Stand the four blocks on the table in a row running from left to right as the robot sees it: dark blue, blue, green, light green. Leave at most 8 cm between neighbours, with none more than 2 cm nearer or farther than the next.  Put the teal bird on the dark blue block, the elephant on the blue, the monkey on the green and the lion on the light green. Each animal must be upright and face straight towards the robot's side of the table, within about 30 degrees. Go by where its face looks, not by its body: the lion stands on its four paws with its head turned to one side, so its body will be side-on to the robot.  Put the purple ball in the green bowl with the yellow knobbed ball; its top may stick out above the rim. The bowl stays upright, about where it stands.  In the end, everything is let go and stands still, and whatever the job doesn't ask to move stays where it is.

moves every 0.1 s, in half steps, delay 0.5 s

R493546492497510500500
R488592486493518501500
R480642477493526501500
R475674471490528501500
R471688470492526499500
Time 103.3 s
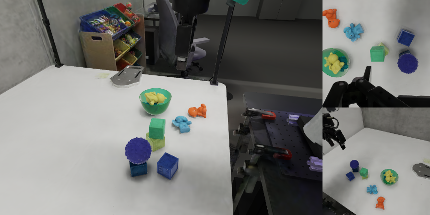C536 R517547362498599511476510403088e628435347

R468692472492526499500
R466690477494524500500
R465690475494524500500
R462688478494526500500
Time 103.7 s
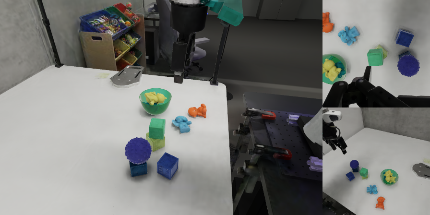C536 R516562359498600508467507406088e618436349

R457688479493526501500
R460676485494522500500
R465664491497520500500
R470612497498512501500
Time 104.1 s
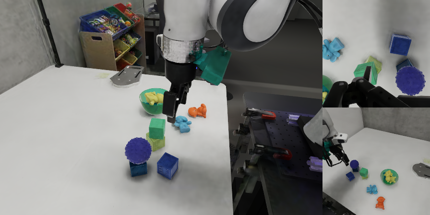C536 R514586355499600504457504410088e599441353

R474566501501508502500
R477526504
R478502506
R483494505
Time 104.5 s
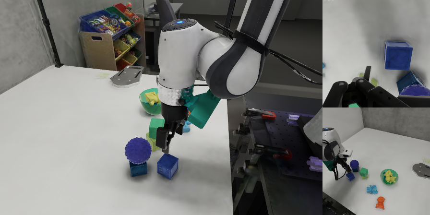C536 R512612352500600500446500416088e578454357

R490494504
R495496504
hold
hold
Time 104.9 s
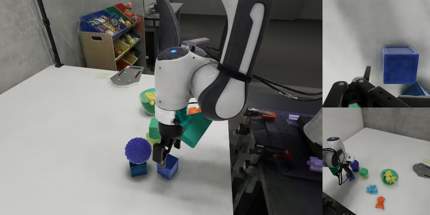C536 R510624351501600499443499418088e568463357

hold
hold
hold
hold
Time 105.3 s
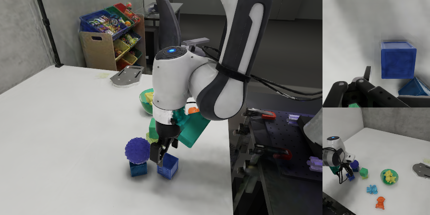C536 R508624351500600500442500418088e568463357

R496530498
R490560498500500497500
R490574495
R490582495
R496564495
R504544499
R503526500
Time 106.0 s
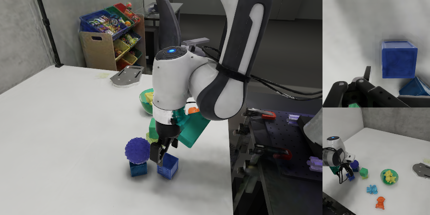C536 R509625352500600501442501418088e567465356

R500514500
R499510498
R497510497
R497510497
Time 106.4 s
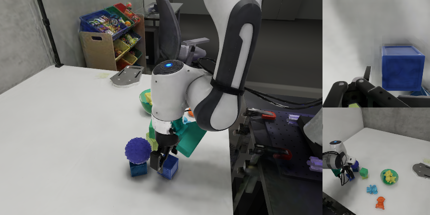C536 R509633351502600501442502418088e563470356

R499510498
R499508498
R500506500
hold
hold
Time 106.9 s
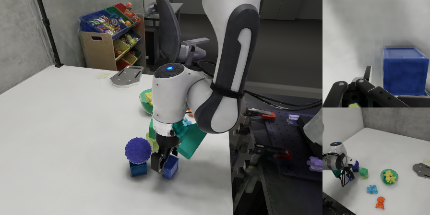C536 R509634352501600501442501418088e562471356

hold
hold
hold
hold
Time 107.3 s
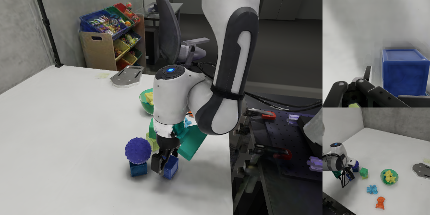C536 R509635351501600500442501418088e561472356

hold
R502498499500500500460
R502498499500500500460
R502498499500500500460
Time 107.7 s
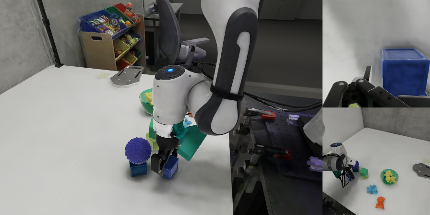C536 R509635351501600500442501418088e561472356

R502498499500500500460
R503496500500500500460
R503496500500500500460
R507482499500500500460
R511468501500500500460
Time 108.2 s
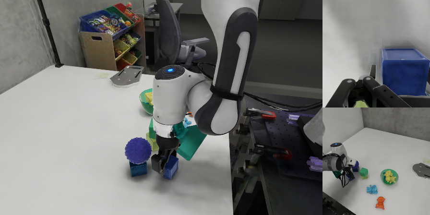C536 R509635351501600500442501418070e561472356

R516452473500482500460
R520436447500462500490
R529440418499446498490
R536450402499438498490
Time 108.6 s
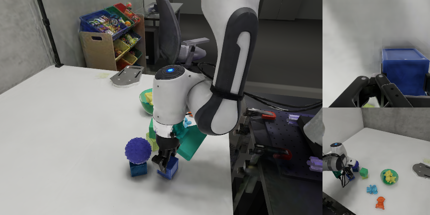C536 R509635351501600500442501418048e561471355

R536480426500448497490
R531510454500460497490
R521524484500476497490
R513532502500486497490
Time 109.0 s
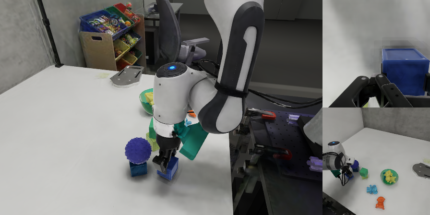C536 R509631346499600500453500412048e563469354

R504532510500492500490
R498530507500494500490
R493520504500494500490
R492512499498494501490
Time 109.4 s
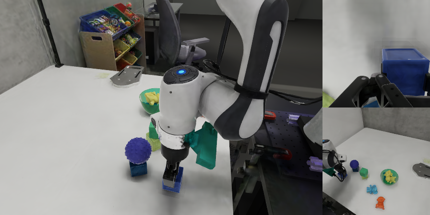C536 R512629335499600500472500404048e565467350

R490506501498494501490
R491504502
R494502502
R494502502
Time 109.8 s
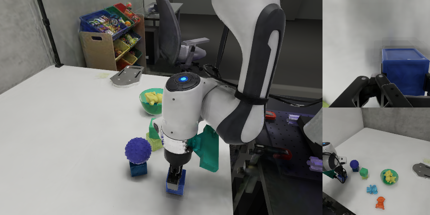C536 R515633336501600500474500403048e563469349

R494502502
R496502501
hold
hold
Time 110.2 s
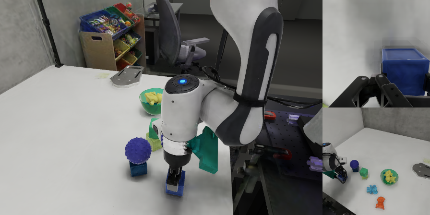C536 R514634335501600500475500403048e562470349

hold
hold
hold
hold
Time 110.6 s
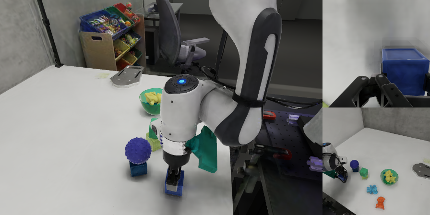C536 R513634336500600500477500403048e562470349

hold
R500500497500500500540
R502498499500502500540
R502498499500502500540
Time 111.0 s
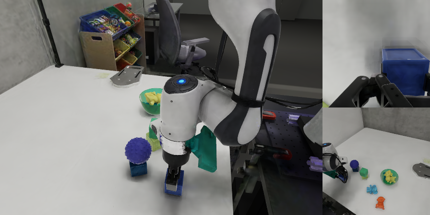C536 R513634336500600500477500403048e562470349

R502498499500502500532
R507476499500502500523
R513454499500500500513
R508410503507504496500
R506370510516506491500
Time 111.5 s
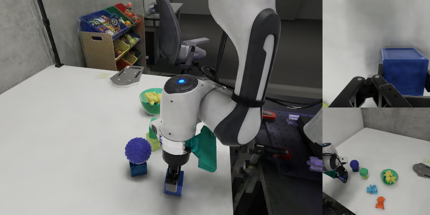C536 R513634336500600500477500403065e562470349

R513350548537516478500
R522342577554524471500
R528358614557532468500
R527378639557536471500
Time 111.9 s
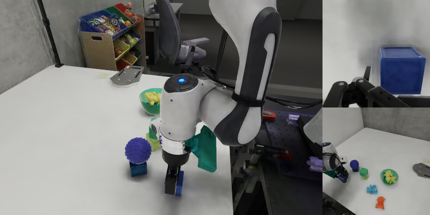C536 R512632335499600499476499403088e564467349

R525410665544540474500
R524436684536540477500
R523460693520540480500
R522478691507542483500
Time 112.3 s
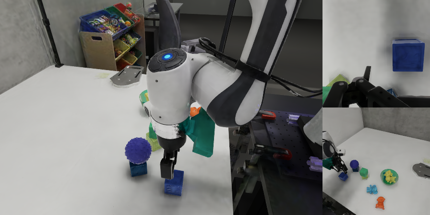C536 R513615342510598515471517406088e572458347

R522502686488544484500
R521520678473546484500
R519544661456546486500
R516562646444548485500
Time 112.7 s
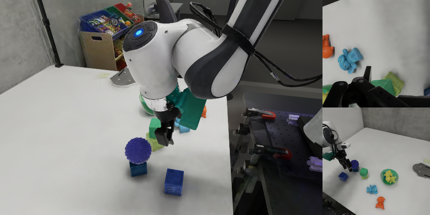C536 R517601367529591530457540419088e577454348

R513580611434546486500
R506592583429544486500
R503602537441532488500
R504610505455522489500
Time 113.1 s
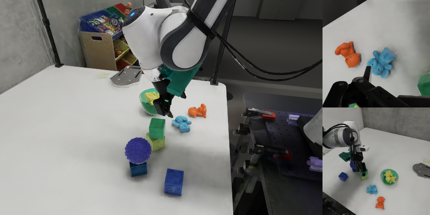C536 R521602394539591512441534427088e575458361

R498580486474510491500
R493544480486502493500
R488510486495500494500
R489488494
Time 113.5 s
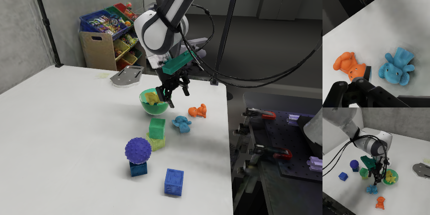C536 R525611409541588476427517434088e570468378

R496482501
R501484502499502493500
R504490502
R505496503
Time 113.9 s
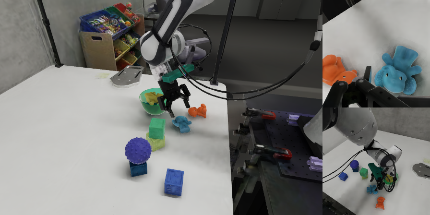C536 R526625409541582461423508437088e566482388

R505500503
R504502502
hold
hold
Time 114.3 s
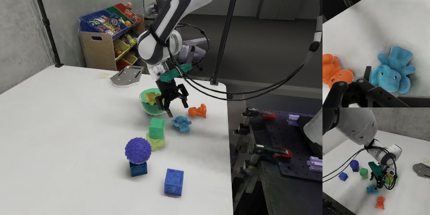C536 R525623408542581460423508436088e566483388

hold
hold
hold
hold
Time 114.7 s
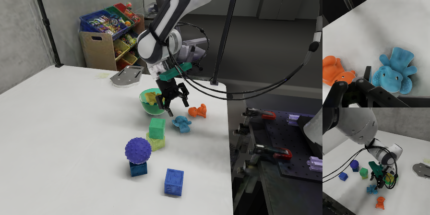C536 R525623409543581460423509437088e566483388

hold
hold
hold
R506522495500498503500
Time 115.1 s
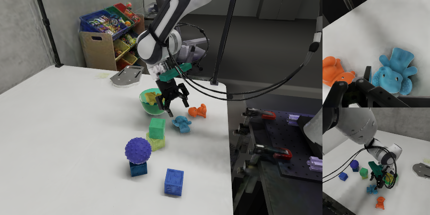C536 R525623408543581460423510437088e565483388

R509538489
R512550487
R511544488
R508540488
R505534488
R504530489500498506500
R502526487500498506500
R501522489500498506500
R501520489500498506500
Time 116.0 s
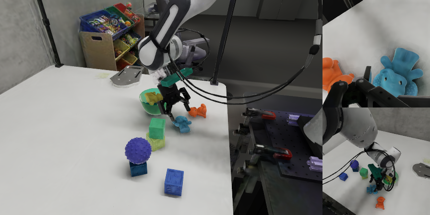C536 R528629407544580460423511437088e564486388

R501520489500498506500
R501522489500498506500
R499520490500498506500
R498514491500498506500
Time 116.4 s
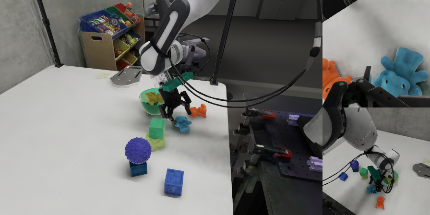C536 R529632406545580460423512437088e563488388

R496510493500498506500
R495506494498498507500
R495504494499498508500
R495504494499498508500
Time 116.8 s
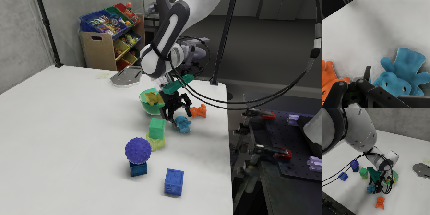C536 R530635406545580460423512437088e563489388

R499504493
R503500495
R505496496
R503494500
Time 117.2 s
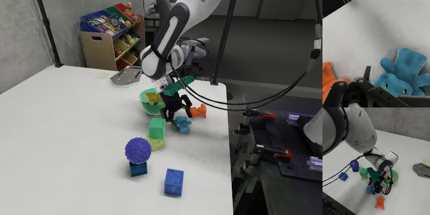C536 R530636405545580460423512437088e563490388

R503492500
R501490502
R500492500
R499494498
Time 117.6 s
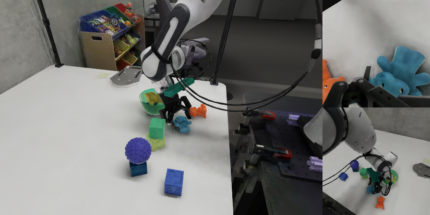C536 R529637405543581461424510436088e563490388

hold
hold
hold
hold
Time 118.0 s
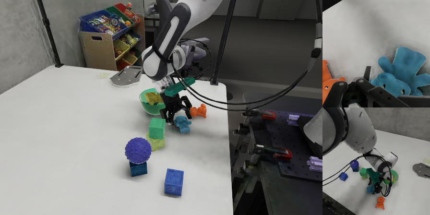C536 R529637405542581460424509436088e563489389

hold
hold
R501502502500500497460
R501500502500500497460
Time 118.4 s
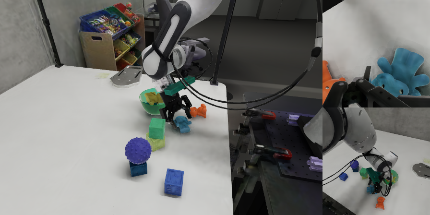C536 R529636405542581460424508436088e564488389

R501500502500500497460
R501500502500500497460
R501500502500500497460
R503500500500500497460
R506480498500500497460
R510462496
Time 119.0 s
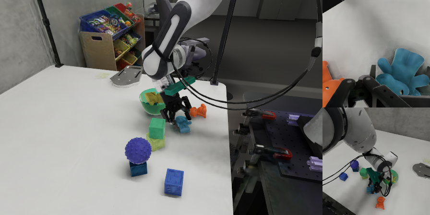C536 R529636405542582460424508436065e564488389

R503414495505496496490
R498370494507492496490
R493340461519478497490
R493328429528466499490
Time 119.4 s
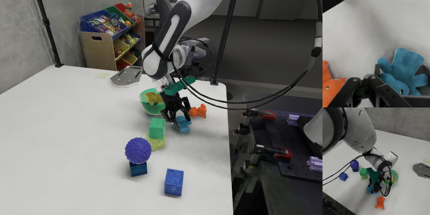C536 R529636405542581460424508436064e564487388

R494344388537460505490
R499362360543456513490
R498392347548454527490
R497414343551454540490
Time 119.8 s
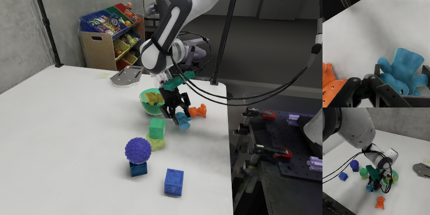C536 R528627404543581461425509435064e565482386

R500438348552456550490
R498452355552456559490
R499470378547460560490
R498482395542464557490
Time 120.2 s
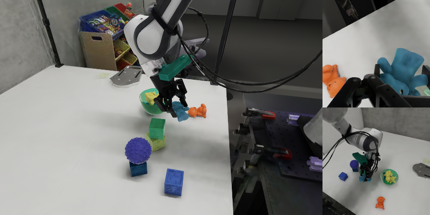C536 R522606388547587483437519424064e571464370

R497492418535470552490
R493500432531472547490
R488506441530474546490
R487510442528476544490
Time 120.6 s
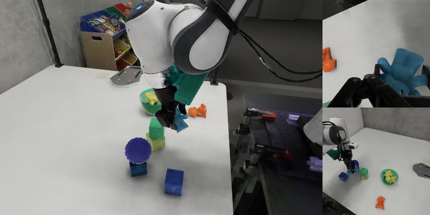C536 R518598362522595521452529417064e583449351

R484518442528476544490
R484526442531476545490
R482540449538476549490
R480550451545474554490
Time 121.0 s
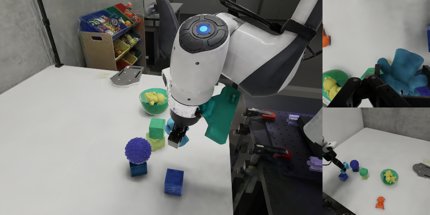C536 R517598350494590542456536417064e588446341

R477566459542476551490
R474582464537478545490
R475584474522484528490
R476582484512488514490
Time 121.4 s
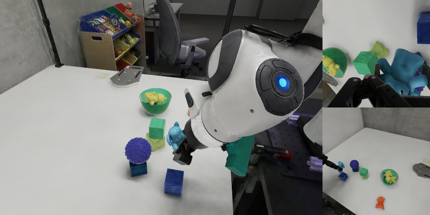C536 R517600343469578555457540419064e587449331

R476568491505492506490
R478552496501494502490
R482538492
R486530491
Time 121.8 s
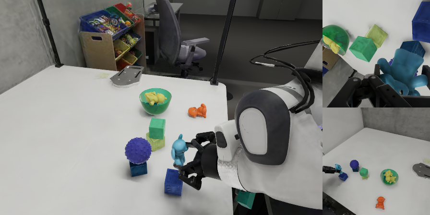C536 R516609338448556564454545423064e582458317

R489522494
R492516494
R493512492
R493510492
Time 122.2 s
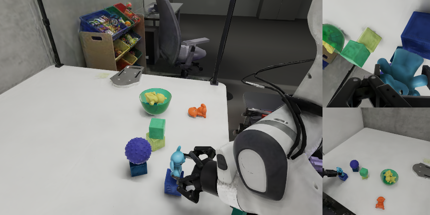C536 R515616338446553565454546424064e577467311

R493510492
R495510494
R496510495
R497508497
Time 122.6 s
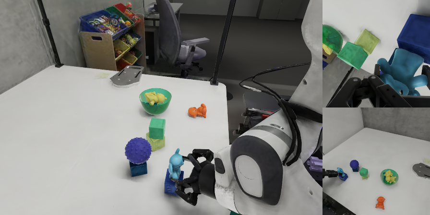C536 R514618338445553565454546424064e576469310

R500506497
hold
hold
hold
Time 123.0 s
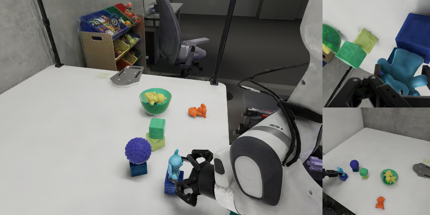C536 R514619338444553564455546423064e576469310

hold
hold
R500498500501500502524
R500498500501500502524
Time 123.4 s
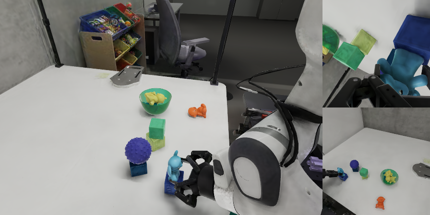C536 R514620337444554564456546423064e575470310

R500496500501500502524
R502496499501500502517
R513482491500500500508
R526466485
R539430466497502500500
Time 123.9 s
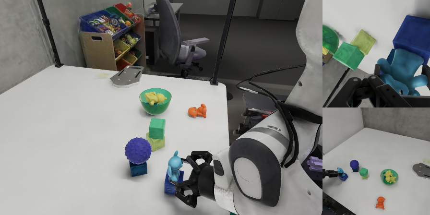C536 R514620337444554564456546423071e575470310

R550394451495506497500
R548378466480522483500
R538372488465534469500
R522382526453546462500
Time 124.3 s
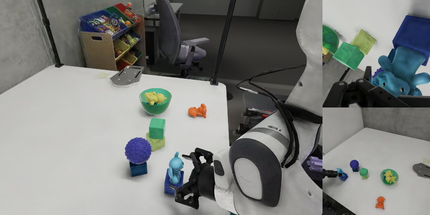C536 R514620337444553563456546423088e576469310

R509392553445552458500
R500408572443556462500
R494420578444556467500
R488436583448560474500
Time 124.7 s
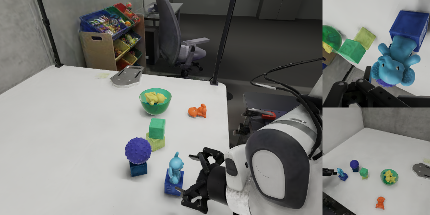C536 R518610330448557564453543423088e581461314

R480448584450562477500
R467462590454566484500
R455472601458568489500
R450490610463572498500
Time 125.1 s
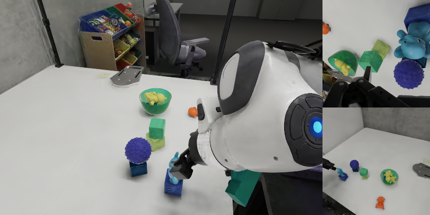C536 R517595338479578559438536430088e589448331

R445506613466574503500
R443534608467574511500
R442554601468572518500
R442578586468570528500
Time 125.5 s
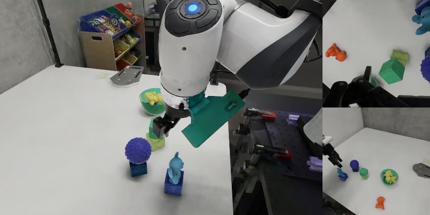C536 R514588353506591541420529447088e592444343

R444594576471568536500
R456608550477552531500
R468614528483536526500
R477582507490520516500
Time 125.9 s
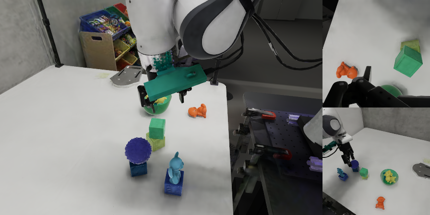C536 R509588371516597521404520478088e587446350

R479546497494510511500
R478514496497506508500
R476494497497504508500
R477488501497504508500
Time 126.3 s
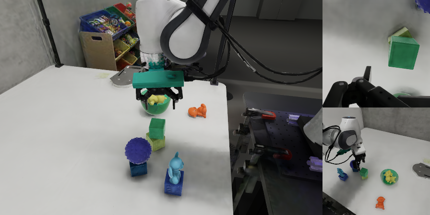C536 R503603384505600503401504511088e578453358

R481490503498502507500
R488492505
R494496502
hold
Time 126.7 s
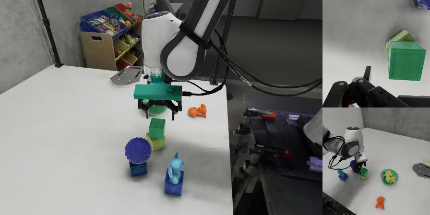C536 R503610383503600501401503514088e573458360

hold
hold
hold
hold
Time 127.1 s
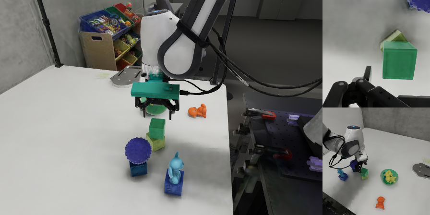C536 R500609383500600500401500516088e573458360

hold
hold
hold
hold
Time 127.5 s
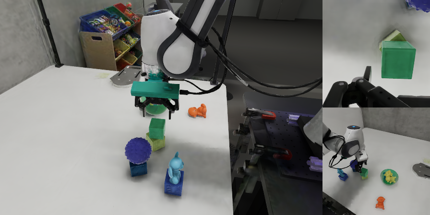C536 R500609383500600500401500515088e573458360

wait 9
R494522502
R487548503500502500500
R487564503
R487576503
R484572503
R483562505
R487544503
R493530501
R493520501
R491516502
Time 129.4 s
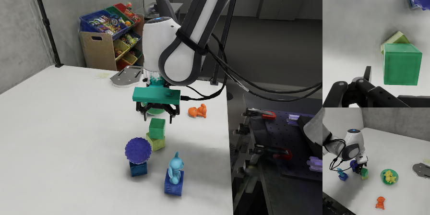C536 R501615383500600500401500516088e571461360

R491514502
R491514502
R491514502
R491514502
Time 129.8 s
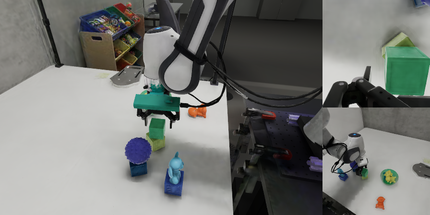C536 R501620383500600500401500516088e568464361

R491514502
R491512502
R493510501
R496506501
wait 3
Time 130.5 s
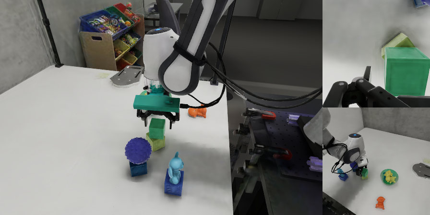C536 R501621383500600500401500516088e567465361

R502496499
R502496499
R502496499
R502496499
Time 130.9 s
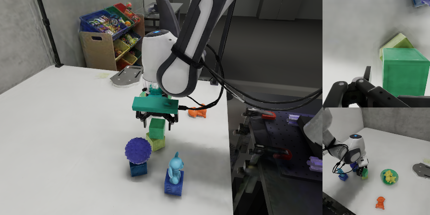C536 R500622383500600500401500516088e566466361

R502496499
R503496500
R503496500
R503496500
R503496500
R503496500
R503496500
hold
hold
R504498499
R504500499
R504500499
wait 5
R500500500500500500460
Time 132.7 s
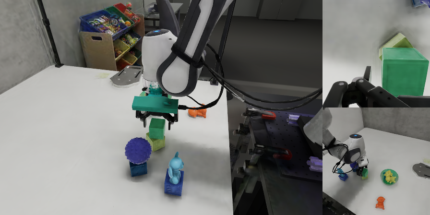C536 R500622383500600500401500516088e566466361

R500500500500500500460
R500498500500500500460
R500498500500500500460
R500498500500500500460
R502498499500500500460
R506480498499500498460
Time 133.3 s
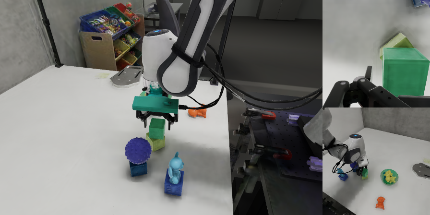C536 R500622383500600500401500516075e567465361

R510462496499500498460
R521426484499502498460
R533396471499504498490
R566430439499508498490
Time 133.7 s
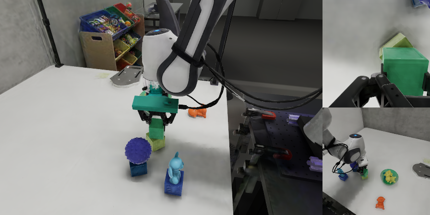C536 R500621383500600500401500516048e567465361

R599474410502512499490
R611544402503514497490
R604594409504512499490
R571610438503510500490
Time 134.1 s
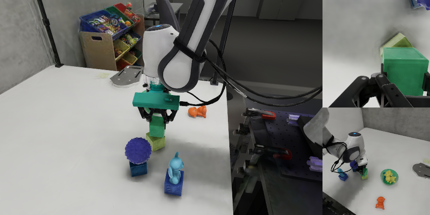C536 R501615382499600499401499516048e571461360

R538614467503510500490
R508598491503510503490
R489582502503508503490
R479564503501506504490
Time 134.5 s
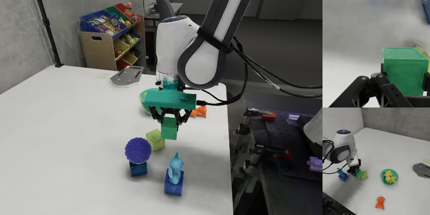C536 R513613371501600499402501519048e576455356

R473550503501506504490
R473536500501506504490
R476526500500506503490
R477520499
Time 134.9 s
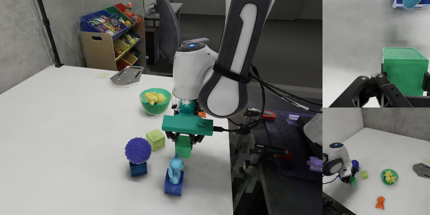C536 R523626364502600500402502521048e570461354

R477516499
R480514499
R482516500
R486514499
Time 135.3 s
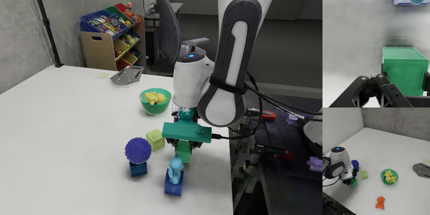C536 R523632364502600500402502522048e566466355

R489512499
R494508500
R497504500
hold
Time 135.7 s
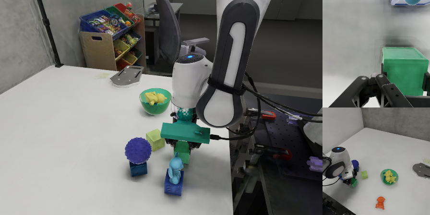C536 R522633364501600500403501523048e565467355

hold
R500496500
R500496500500498500536
R501494502500498500536
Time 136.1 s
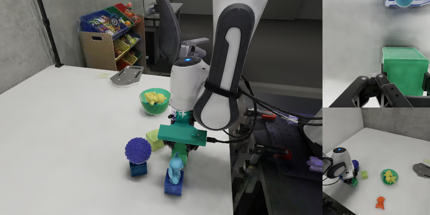C536 R520634364501600500403501524048e564468355

R501494502500498500536
R501494502500498500528
R507474499500500500519
R513456499500500500510
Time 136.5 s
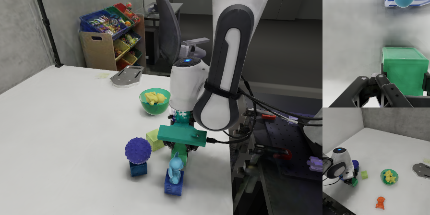C536 R520635364501600500403501524048e563469355

R522432526502524499500
R535414555503546495500
R558416593506564492500
R576422617505572490500
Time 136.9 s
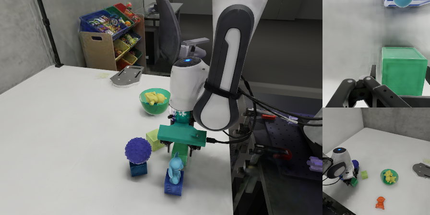C536 R520635364500600500403500524079e564468355

R588436628505574490500
R595448629505572490500
R595458629503572492500
R593464626505572493500
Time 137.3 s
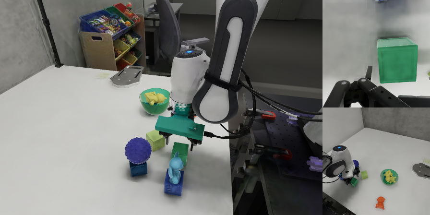C536 R521627372500600502409499541084e568463356

R588468628503572495500
R585472627505572496500
R581482623506576498500
R576490620506578498500
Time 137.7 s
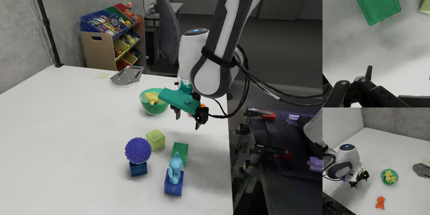C536 R531621391503600506427498568084e573458358

R555520593506570498500
R539550569506560498500
R520552538503540497500
R506542516500522497500
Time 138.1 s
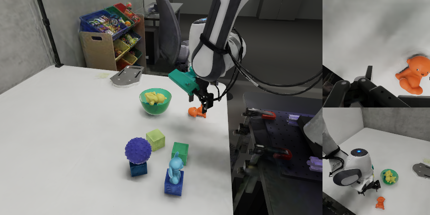C536 R544618413507599509456495590084e575457363

R495526504502510499500
R490510501
R490502501
R491500502
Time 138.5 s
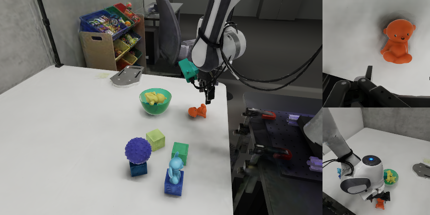C536 R553618428510599510489491599084e574459368

R496500501
hold
hold
hold
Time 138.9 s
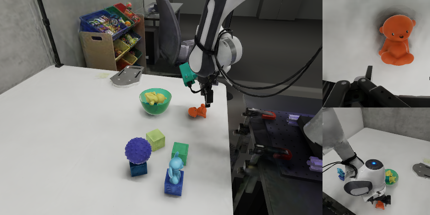C536 R554623429512599509495491600084e571463370

R498522507
R496540511500498500500
R496548514
R500552516
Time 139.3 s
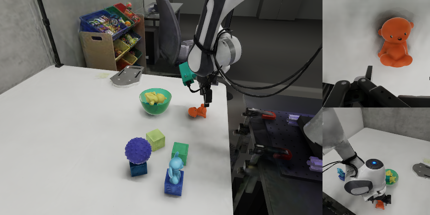C536 R553623430511599509496491600084e571463370

R503548516
R503540513
R501528510
R499522508497494500500
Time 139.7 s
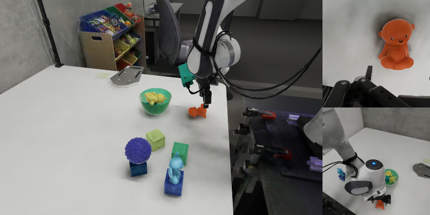C536 R553626429511599510497491600084e569465371

R498518507498494501500
R498518507
R504512502
R510508496
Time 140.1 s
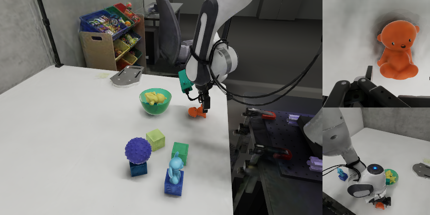C536 R553632431512599510497490600084e567470374

R509504498
R509500498
R507498499
R508496501
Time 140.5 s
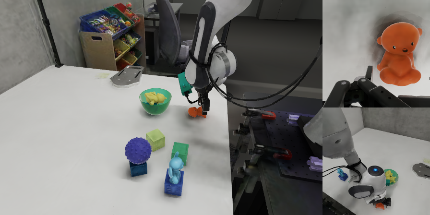C536 R553634431512599510497491600084e566472376

R508496501
R508496501
R507496499
R504496499
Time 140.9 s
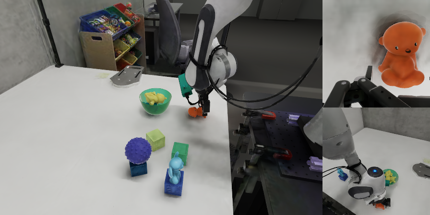C536 R553636430512599510497490599084e566473377

R502496499
R500494497
R497494497
R497494497
R497494497
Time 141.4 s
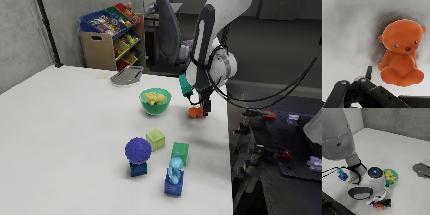C536 R554636431511599510495491599084e566473377

R499496498
hold
hold
hold
hold
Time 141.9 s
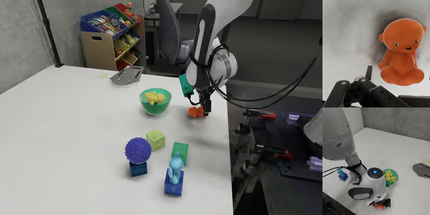C536 R554636431511599510495491599084e566473377

hold
R502500499499500498460
R502500499499500498460
R502498499499500498460
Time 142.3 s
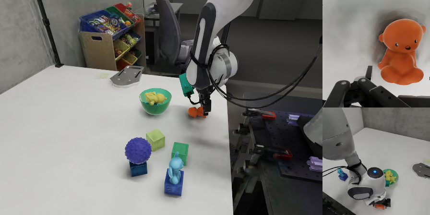C536 R554635430511599510495491599084e566473377

R502498499499500498460
R502498499499500498460
R502498499499500498460
R505484496499496498460
R509470492499490498460
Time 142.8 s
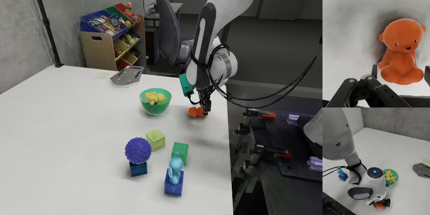C536 R554635430511599510495491599066e566473377

R512464495499464498490
R513462497497438500490
R515466505498420501490
R516470512500412503490
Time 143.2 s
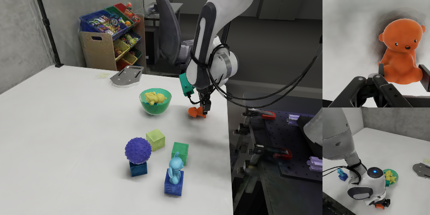C536 R554635430511599510495491599054e567472377

R515478514501410502490
R513482512503408503490
R505500509503430503490
R498518504503452503490
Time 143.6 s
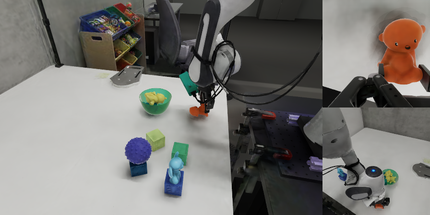C536 R555631429510599510477492597054e569469377

R493530504503472503490
R488536505501484502490
R490540504501490502490
R488540508501494502490
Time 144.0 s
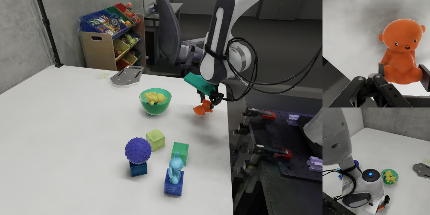C536 R558629431505599513438493578054e575466383

R488534511503494503490
R488526513504496502490
R489522512504496502490
R488518511
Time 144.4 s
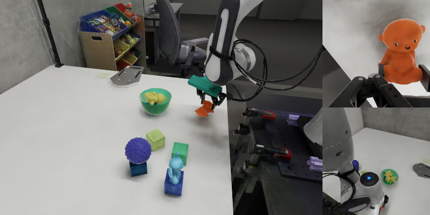C536 R559631431503599513427493568054e576467387

R488516511
R489516509
R491514508
R494512505
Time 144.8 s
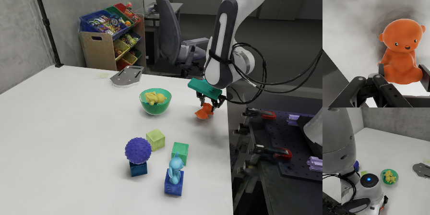C536 R559633431503599513427493568054e575469388

R497508503
hold
hold
hold
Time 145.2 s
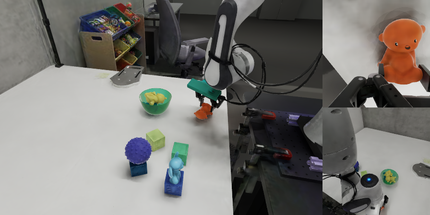C536 R558634432502599514426492567054e575470388

R498500501498502501529
R500498500498500501529
R500498500498500501529
R500496500498502501521
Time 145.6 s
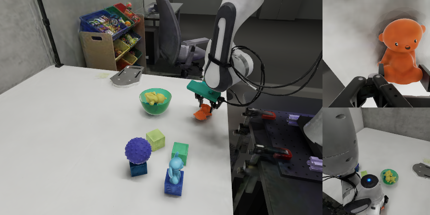C536 R558635432502599515425492566054e574471389

R503478492499502498512
R507460486
R504442483493506483500
R504426480487510467500
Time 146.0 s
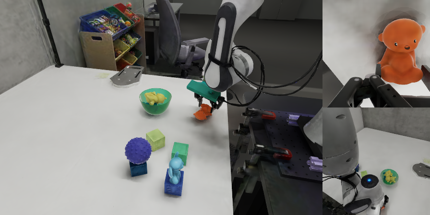C536 R557635432502599515425491566071e574471389

R493412477483514454500
R473404473485516449500
R468406467489518445500
R474412467491520441500
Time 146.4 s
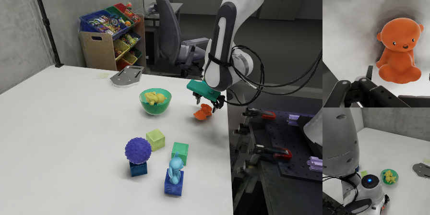C536 R558634433502599515426492566083e574470388

R477416467500522436500
R474422470507522430500
R464442465527520431500
R452460460543516433500
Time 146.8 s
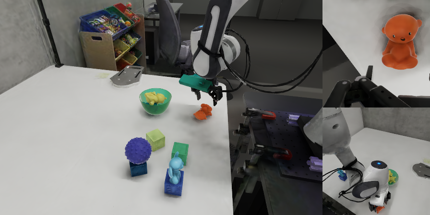C536 R556623430528596506431516571083e569466370

R450496459561508449500
R452522460573502462500
R465548472581494480500
R479558482584490493500
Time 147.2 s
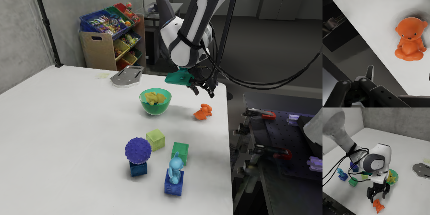C536 R553612425553585501445533577083e565468359

R501566504567488500500
R517570522548490503500
R519544528527494503500
R514516525514498504500
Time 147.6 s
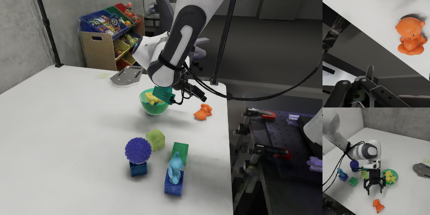C536 R545612419571568520456520588083e557480346

R502492514
R491480502
R489480494
R491482489
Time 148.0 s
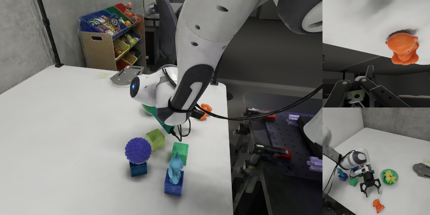C536 R546624417570556544451492587083e553495331

R492486485
R498488486
R504492489
R509494492
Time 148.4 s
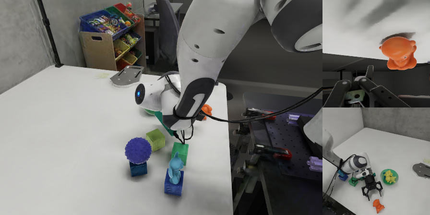C536 R548627421570554548451487586083e552500330

R510496496
R507500499
R504500499
hold
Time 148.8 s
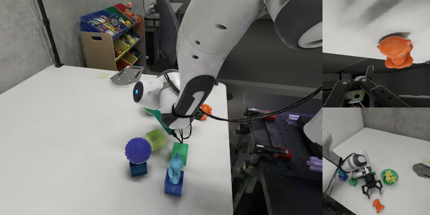C536 R545625420568555548450487586083e552499329

hold
hold
R507518505500502497491
R514532509500502497491
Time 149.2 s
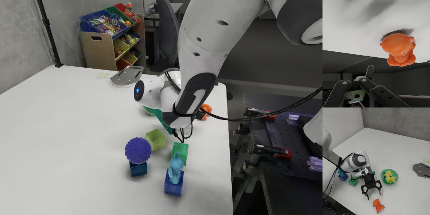C536 R547625420569555547451487586083e553498329

R520544514502504496494
R518544514
R516548515e490550504
R508546515e490550501
R503546516
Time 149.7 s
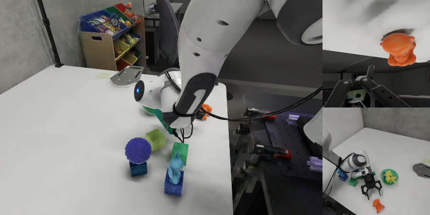C536 R547625420569555547451487586077e553498329

R500542518
R496538517
R496538517
R498538515
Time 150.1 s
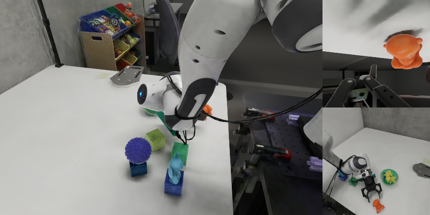C536 R551628421571553546453488587074e552501329

R499540517
R498538515
R496534514e496532501
R494532511e496530501
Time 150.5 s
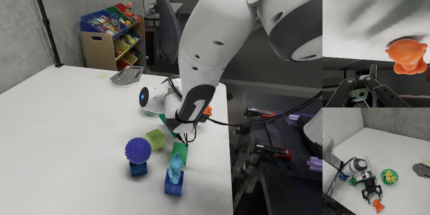C536 R552630422572552546453487588074e551504329

R491528511
R489524512
R491522514
R492520512
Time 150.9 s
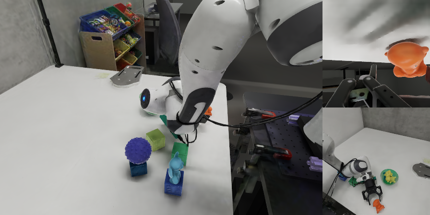C536 R553632422572552546453487587074e551505329

R496514511
R498508507
R498502504
hold
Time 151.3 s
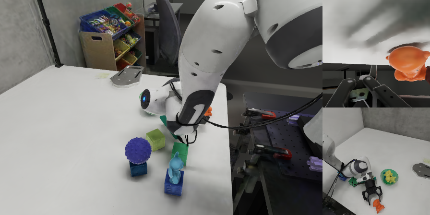C536 R553633422571553546453488588074e551507329

R499496498
R500496497
R502496496
R503498495
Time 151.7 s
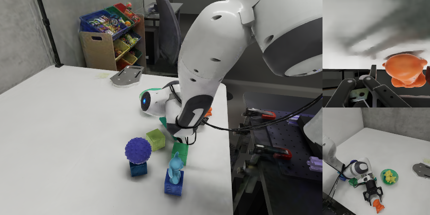C536 R553636424571553547452487587074e551510329

R503498495
R503498495
R503498495
R503498495
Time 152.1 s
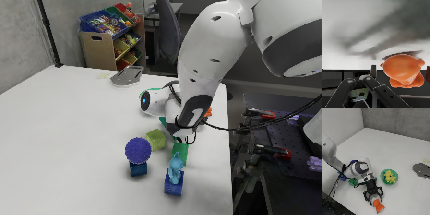C536 R552636424571553547452487587074e551510329

R503498495
R503498495
R503498495
R503498495
R502498496
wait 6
R501500502500498500460
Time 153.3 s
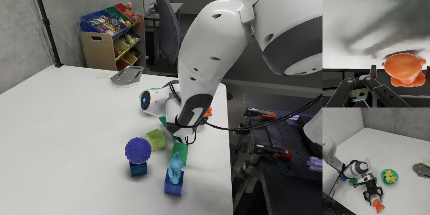C536 R552635424571553546453487587074e551509329

R500500500500498500460
R500498500500498500460
R498498501500498500460
R498496501500498500460
R500498503502498499460
R504480499503498500460
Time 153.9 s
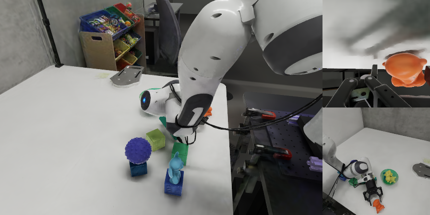C536 R553635424571553546453488587061e551509329

R506460495503498500460
R500438494490504516490
R492418494478508530490
R485414483464516547490
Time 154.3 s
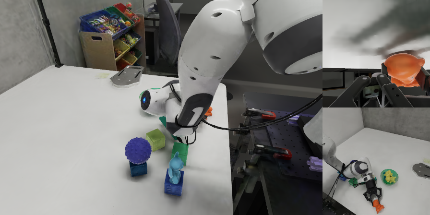C536 R553635423571554546453488587046e551508329

R481416469454522559490
R479424449446528569490
R477428438443530571490
R471432422441532573490
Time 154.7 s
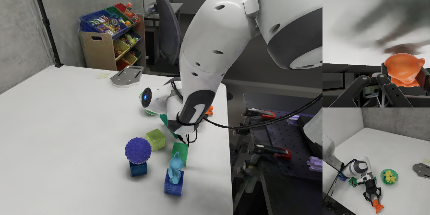C536 R553632423569556545453488587046e552503329

R463434410443532571490
R455434401444534570490
R450432398446534569490
R445434392450536568490
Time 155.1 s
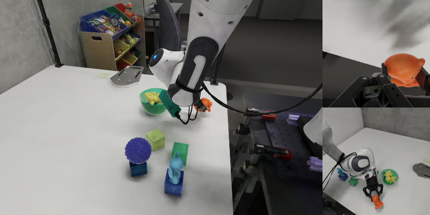C536 R549622421554580526463494593046e557481338

R443436390453538565490
R443444387459538560490
R446452387465538554490
R449464388474536547490
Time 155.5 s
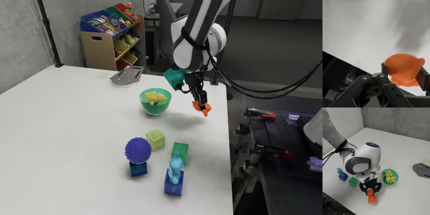C536 R544614409525597493479512597046e572459355

R450472389479536540490
R453484398487534533490
R455494409493534528490
R461508425501534523490
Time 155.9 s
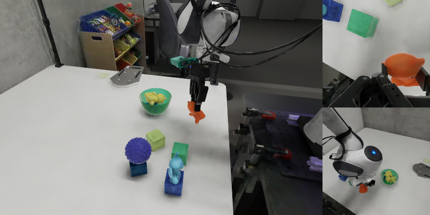C536 R534605392487594468490531595046e586449363

R467518436507532517490
R475536450512532514490
R480550462515530508490
R488564481513522502490
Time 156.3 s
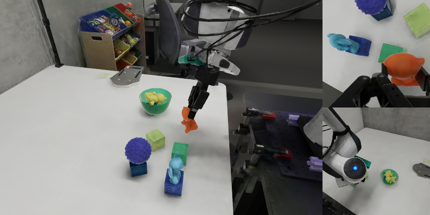C536 R525601373458583463500541591046e591445361

R493572495510514499490
R492570507506508498490
R486564512503506497490
R482554513
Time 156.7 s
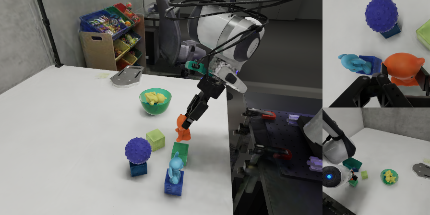C536 R520602364443578474511538592046e589446357

R481546512
R482536510
R484530509
R485524508
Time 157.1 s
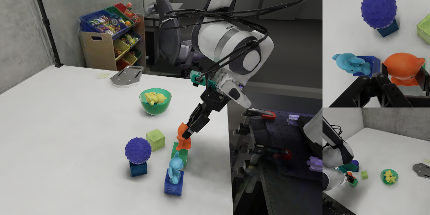C536 R522609361443580480515534593046e584449355

R485520508
R485520508
R485518508
R488518505
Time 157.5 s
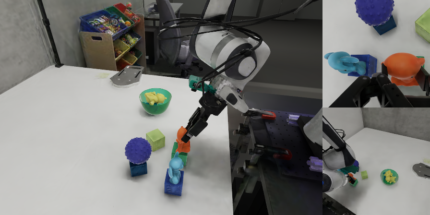C536 R521612362444580480515534593046e580451356

R493516504
R496510501
R498504501
hold
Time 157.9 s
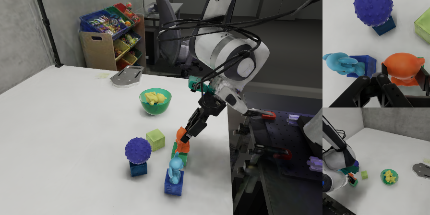C536 R521612362443580480516534593046e579452355

R500496500
R500496500
R500496500
R500496500
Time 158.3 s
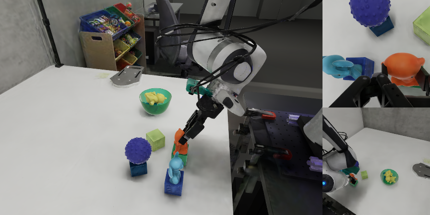C536 R520615363443580481517534593046e577454355

R500496500
R501496502
R501496502
R501496502
R500496500
R500496500
R501496502
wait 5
R503498497
R503498497500500500539
R503498497500500500539
R503498497500500500539
R503498497500500500531
R514480501500498500521
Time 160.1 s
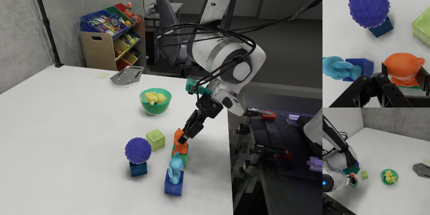C536 R519615363443580481517534593046e577454355

R524464503502498499512
R512426516512482495500
R495392531525466489500
R470388542531458486500
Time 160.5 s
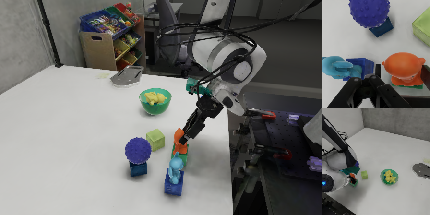C536 R519614363443580481517534593067e578453355

R452396548532456485500
R442432546529456485500
R438470544529454482500
R432518549530450479500
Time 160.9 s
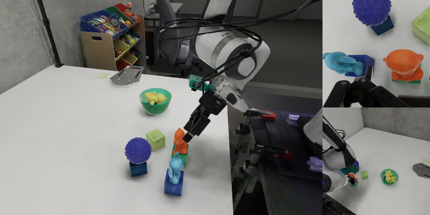C536 R522609365446582480511530595084e583449355

R427552556531446478500
R422606560531442475500
R421650564533440474500
R432672547526454478500
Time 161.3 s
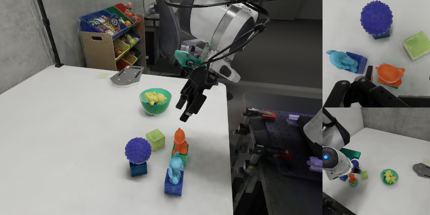C536 R515594372455587481488515598084e592444354

R444680528517466483500e353638517
R459638514511478488500e394608516
R470592511508486493500
R472550511506492498500
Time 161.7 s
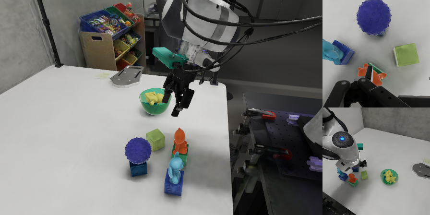C536 R508597377466592482464505593084e586448354

R475522511503494500500
R478512509
R484514506
R490516504
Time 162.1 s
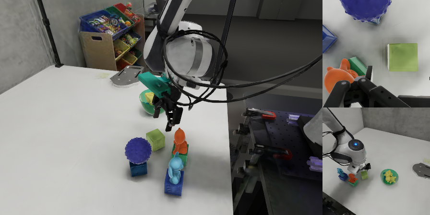C536 R503619380478596485449502586084e570461356

R496518501
R498514501
R498508501
hold
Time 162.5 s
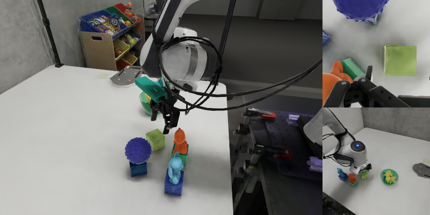C536 R500619382477596485448501585084e567464357

hold
R500496500
R502496499
R502496499
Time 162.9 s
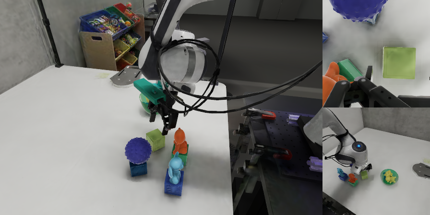C536 R500621382478596485447501585084e566466357

R503496497
R503496497
R503496497
R503496497
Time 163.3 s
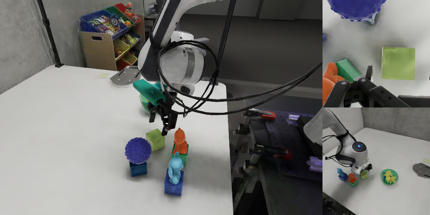C536 R499622382478597485447501585084e565466357

R503496497
R503496497
R503496497
R503496497
R503496497
R503496497
R504498499
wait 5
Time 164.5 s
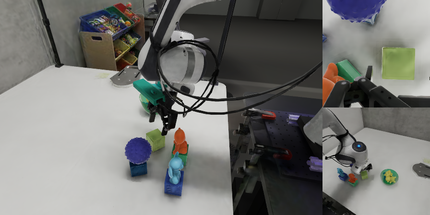C536 R499622382478596485447501585084e566466357

hold
R486526502503504500500
R473552503503506500500
R472568501502506499500
R472582501
R474580504
R476572506
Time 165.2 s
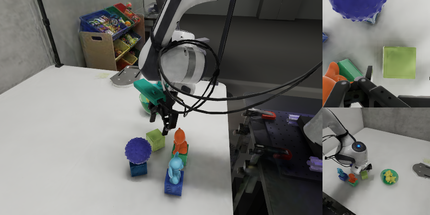C536 R500621382478597485447501585084e565467357

R484554506
R494538505
R495526507
R492518507
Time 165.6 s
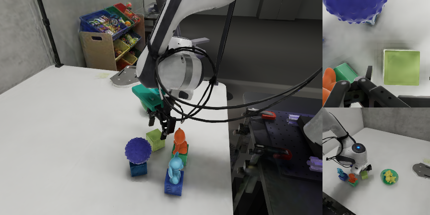C536 R499627381479597486448501585084e563470357

R491516508
R490514506
R490514506
R490514506
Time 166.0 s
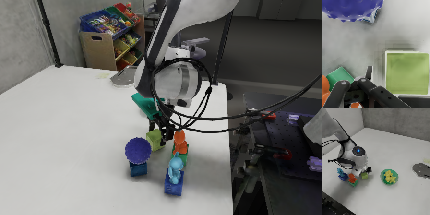C536 R499633380480597487450501586084e560475357

R490514506
R492514507
R495510504
R497506500
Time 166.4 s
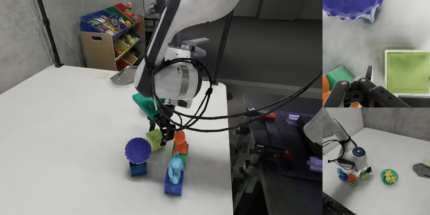C536 R499633380480597487450501586084e559475358

hold
hold
hold
R503496500
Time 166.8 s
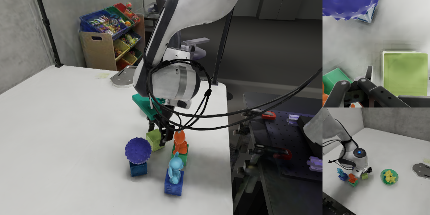C536 R498634381479597487450501586084e559476359

R503496500
R503496500
R503496500
R503496500
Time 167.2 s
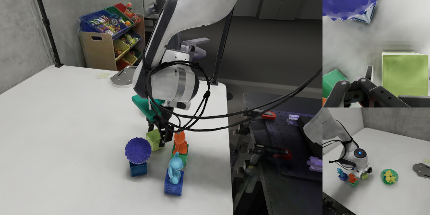C536 R497635381478597487449501586084e558477359

R503496500
R503496500
R503496500
R503496500
R503496500
R503496500
R503496500
R503496500500500500460
R503496497500500500460
R503498497500500500460
R503498497500500500460
R502498499500500500460
R500500497500500500460
R507484496500498500460
R512466495500496500460
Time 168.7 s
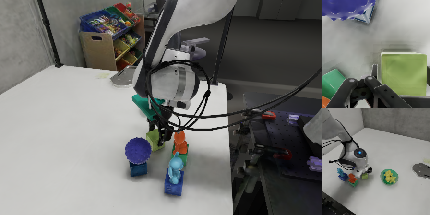C536 R497635381478597487450501586066e559477359

R532446509502472499460
R551432522503448497490
R586438534500426497490
R615448540497416497490
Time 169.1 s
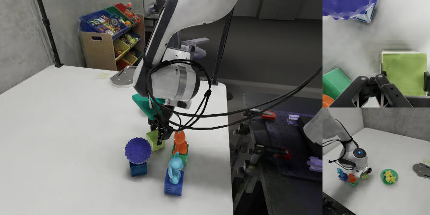C536 R498634381478597487450501586049e560475359

R633468543495412497490
R639484543493410498490
R610512531492422499490
R580534518490434501490
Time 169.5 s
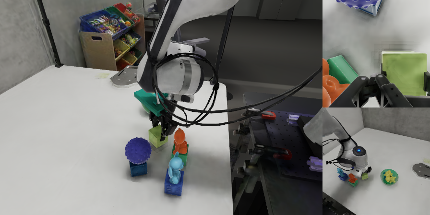C536 R502629383481597487438498578049e562471359

R542546506492456499490
R516552497494472500490
R499552493496484498490
R490548495496490498490
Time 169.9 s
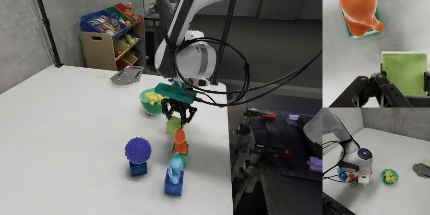C536 R522625391490597480409499542049e568464365

R484538503
R484528509
R485520510
R488516511
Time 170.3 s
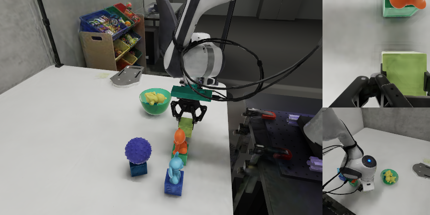C536 R529629392493597476404499527049e569465369

R488514511
R491514508
R495512507
R498508501
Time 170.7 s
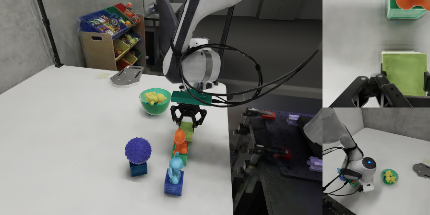C536 R529632391494597476403501524049e567468370

hold
hold
hold
R500500497500500500539
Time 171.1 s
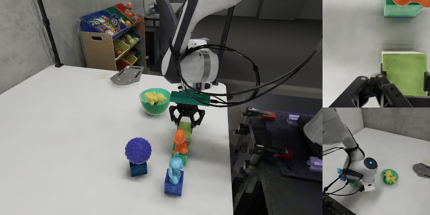C536 R527634392494597475403500524049e567469371

R500498497500500500539
R500498497500500500539
R502498499500500500531
R507476502500502500522
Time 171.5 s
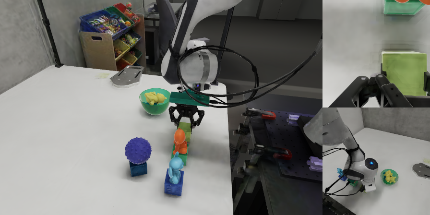C536 R527634392494597475403500523049e566470372

R513454502500502500513
R495418537501514504500
R477384565501528510500
R458374598498540515500
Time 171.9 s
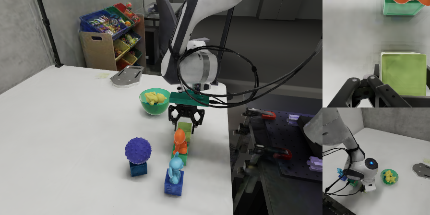C536 R527634392494597475403500523075e566469372

R447374616493546517500
R438390626490548519500
R432408635489548518500
R423426637487550519500
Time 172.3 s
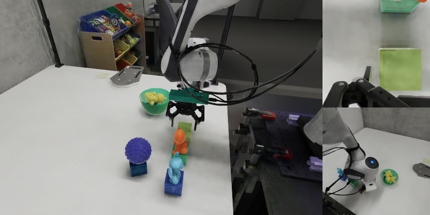C536 R526631395492597476403498525088e568468372

R415440636485552519500
R414484608485548519500
R416528580485544519500
R439544540486532512500
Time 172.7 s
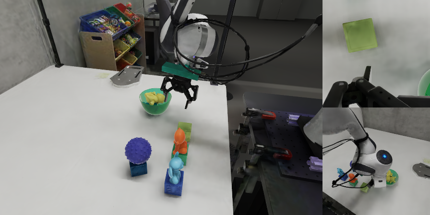C536 R517615414479596480411490544088e575461375

R457542511490520506500
R469524498493512504500
R475502496494508505500
R478492496494508505500
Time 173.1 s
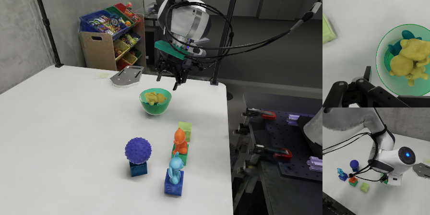C536 R507606435465592482425484564088e577462381

R483488496495508504500
R488492495495506504500
R493494492
R499498493
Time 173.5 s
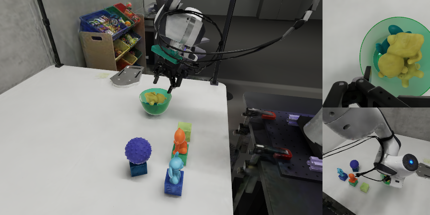C536 R503613439462591482431485570088e574469386

R500498494
R502498496
R503498497
hold
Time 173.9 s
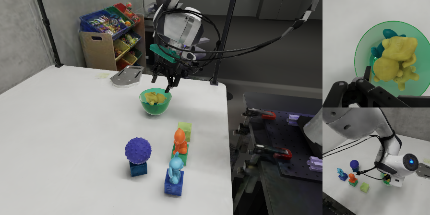C536 R501612439459589482433484573088e573469386

hold
hold
hold
hold
hold
R504498499
R504498499
R504498499
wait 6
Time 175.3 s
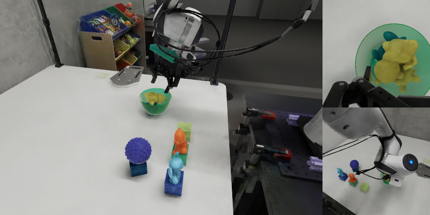C536 R500612438459589481434485573088e573469386

hold
R487524503
R476542506500498500500
R470550508
R467562508
R467564508
R470560508
R471554509
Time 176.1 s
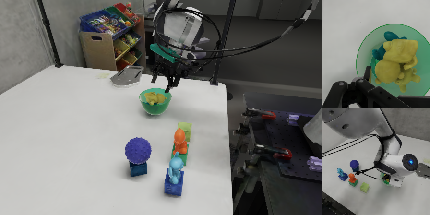C536 R501611438459589481434485573088e573469385

R475546511
R477540513
R484534509
R491528508
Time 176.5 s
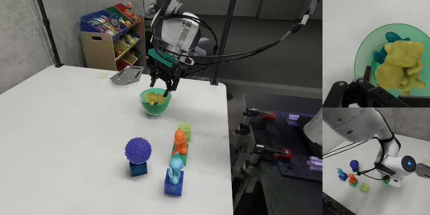C536 R499618437460589480433486573088e571473386

R497524505
R497520505
R495518507
R495518507
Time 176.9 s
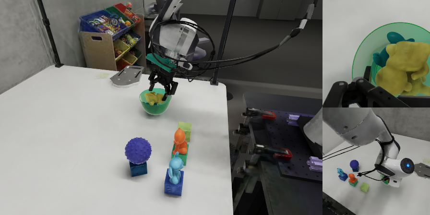C536 R498621436460589480432486572088e569476387

R495518507
R495518507
R495518507
R495516507
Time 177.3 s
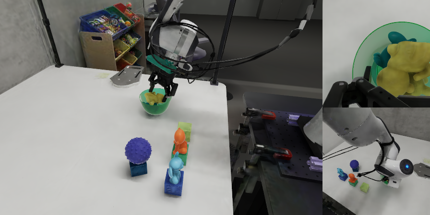C536 R498622436459589480432486572088e569477387

R495512507
R494506508
R494502508
R494498505
R496498501
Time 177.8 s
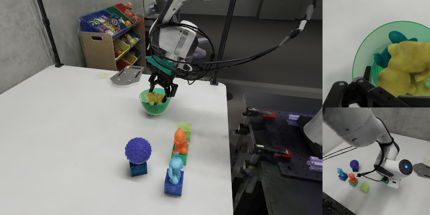C536 R498623436460589481433485572088e568478388

hold
hold
hold
hold
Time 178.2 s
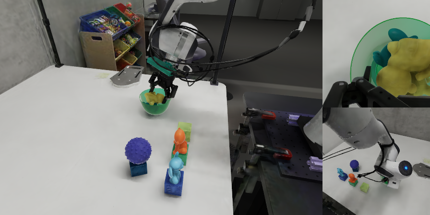C536 R497624437459589481433485573088e568479389

hold
R503500497499500498460
R503500497499500498460
R503498497499500498460
R503498497499500498460
R503498497499500498460
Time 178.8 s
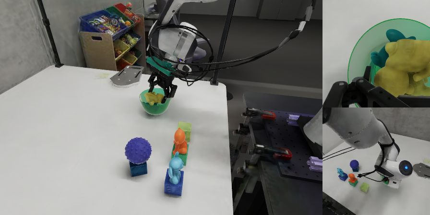C536 R497624437459589481433484573088e568479389

R505498496499500498460
R510490494499500498460
R515482490
R515468490
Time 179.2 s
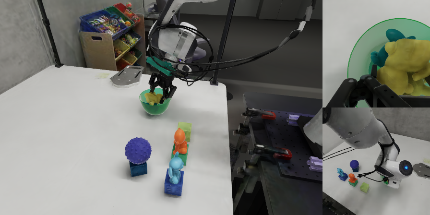C536 R497624437459589481433484573072e568479389

R513452491
R512432489499500496490
R512416489498502491490
R520416477494508476490
R526422466491514460490
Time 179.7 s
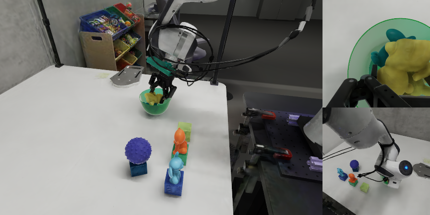C536 R497624437459589481433484573071e568478388

R534438451492518446490
R541450440494522439490
R554464426497528430490
R568470419501530425490
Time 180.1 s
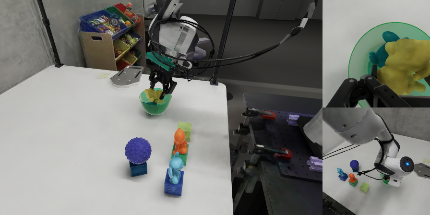C536 R497618438460590482434486574071e569475386

R578474413504534419490
R582476412508534418490
R582480415512534417490
R580486422517532416490
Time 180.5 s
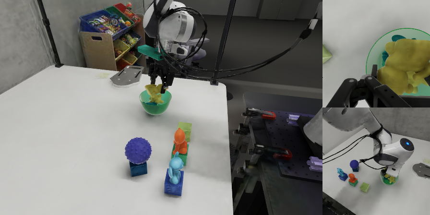C536 R501609430486597481441508580071e567469374

R577494427524530415490
R572498431528528414490
R568506438531524414490
R562510443534520414490
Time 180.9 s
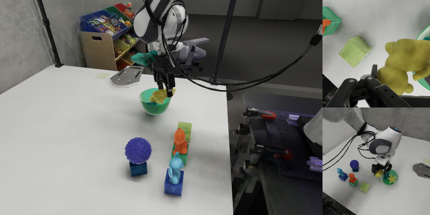C536 R511606416518596480459526588071e564469362

R549524459535516416490
R537538473536514420490
R519550494529508442490
R504556510518502463490
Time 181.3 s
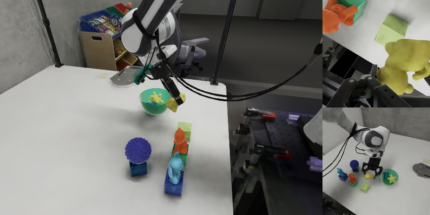C536 R523604401553582480487531594071e559475353

R496548517510498481490
R490532516505500490490
R488518513e493546514
R487510509e495536507
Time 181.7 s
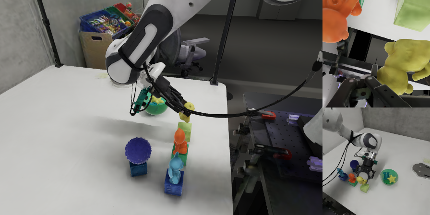C536 R532608390582555484509516598072e552493348

R488504505
R491502502
R493500501
R493498498
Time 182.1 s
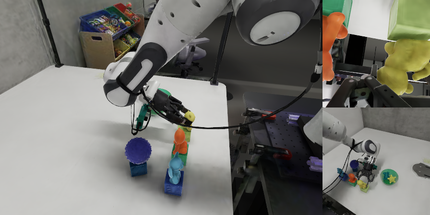C536 R533616391586550488508510599072e549505348

R495496497
R495496497
R496498498
hold
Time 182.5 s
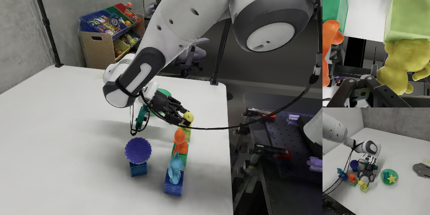C536 R532617392586550487509509599072e548508349

hold
hold
hold
hold
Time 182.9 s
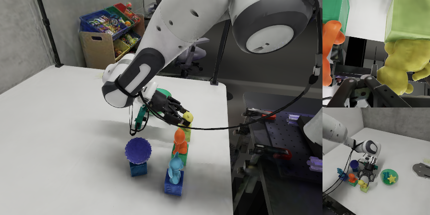C536 R532617392586549487510510599072e548508349

hold
hold
R500498500500500500516
R500498500500500500517
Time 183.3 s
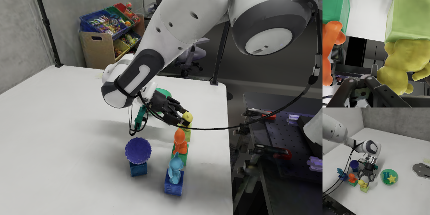C536 R532617392586549487509510599072e548509349

R498496501500500500517
R498496501500500500511
R486480502e500508494
R474466504e499508498
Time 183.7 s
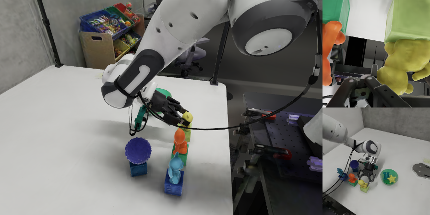C536 R532617392586549487509510599072e548509349

R440450529496492520500
R410444552489484539500
R390454584486478557500
R377464605483476568500
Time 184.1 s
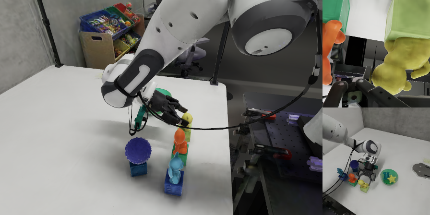C536 R531616392586549487509510599088e548509349

R376478620484474573500
R383492627484472573500
R391510628487468573500
R396520624490464573500
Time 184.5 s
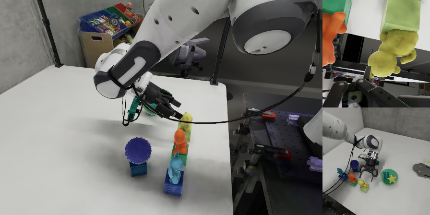C536 R521610399580559491500514599088e549506350

R425548590493466565500
R451570556495470555500
R479558518496482535500
R493538495497490521500e509470508
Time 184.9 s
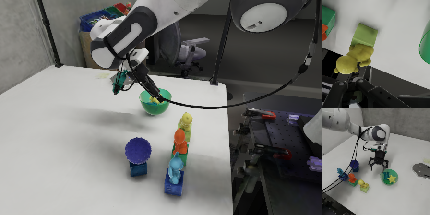C536 R503607416559581497481518597088e550499354

R497512484498496513500e508468503
R495498483498498510500
R498490486497498508500
R501490489497500505500
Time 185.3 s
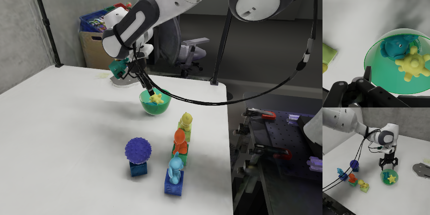C536 R491615434530595503459510591088e551497360

R505492490
R507496496
R508500501
R505502503
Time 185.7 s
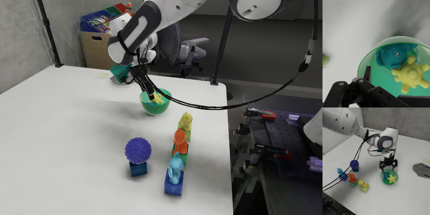C536 R490617433526596503457509590088e551496360

R503504503
R500504503
R498502504
R498502504
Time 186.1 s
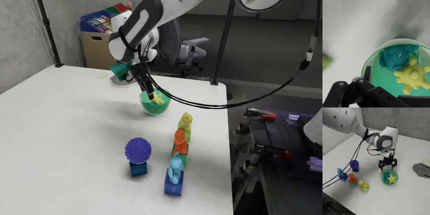C536 R490616432524597501457509590088e552493361

R498502504
R498502504
R498502504
R498502504
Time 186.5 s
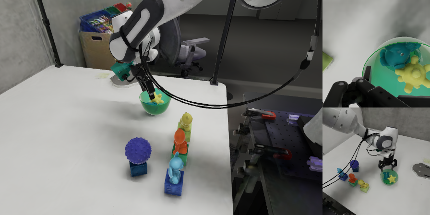C536 R491616432525597501457510590088e552492361

R498502504
R498502504
R498502504
R498502504
R498502504
R497502503
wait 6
R503518497500502503471
R504534499501506504471
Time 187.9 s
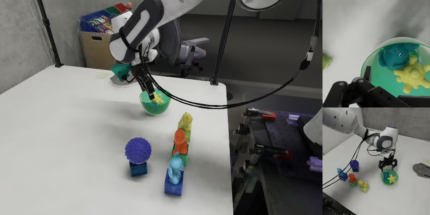C536 R491616432525597502457509590088e552493361

R504540499501506504474
R505544496500506506484
R502542493498504507494
R499538490495504507500
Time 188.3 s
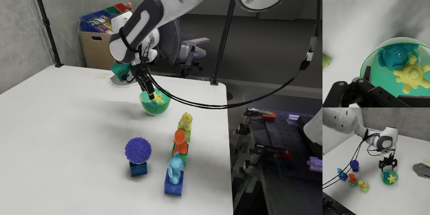C536 R491617432525597502457509590087e552493361

R499532490495504507500
R498528491495504507500
R495526491495504507500
R492520491495504507500
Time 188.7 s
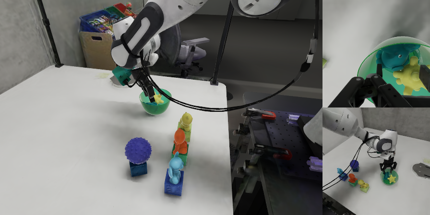C536 R492621433526597504458507591059e551496361

R492520491497504508500
R491520492495504510500
R491518492494502508500
R493514492495502507500
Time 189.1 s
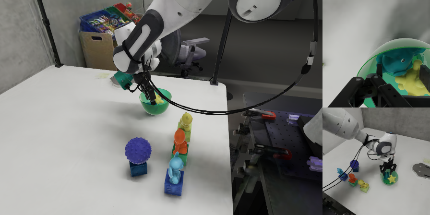C536 R493625433526596504459507591059e551498361

R491510492495502507500
R491508492495502507500
R489508491495502507500
R489508491495502507500
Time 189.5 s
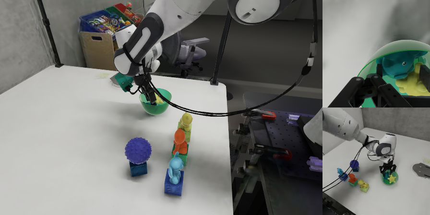C536 R494627433526597504459507591059e551499361

R492506494495502507500
R495504497
hold
hold
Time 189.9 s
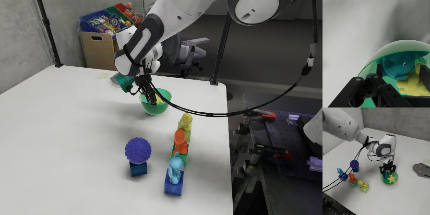C536 R494628433526597504459507591059e551499362

hold
R500496497
R500496497
R500496497
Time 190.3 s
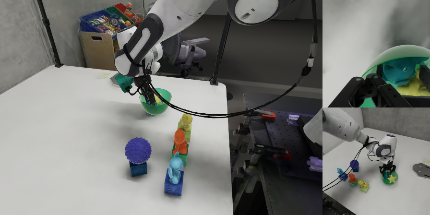C536 R493629432523597502461507592059e551499362

R500496497
R500496497
R500496497
R500496497
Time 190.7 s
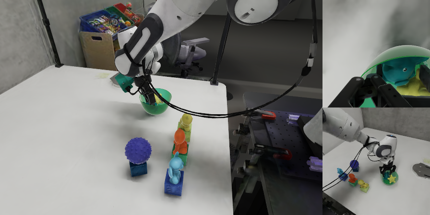C536 R493629432523597502460508591059e551499362

R502496499
R503498497
R503500497
R504500499
R504500499
R504500499
R504500499
R504500499500500500460
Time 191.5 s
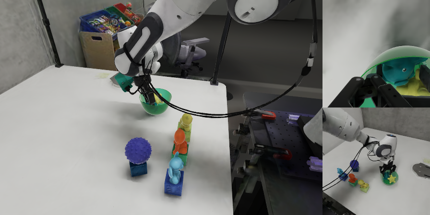C536 R492629432522597502460508591059e551499362

R504500499500500500460
R502498499500500500460
R502498499500500500460
R500500500500500500464
R500500500500498500469
R500500500500498500469
R500500500502500499469
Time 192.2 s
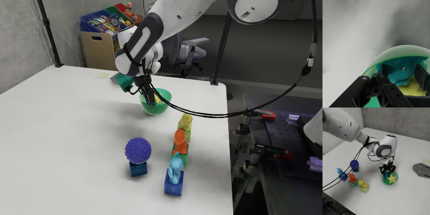C536 R493629432522597501460508591036e551499362

hold
hold
hold
hold
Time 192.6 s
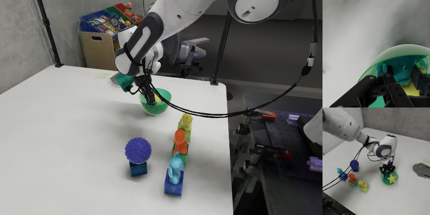C536 R493629432522597501460508591032e551499362

R501490502
R500480500
R499466498
R496456498
R495440497
R496428495
R493404492497500497490
R491386492496498498490
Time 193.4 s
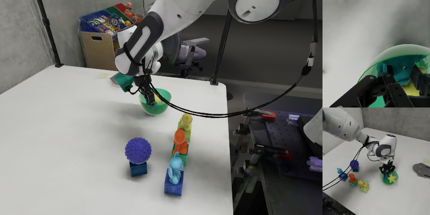C536 R492628432522598502459508591032e551498362

R483374475481482509490
R477368459466466522490
R476390439455452531490
R471412422448448541490
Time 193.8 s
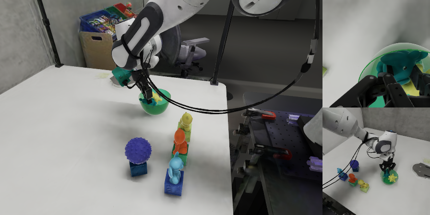C536 R489621431520598502459507591032e552494361

R466448410447446549490
R462476403450446552490
R459510402455446555490
R456534408461448561490
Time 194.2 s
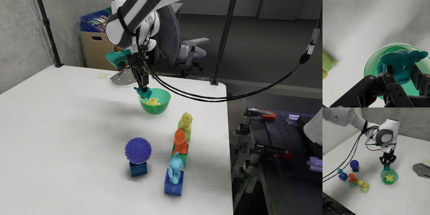C536 R484604429514599497450510586032e555484361

R456566416466452564490e508524570
R458586425470454566490
R464606444473460563490
R466624461478466562490
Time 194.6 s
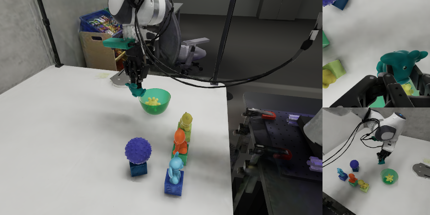C536 R478596415495596472425515565031e562474367

R473624484484476549490
R473616500489484536490
R471594512496492522490
R469576516499498514490
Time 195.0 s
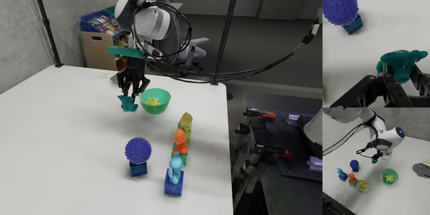C536 R472603400476584451409498541031e563476375

R471558518499502508490
R475550517500502506490
R478542517
R482538519
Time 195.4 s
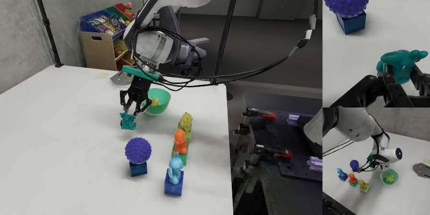C536 R472621394466572439406479529031e562487384

R485532519
R485526519
R486522518
R486518518
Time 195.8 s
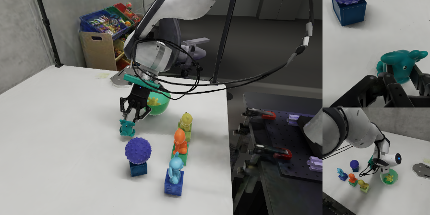C536 R470627393465571439407477527031e560493386

R489518518
R489518518
R492518515
R494514511
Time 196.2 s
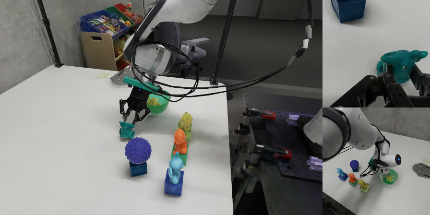C536 R470628394465571439407477527031e560495386

R495508504
R496502501
R497496497
R500494497
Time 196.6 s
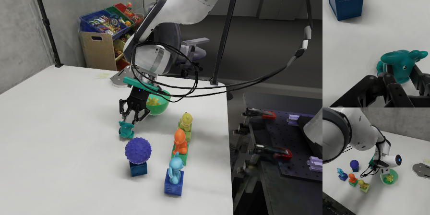C536 R469629395464570439407476528031e560497387

R502496499
R504496499
R504498499
R504498499
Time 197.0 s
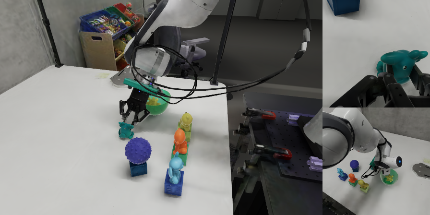C536 R468631396463570439407476529031e559499388

R504498499
R504498499
R504498499
R504498499
R504498499
R504498499
R504498499
R504498499
R504498499
R504498499
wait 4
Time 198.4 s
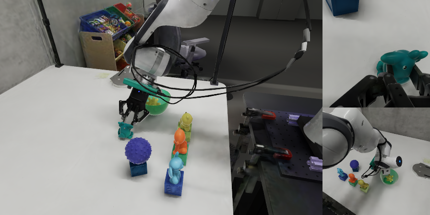C536 R468631396462570439407475529031e559499388

hold
hold
R498500501500500500540
R498498501500500500540
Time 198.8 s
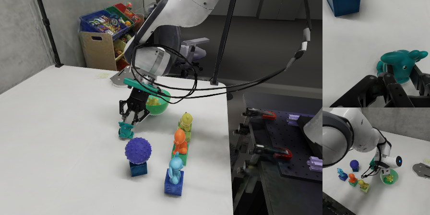C536 R468631396463570439407476529031e559499388

R500498500500500500540
R500498500500500500540
R515486511501500502539
R530472519503498500529
R533442513521480508520
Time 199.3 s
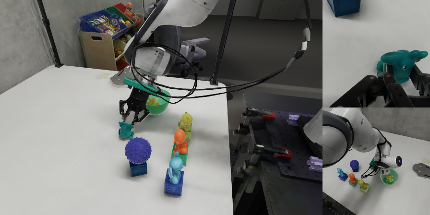C536 R468631396463570439407476529040e559498388

R532414503537464515511
R532398472551448519500
R536392441558440518500
R542400415560432514500
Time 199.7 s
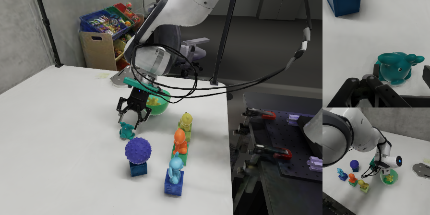C536 R469630396463570439407476529072e560497387

R550408400559430512500
R556420397556428509500
R556428400555426508500
R556438403552424505500
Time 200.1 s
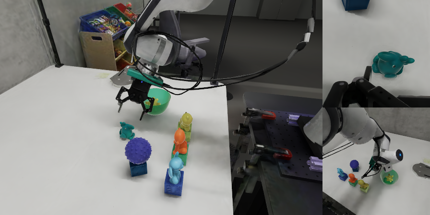C536 R471617397466578448407464506088e562484381

R551446407551422503500
R545456409548420500500
R541466413547420499500
R533484423544420496500
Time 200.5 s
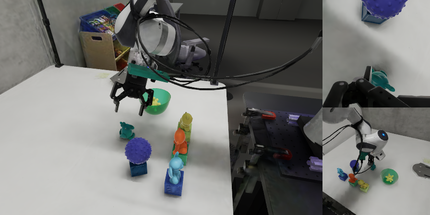C536 R474606383476589460413462470088e566469368

R529500430542422493500
R519532452536430490500
R510558469532438491500
R499554493523458493500
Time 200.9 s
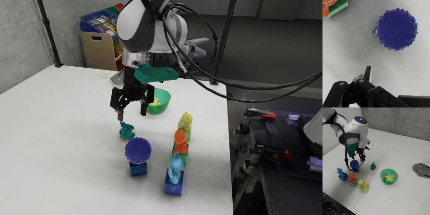C536 R481598367487596476432474431088e572459354

R492542509514474495500
R483526517509484498500
R479514518506488500500
R476508515504490502500
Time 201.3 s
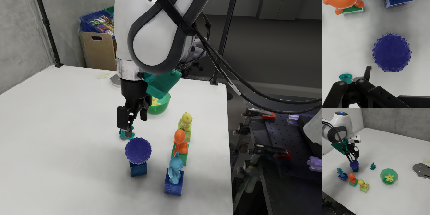C536 R486598353498600494466493406088e574456344

R475508511504490502500
R480510507504492502500
R486510505
R493508504
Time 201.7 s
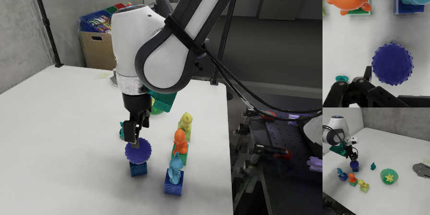C536 R489603352501600498472498404088e573458342

R497504503
hold
hold
R502496499
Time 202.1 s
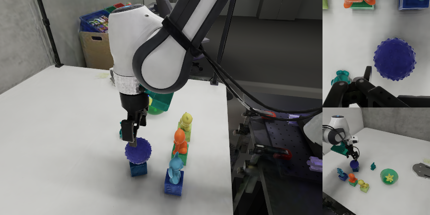C536 R486603354500600500476500403088e572459342

R502496496
R502496496
R502498496
R502498496
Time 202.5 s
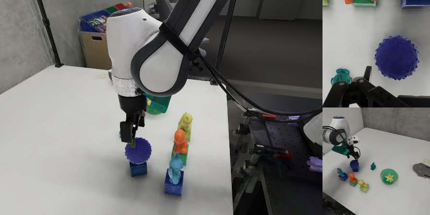C536 R485604354500600501477501403088e571460341

R503496497
R503496497
R503496500
R503496500
R503496500
R504498499
R504498499
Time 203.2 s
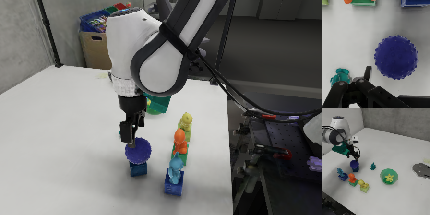C536 R485604354500600500477500403088e571460342

R504500499
R504500499
R504500499
R497536500
R487572501
R486596502
R484610503
R481600503
R477582501
R482554500
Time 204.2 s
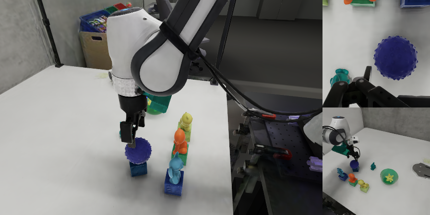C536 R485605354500600500477500403088e570461342

R489534499
R490520498
R490516501
R490516501
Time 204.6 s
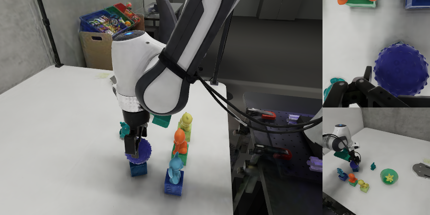C536 R487618354501600501477501403088e565467342

R490516501
R492516499
R492516499
R492514499
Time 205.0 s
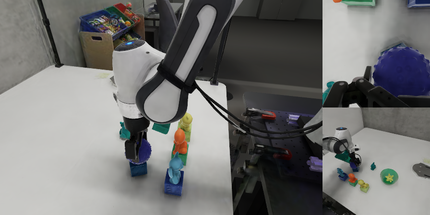C536 R487620354501600501477501403088e563469342

R492512499
R492508499
R493504501
R494500500
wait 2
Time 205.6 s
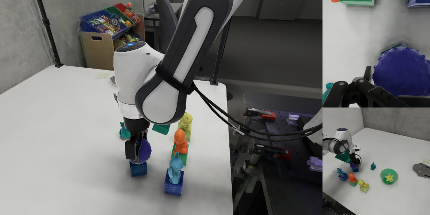C536 R486622354500600500476500403088e562470342

R503498500
R504498499
R506498500
R506498500
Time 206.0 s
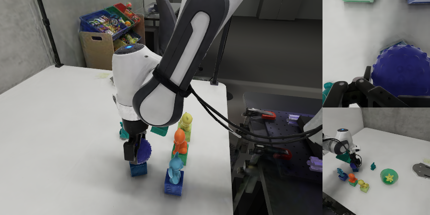C536 R485622354500600500477500403088e562471342

R506498500
R506498500
R506498500
R506498500
R506498500
R503498500
R503496500
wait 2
R503496500499500498460
R503496500499500498460
R503494500499500498460
R504498499499500498460
R504500499499500498460
R504498499499500498460
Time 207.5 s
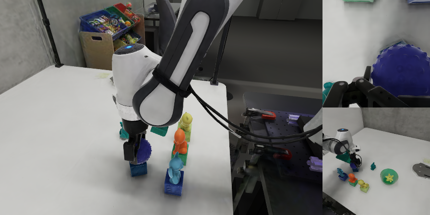C536 R485622354500600500477500403086e562471342

R508480501
R514462501
R516440542500506500490
R515426583500512500490
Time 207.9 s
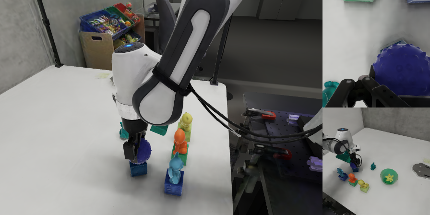C536 R485622354500600500477500403076e562471342

R523430632501514502490
R531440659500516500490
R540456675498516501490
R541468677498514501490
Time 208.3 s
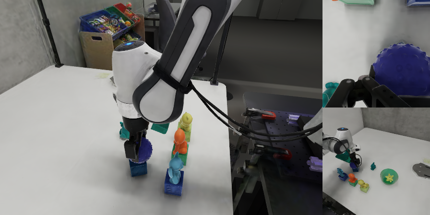C536 R486620355501600500476500403076e563469343

R540478673498514501490
R536482668498514501490
R532486666500514503490
R526490669500514503490
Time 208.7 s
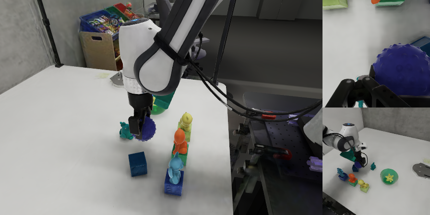C536 R490611373501600500469501405076e567464349

R520500669500514503490
R515514668500514503490
R503548628501512502490
R492578587501508502490
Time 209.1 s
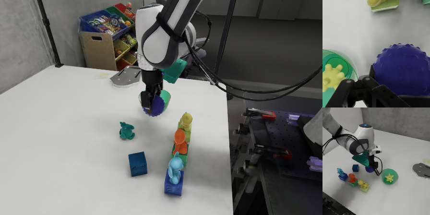C536 R498608401501600500462500408076e570461360

R479588543e460572546
R469586516
R464570510
R466552516505502503490
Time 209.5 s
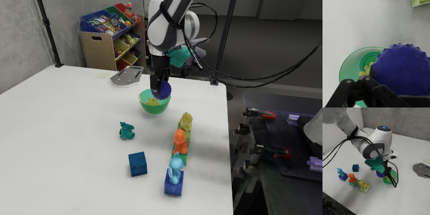C536 R506607428500600499454499411076e571464371

R469534519507502505490
R472522522505504506490
R473516521505504506490
R473514518505504506490
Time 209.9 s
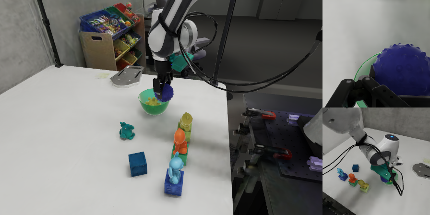C536 R507617431502600497453499412076e568469376

R475514517505504506490
R475514517504504505490
R481514514504504505490
R486512512
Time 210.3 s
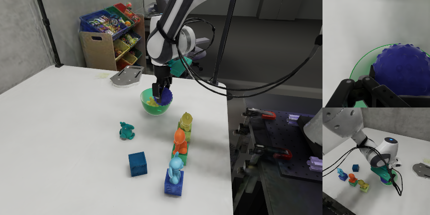C536 R507620431503600498453499412076e566472376

R492508507
R497502503
hold
hold
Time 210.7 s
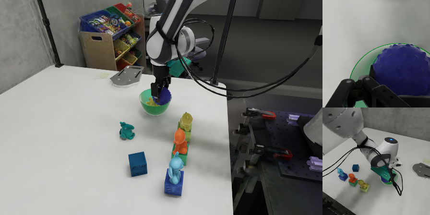C536 R505620432501600499453499412076e566473377

R503498500
R503498500
R503498500
R503498500
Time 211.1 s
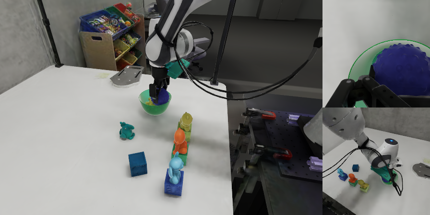C536 R503622433500600500451499413076e565475378

R503498500
R503498500
R503498500
R503498500
R503498500
R503498500
R503498500
R503498500
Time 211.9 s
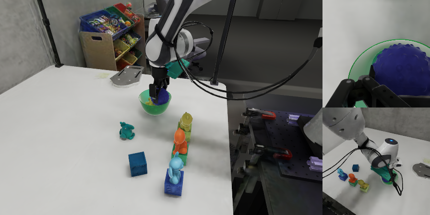C536 R503622433500600500452500412076e565475378

R503498500
R503496500500500500514
R504496499500500500512
R504496499500500500512
R503496497500498500506
R508474493
R511454491
R504414478499492498500
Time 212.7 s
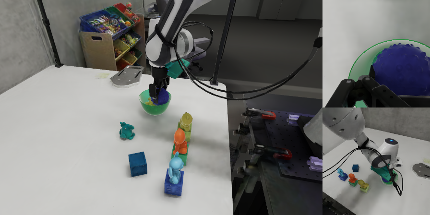C536 R503622433500600500452500412079e565475378

R500384463499484498500
R486388414497472497500
R476404372497464497500
R472438335496460495500
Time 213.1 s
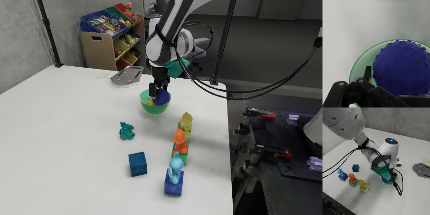C536 R503621434500600500452500412088e566474378

R475466320496458495500
R476490316496460495500
R477504323497462497500
R474514331499464498500
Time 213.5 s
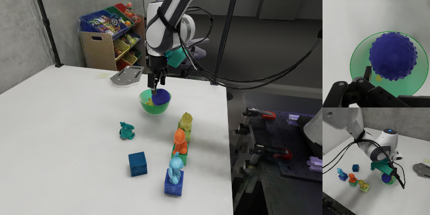C536 R501607430499600502459501409088e570466374

R469520338500464500500
R468532342500464500500
R465540345500464500500
R463562352500464500500
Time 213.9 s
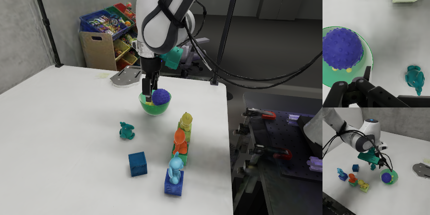C536 R495602404500600500479500402088e573459363

R460580357500462500500
R463602391500466500500e438574478
R464616425500470500500e431586489
R470592465500482500500
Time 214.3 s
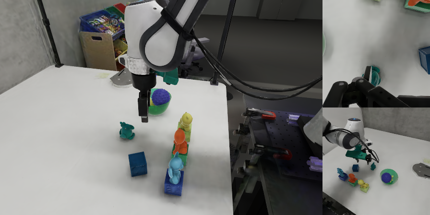C536 R490604375500600499501499400088e571459354

R474564491500490500500
R476534503
R479514503
R480508502
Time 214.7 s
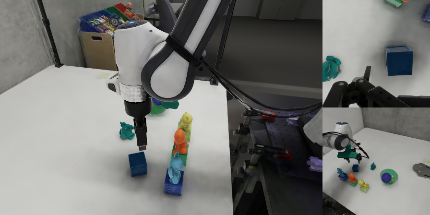C536 R487614354501600499519499402088e567464349

R484508500
R489512499
R495512497
R497510497
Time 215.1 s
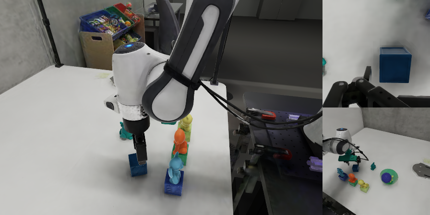C536 R486621353501600500522500402088e562470349

R500506497
hold
R502496499
R503494500
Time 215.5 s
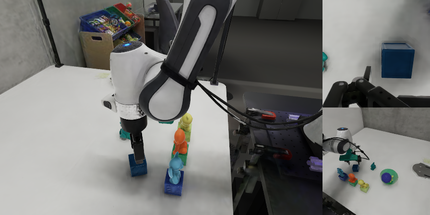C536 R484621354500600500523500403088e562471349

R504496499
R504496499
R504496499
R504496499
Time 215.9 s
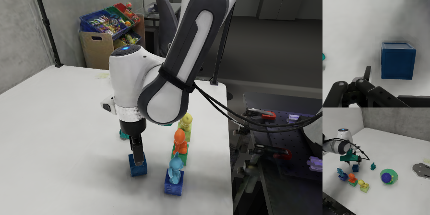C536 R484623353500600500524500403088e561472349

R504496499
R503496500
R502494499
R502494499
R502496499
R502496499
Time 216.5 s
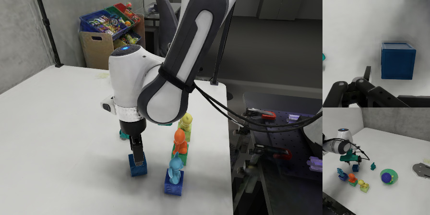C536 R484623353501600500524500403088e561472349

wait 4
R494526500500502500500
R484552500
R484566500
R483578502
R480574502
R476564503
R483548502501502507500
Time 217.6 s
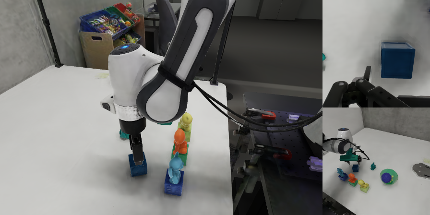C536 R484623353501600499523499403088e560473349

R490532501501502507500
R490522501501502507500
R490516501501502507500
R489516502501502507500
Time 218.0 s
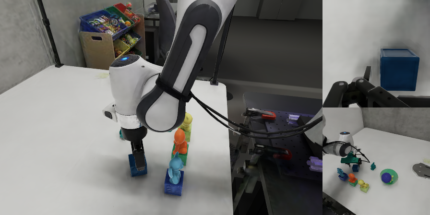C536 R485630353503600499523499403088e558477349

R490516501502500506500
R491516502
R491516502
R493514501
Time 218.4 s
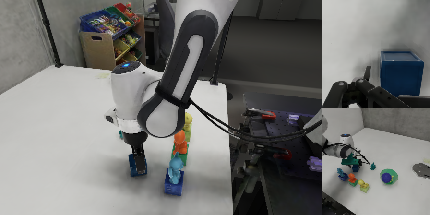C536 R485633353503600499523499403088e557479349

R496512501
R497506500
R497502500
R496498501
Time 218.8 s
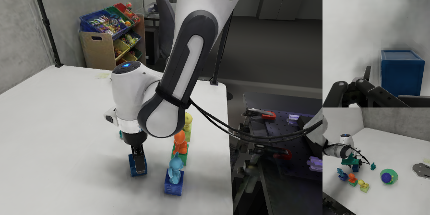C536 R485633353502600499523499403088e557479349

R496498501
R497498503
R497498503
R498498504
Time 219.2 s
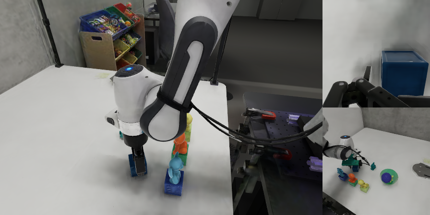C536 R484635353500600500523500403088e556481349

R498498504
hold
hold
hold
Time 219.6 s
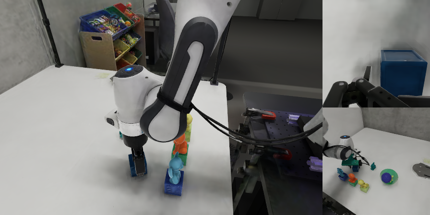C536 R484635353500600500523500403088e556481349

hold
R503500500499500498460
R503498500499500498460
R503498500499500498460
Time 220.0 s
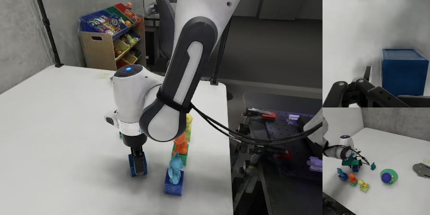C536 R484635353500600500522500403088e556481349

R503498500499500498460
R503498500499500498460
R503496500499500498460
R510482499499500498460
R516464500499500498460
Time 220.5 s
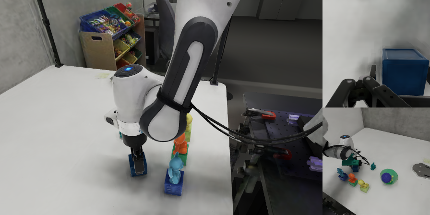C536 R484635353500600500523500403070e556481349

R514420488500486500460
R513378478500472500490
R532352443499450498490
R555342409497434500490
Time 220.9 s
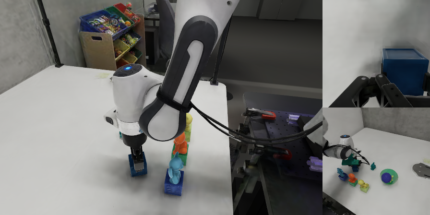C536 R484635353500600500523500403048e556480349

R580362376497422500490
R598384358499416498490
R607422350499412498490
R607450350499410498490
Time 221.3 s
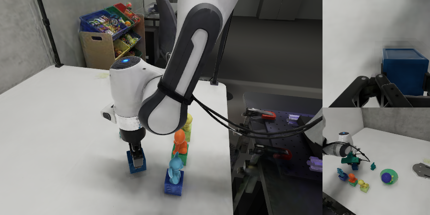C536 R482624352500600501532501405048e561473348

R600494362499408498490
R589528374500408500490
R564578412498424501490
R539618439495438504490
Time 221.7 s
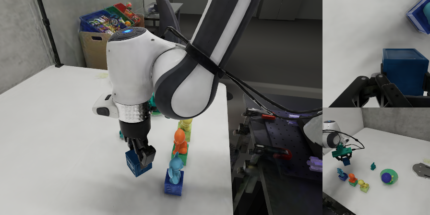C536 R491607331500600500566500425048e570460345

R518630469495460504490
R502630487495478504490
R488604495495488504490
R478578493497492505490e454564490
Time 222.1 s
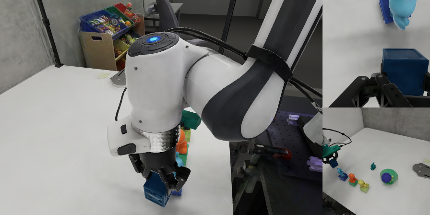C536 R505608311502600502592499460048e573458339

R477552489497494505490
R479536489497496505490
R482522489495498507490
R485512489495498507490
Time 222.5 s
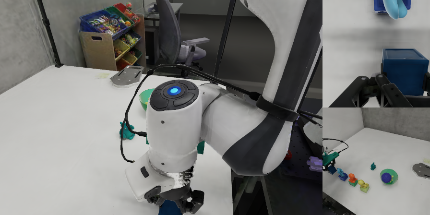C536 R510626309503600501596497474048e566466336

R486506491495500507490
R488502492497500505490
R489502491497500505490
R489502491497500505490
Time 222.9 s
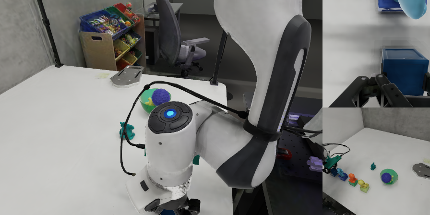C536 R509633309503600502597497476048e562473335

R492502494
R496502495
hold
hold
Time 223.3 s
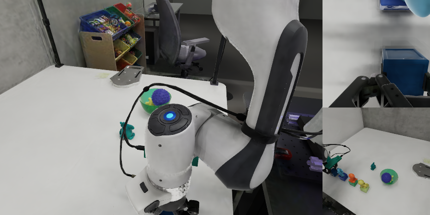C536 R508634308502600501597498476048e561474335

hold
hold
hold
hold
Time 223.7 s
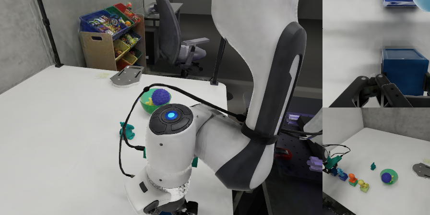C536 R507634308501600500597499476048e561474335

hold
R500498500500500500536
R500498500500500500536
R500498500500500500536
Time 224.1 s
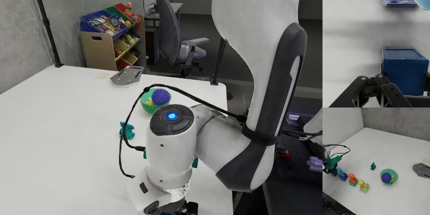C536 R507634307500600500597500476048e561474335

R500498500500500500528
R507476502500500500519
R512456505500500500509
R499420520500516497500
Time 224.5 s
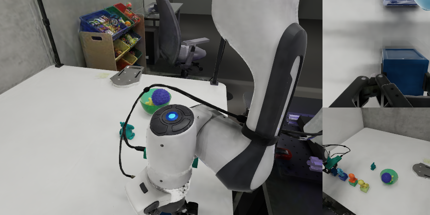C536 R507634307500600500597500476052e561474335

R489388536500534494500
R477380576501552489500
R469382610500566484500
R464404635501570483500
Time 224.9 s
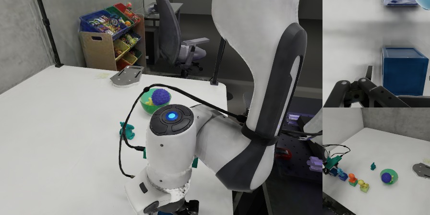C536 R506633307500600500597500476085e562472336

R460424642500570482500
R454444642501568483500
R450458637500566484500
R445470634500564484500
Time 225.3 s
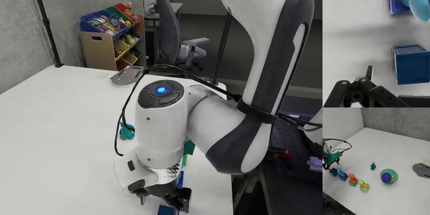C536 R501622313500600501592500461084e565467339

R442478631500564484500
R436490631500564484500
R432500632501566486500
R429514632501568486500
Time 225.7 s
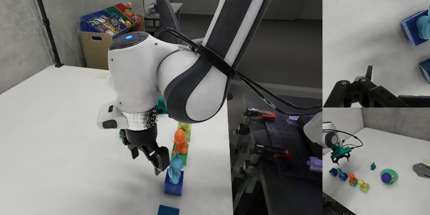C536 R491609340506600502570498428084e569462348

R426522631502568485500
R427538629502572485500
R427552626505576485500
R442578594504570486500
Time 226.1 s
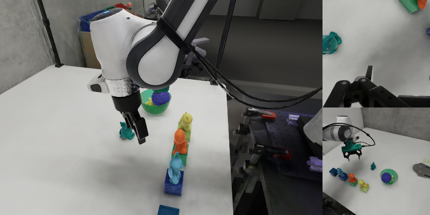C536 R482604363511599503543498410084e566465354

R456598562502562487500
R471584525498540491500
R482558500495522494500
R488528486493512495500
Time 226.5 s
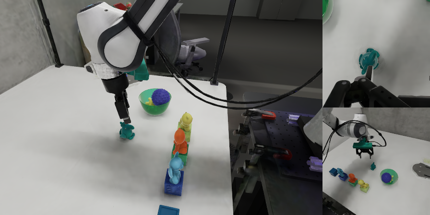C536 R474605383516599504513502401084e561474359

R494506484490508495500
R498498483490506495500
R503500482489504496500
R504504489492502497500
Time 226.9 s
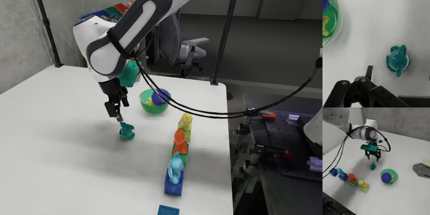C536 R469615396521598504485508401084e554489363

R505508493493500498500
R504508499
R503506500
hold
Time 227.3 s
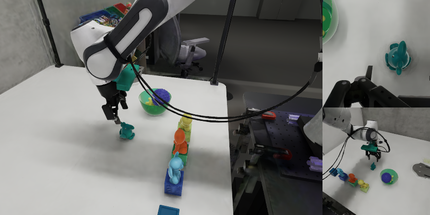C536 R467616395522597502481507402084e552493363

hold
R499496498
R499496496
R500498497
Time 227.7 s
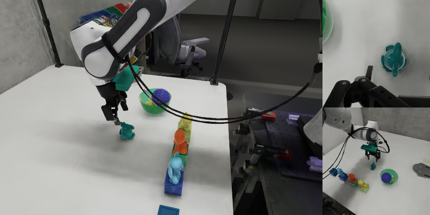C536 R467618394523597500480505402084e552494364

hold
hold
hold
hold
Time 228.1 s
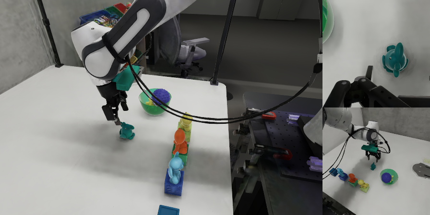C536 R467618395523597500481504402084e552494364

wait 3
R500528503502500499495
R498556504502500499495
R497574505
R495584507
R492580509
R489570509
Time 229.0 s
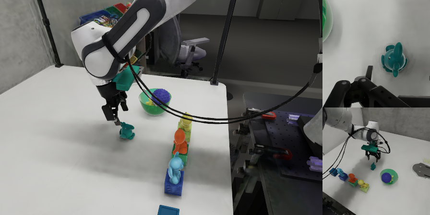C536 R467618394523597499481504402083e552495364

R485556508504500505500
R485546508504500505500
R484538506502500506500
R484534506504500507500
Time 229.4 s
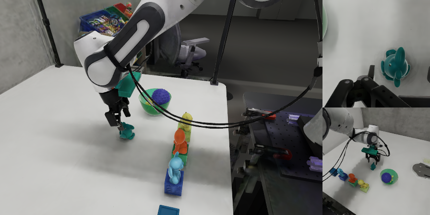C536 R470626394526597499482504402079e551499365

R487532506502500506500
R493526504502500506500
R497520503
R498516501504500505500
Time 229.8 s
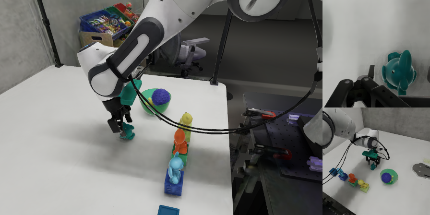C536 R470633394526597499482504402079e550505365

R498512501
R498512501
R497510503
R497510503
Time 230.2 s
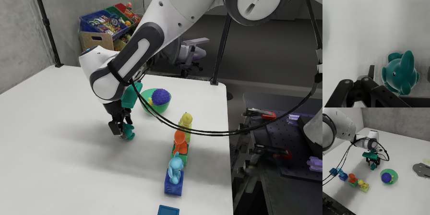C536 R470635394525597499482504402079e550506365

R497510503
R500510503
R501506502
hold
hold
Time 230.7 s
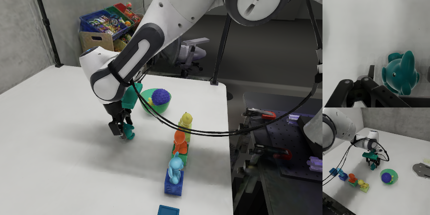C536 R470636394525597499482504402079e550506365

hold
hold
R501498504
R501498504
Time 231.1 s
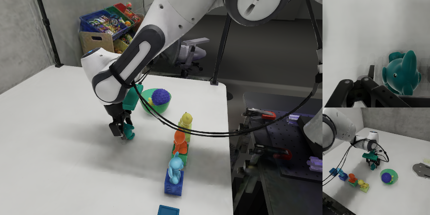C536 R470637394524597500482504402079e550506365

R501498504
hold
hold
hold
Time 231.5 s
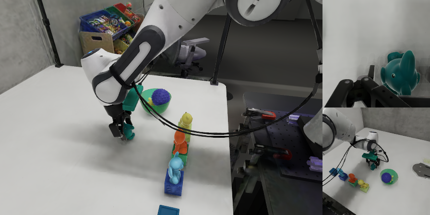C536 R470637394523597500482504402079e550506365

hold
R500498500500500500460
R500498500500500500460
R500498500500500500460
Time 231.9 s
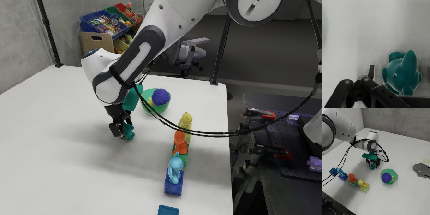C536 R470637395524597501482505402079e550506365

R502496499500500500460
R502496499500500500460
R503496500500500500460
R510478496500500500460
R517460495500500500460
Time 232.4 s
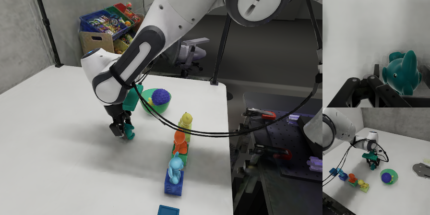C536 R470637395524597501482505402061e550506365

R519422473
R519390449498498501490
R536374410498496501490
R553370382
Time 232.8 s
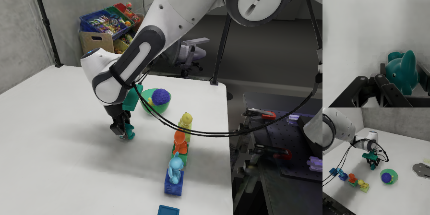C536 R470637395524597501482505402050e550505364

R574382357499496498490
R588396348
R594412343499496498490
R594424343
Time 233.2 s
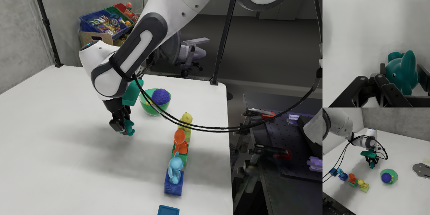C536 R471628391523597501482505402050e551497362

R594438343498496501490
R591448343
R588462343500496503490
R585472342
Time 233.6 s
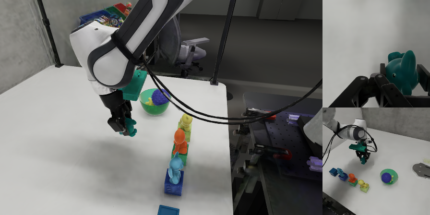C536 R477612371524597501484505401050e558478353

R582490342500496503490
R578504343
R569530360500496503490
R558550375
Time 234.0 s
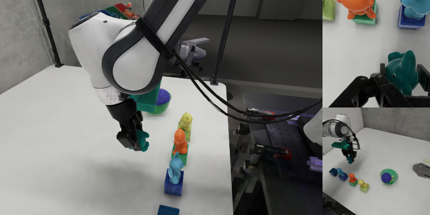C536 R491603343524597502486505401050e567464343

R535568416497498503490
R516580451
R498580480
R488574495
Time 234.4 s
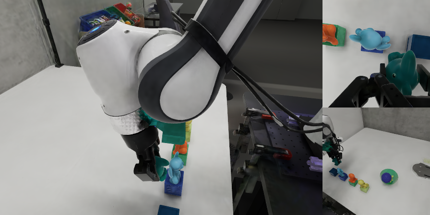C536 R502603321524597503489506401050e573459336

R482560495
R479548492
R475536490
R477530489
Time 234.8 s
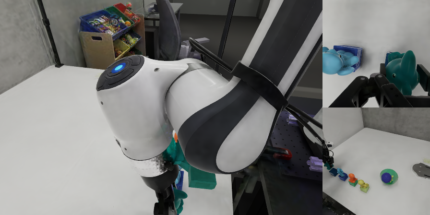C536 R510612308523597504491506401050e573461330

R477520489
R477514489
R477510489
R479508489
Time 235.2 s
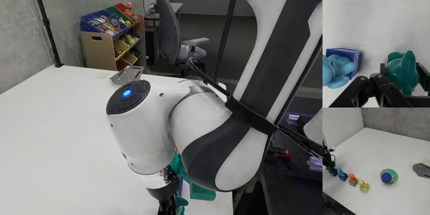C536 R511620309523597504491507401050e569466328

R479508489
R481510490
R484510490
R489508491
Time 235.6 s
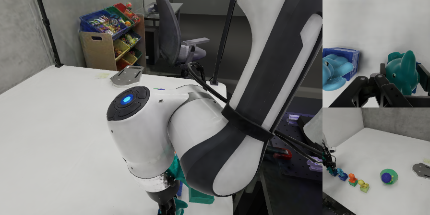C536 R511622309523597504491507401050e568467328

R496504493
R500502494
R502498496
R503496500
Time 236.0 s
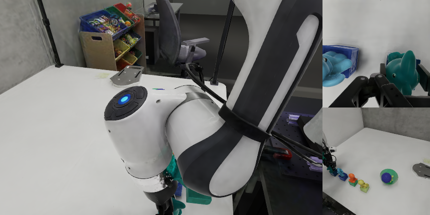C536 R509622308523597504490506401050e567468328

R503496500
R503496503
R503496503
R503496503
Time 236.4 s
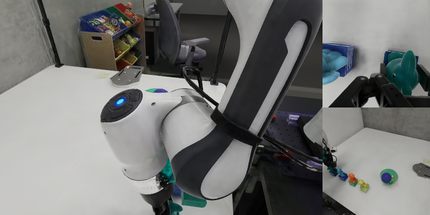C536 R508624307523597502489505401050e566469328

R503496503
R503496503
R503496503
R504496502
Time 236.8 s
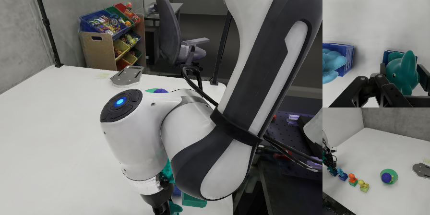C536 R508623307523597502490504401050e566469328

R504496502
R504496502
R504496502
R504496502
R504496502
R504496502502498499529
R504496502502498499529
R501496502503500500529
R501498502501500502522
R498484501501500502512
R498470501
R493434501
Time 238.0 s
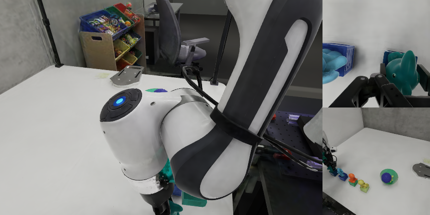C536 R508623307523597502490504401054e566469329

R487402501
R483372499
R483354499
R487370501
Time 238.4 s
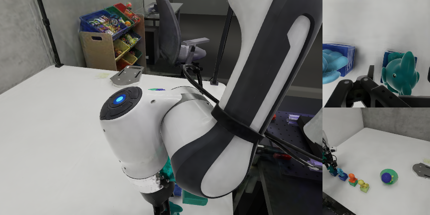C536 R508622307523597502490504401079e567467329

R491394502
R497440505
R500478506
R501502507
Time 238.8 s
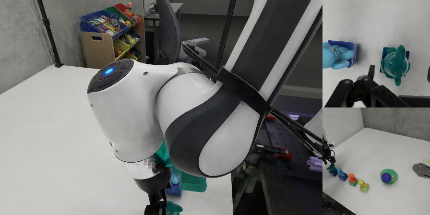C536 R506609307523597501490504401079e572462331

R500512506
R495510504
R491508502
R489506502
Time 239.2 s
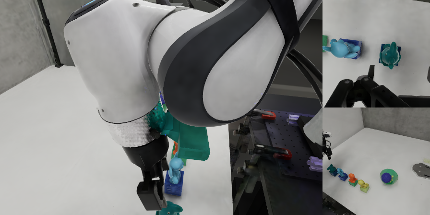C536 R505591306523597500490503401079e579454333

R489506499
R489504499
R487502498
R489502496
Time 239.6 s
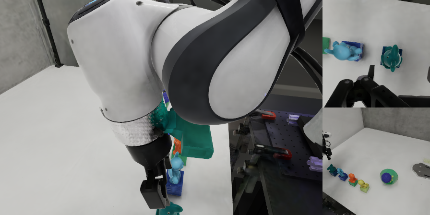C536 R506592307524597502490504401079e580453333

R492502497
R496502498
hold
hold
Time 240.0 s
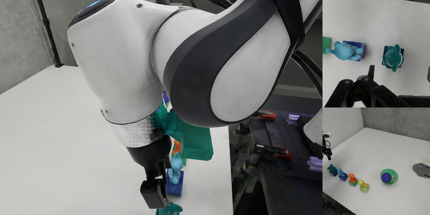C536 R506593307523597503490505401079e580454333

hold
hold
hold
hold
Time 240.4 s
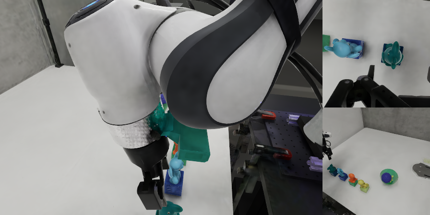C536 R505593307523597503490505401079e579454333

hold
hold
hold
hold
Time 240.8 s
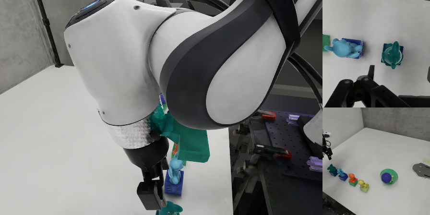C536 R505593307523597503490505401079e579454333

hold
hold
hold
hold
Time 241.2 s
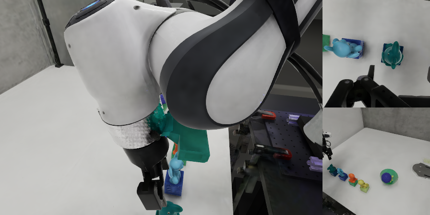C536 R505593307523597503490505401079e579454333

done
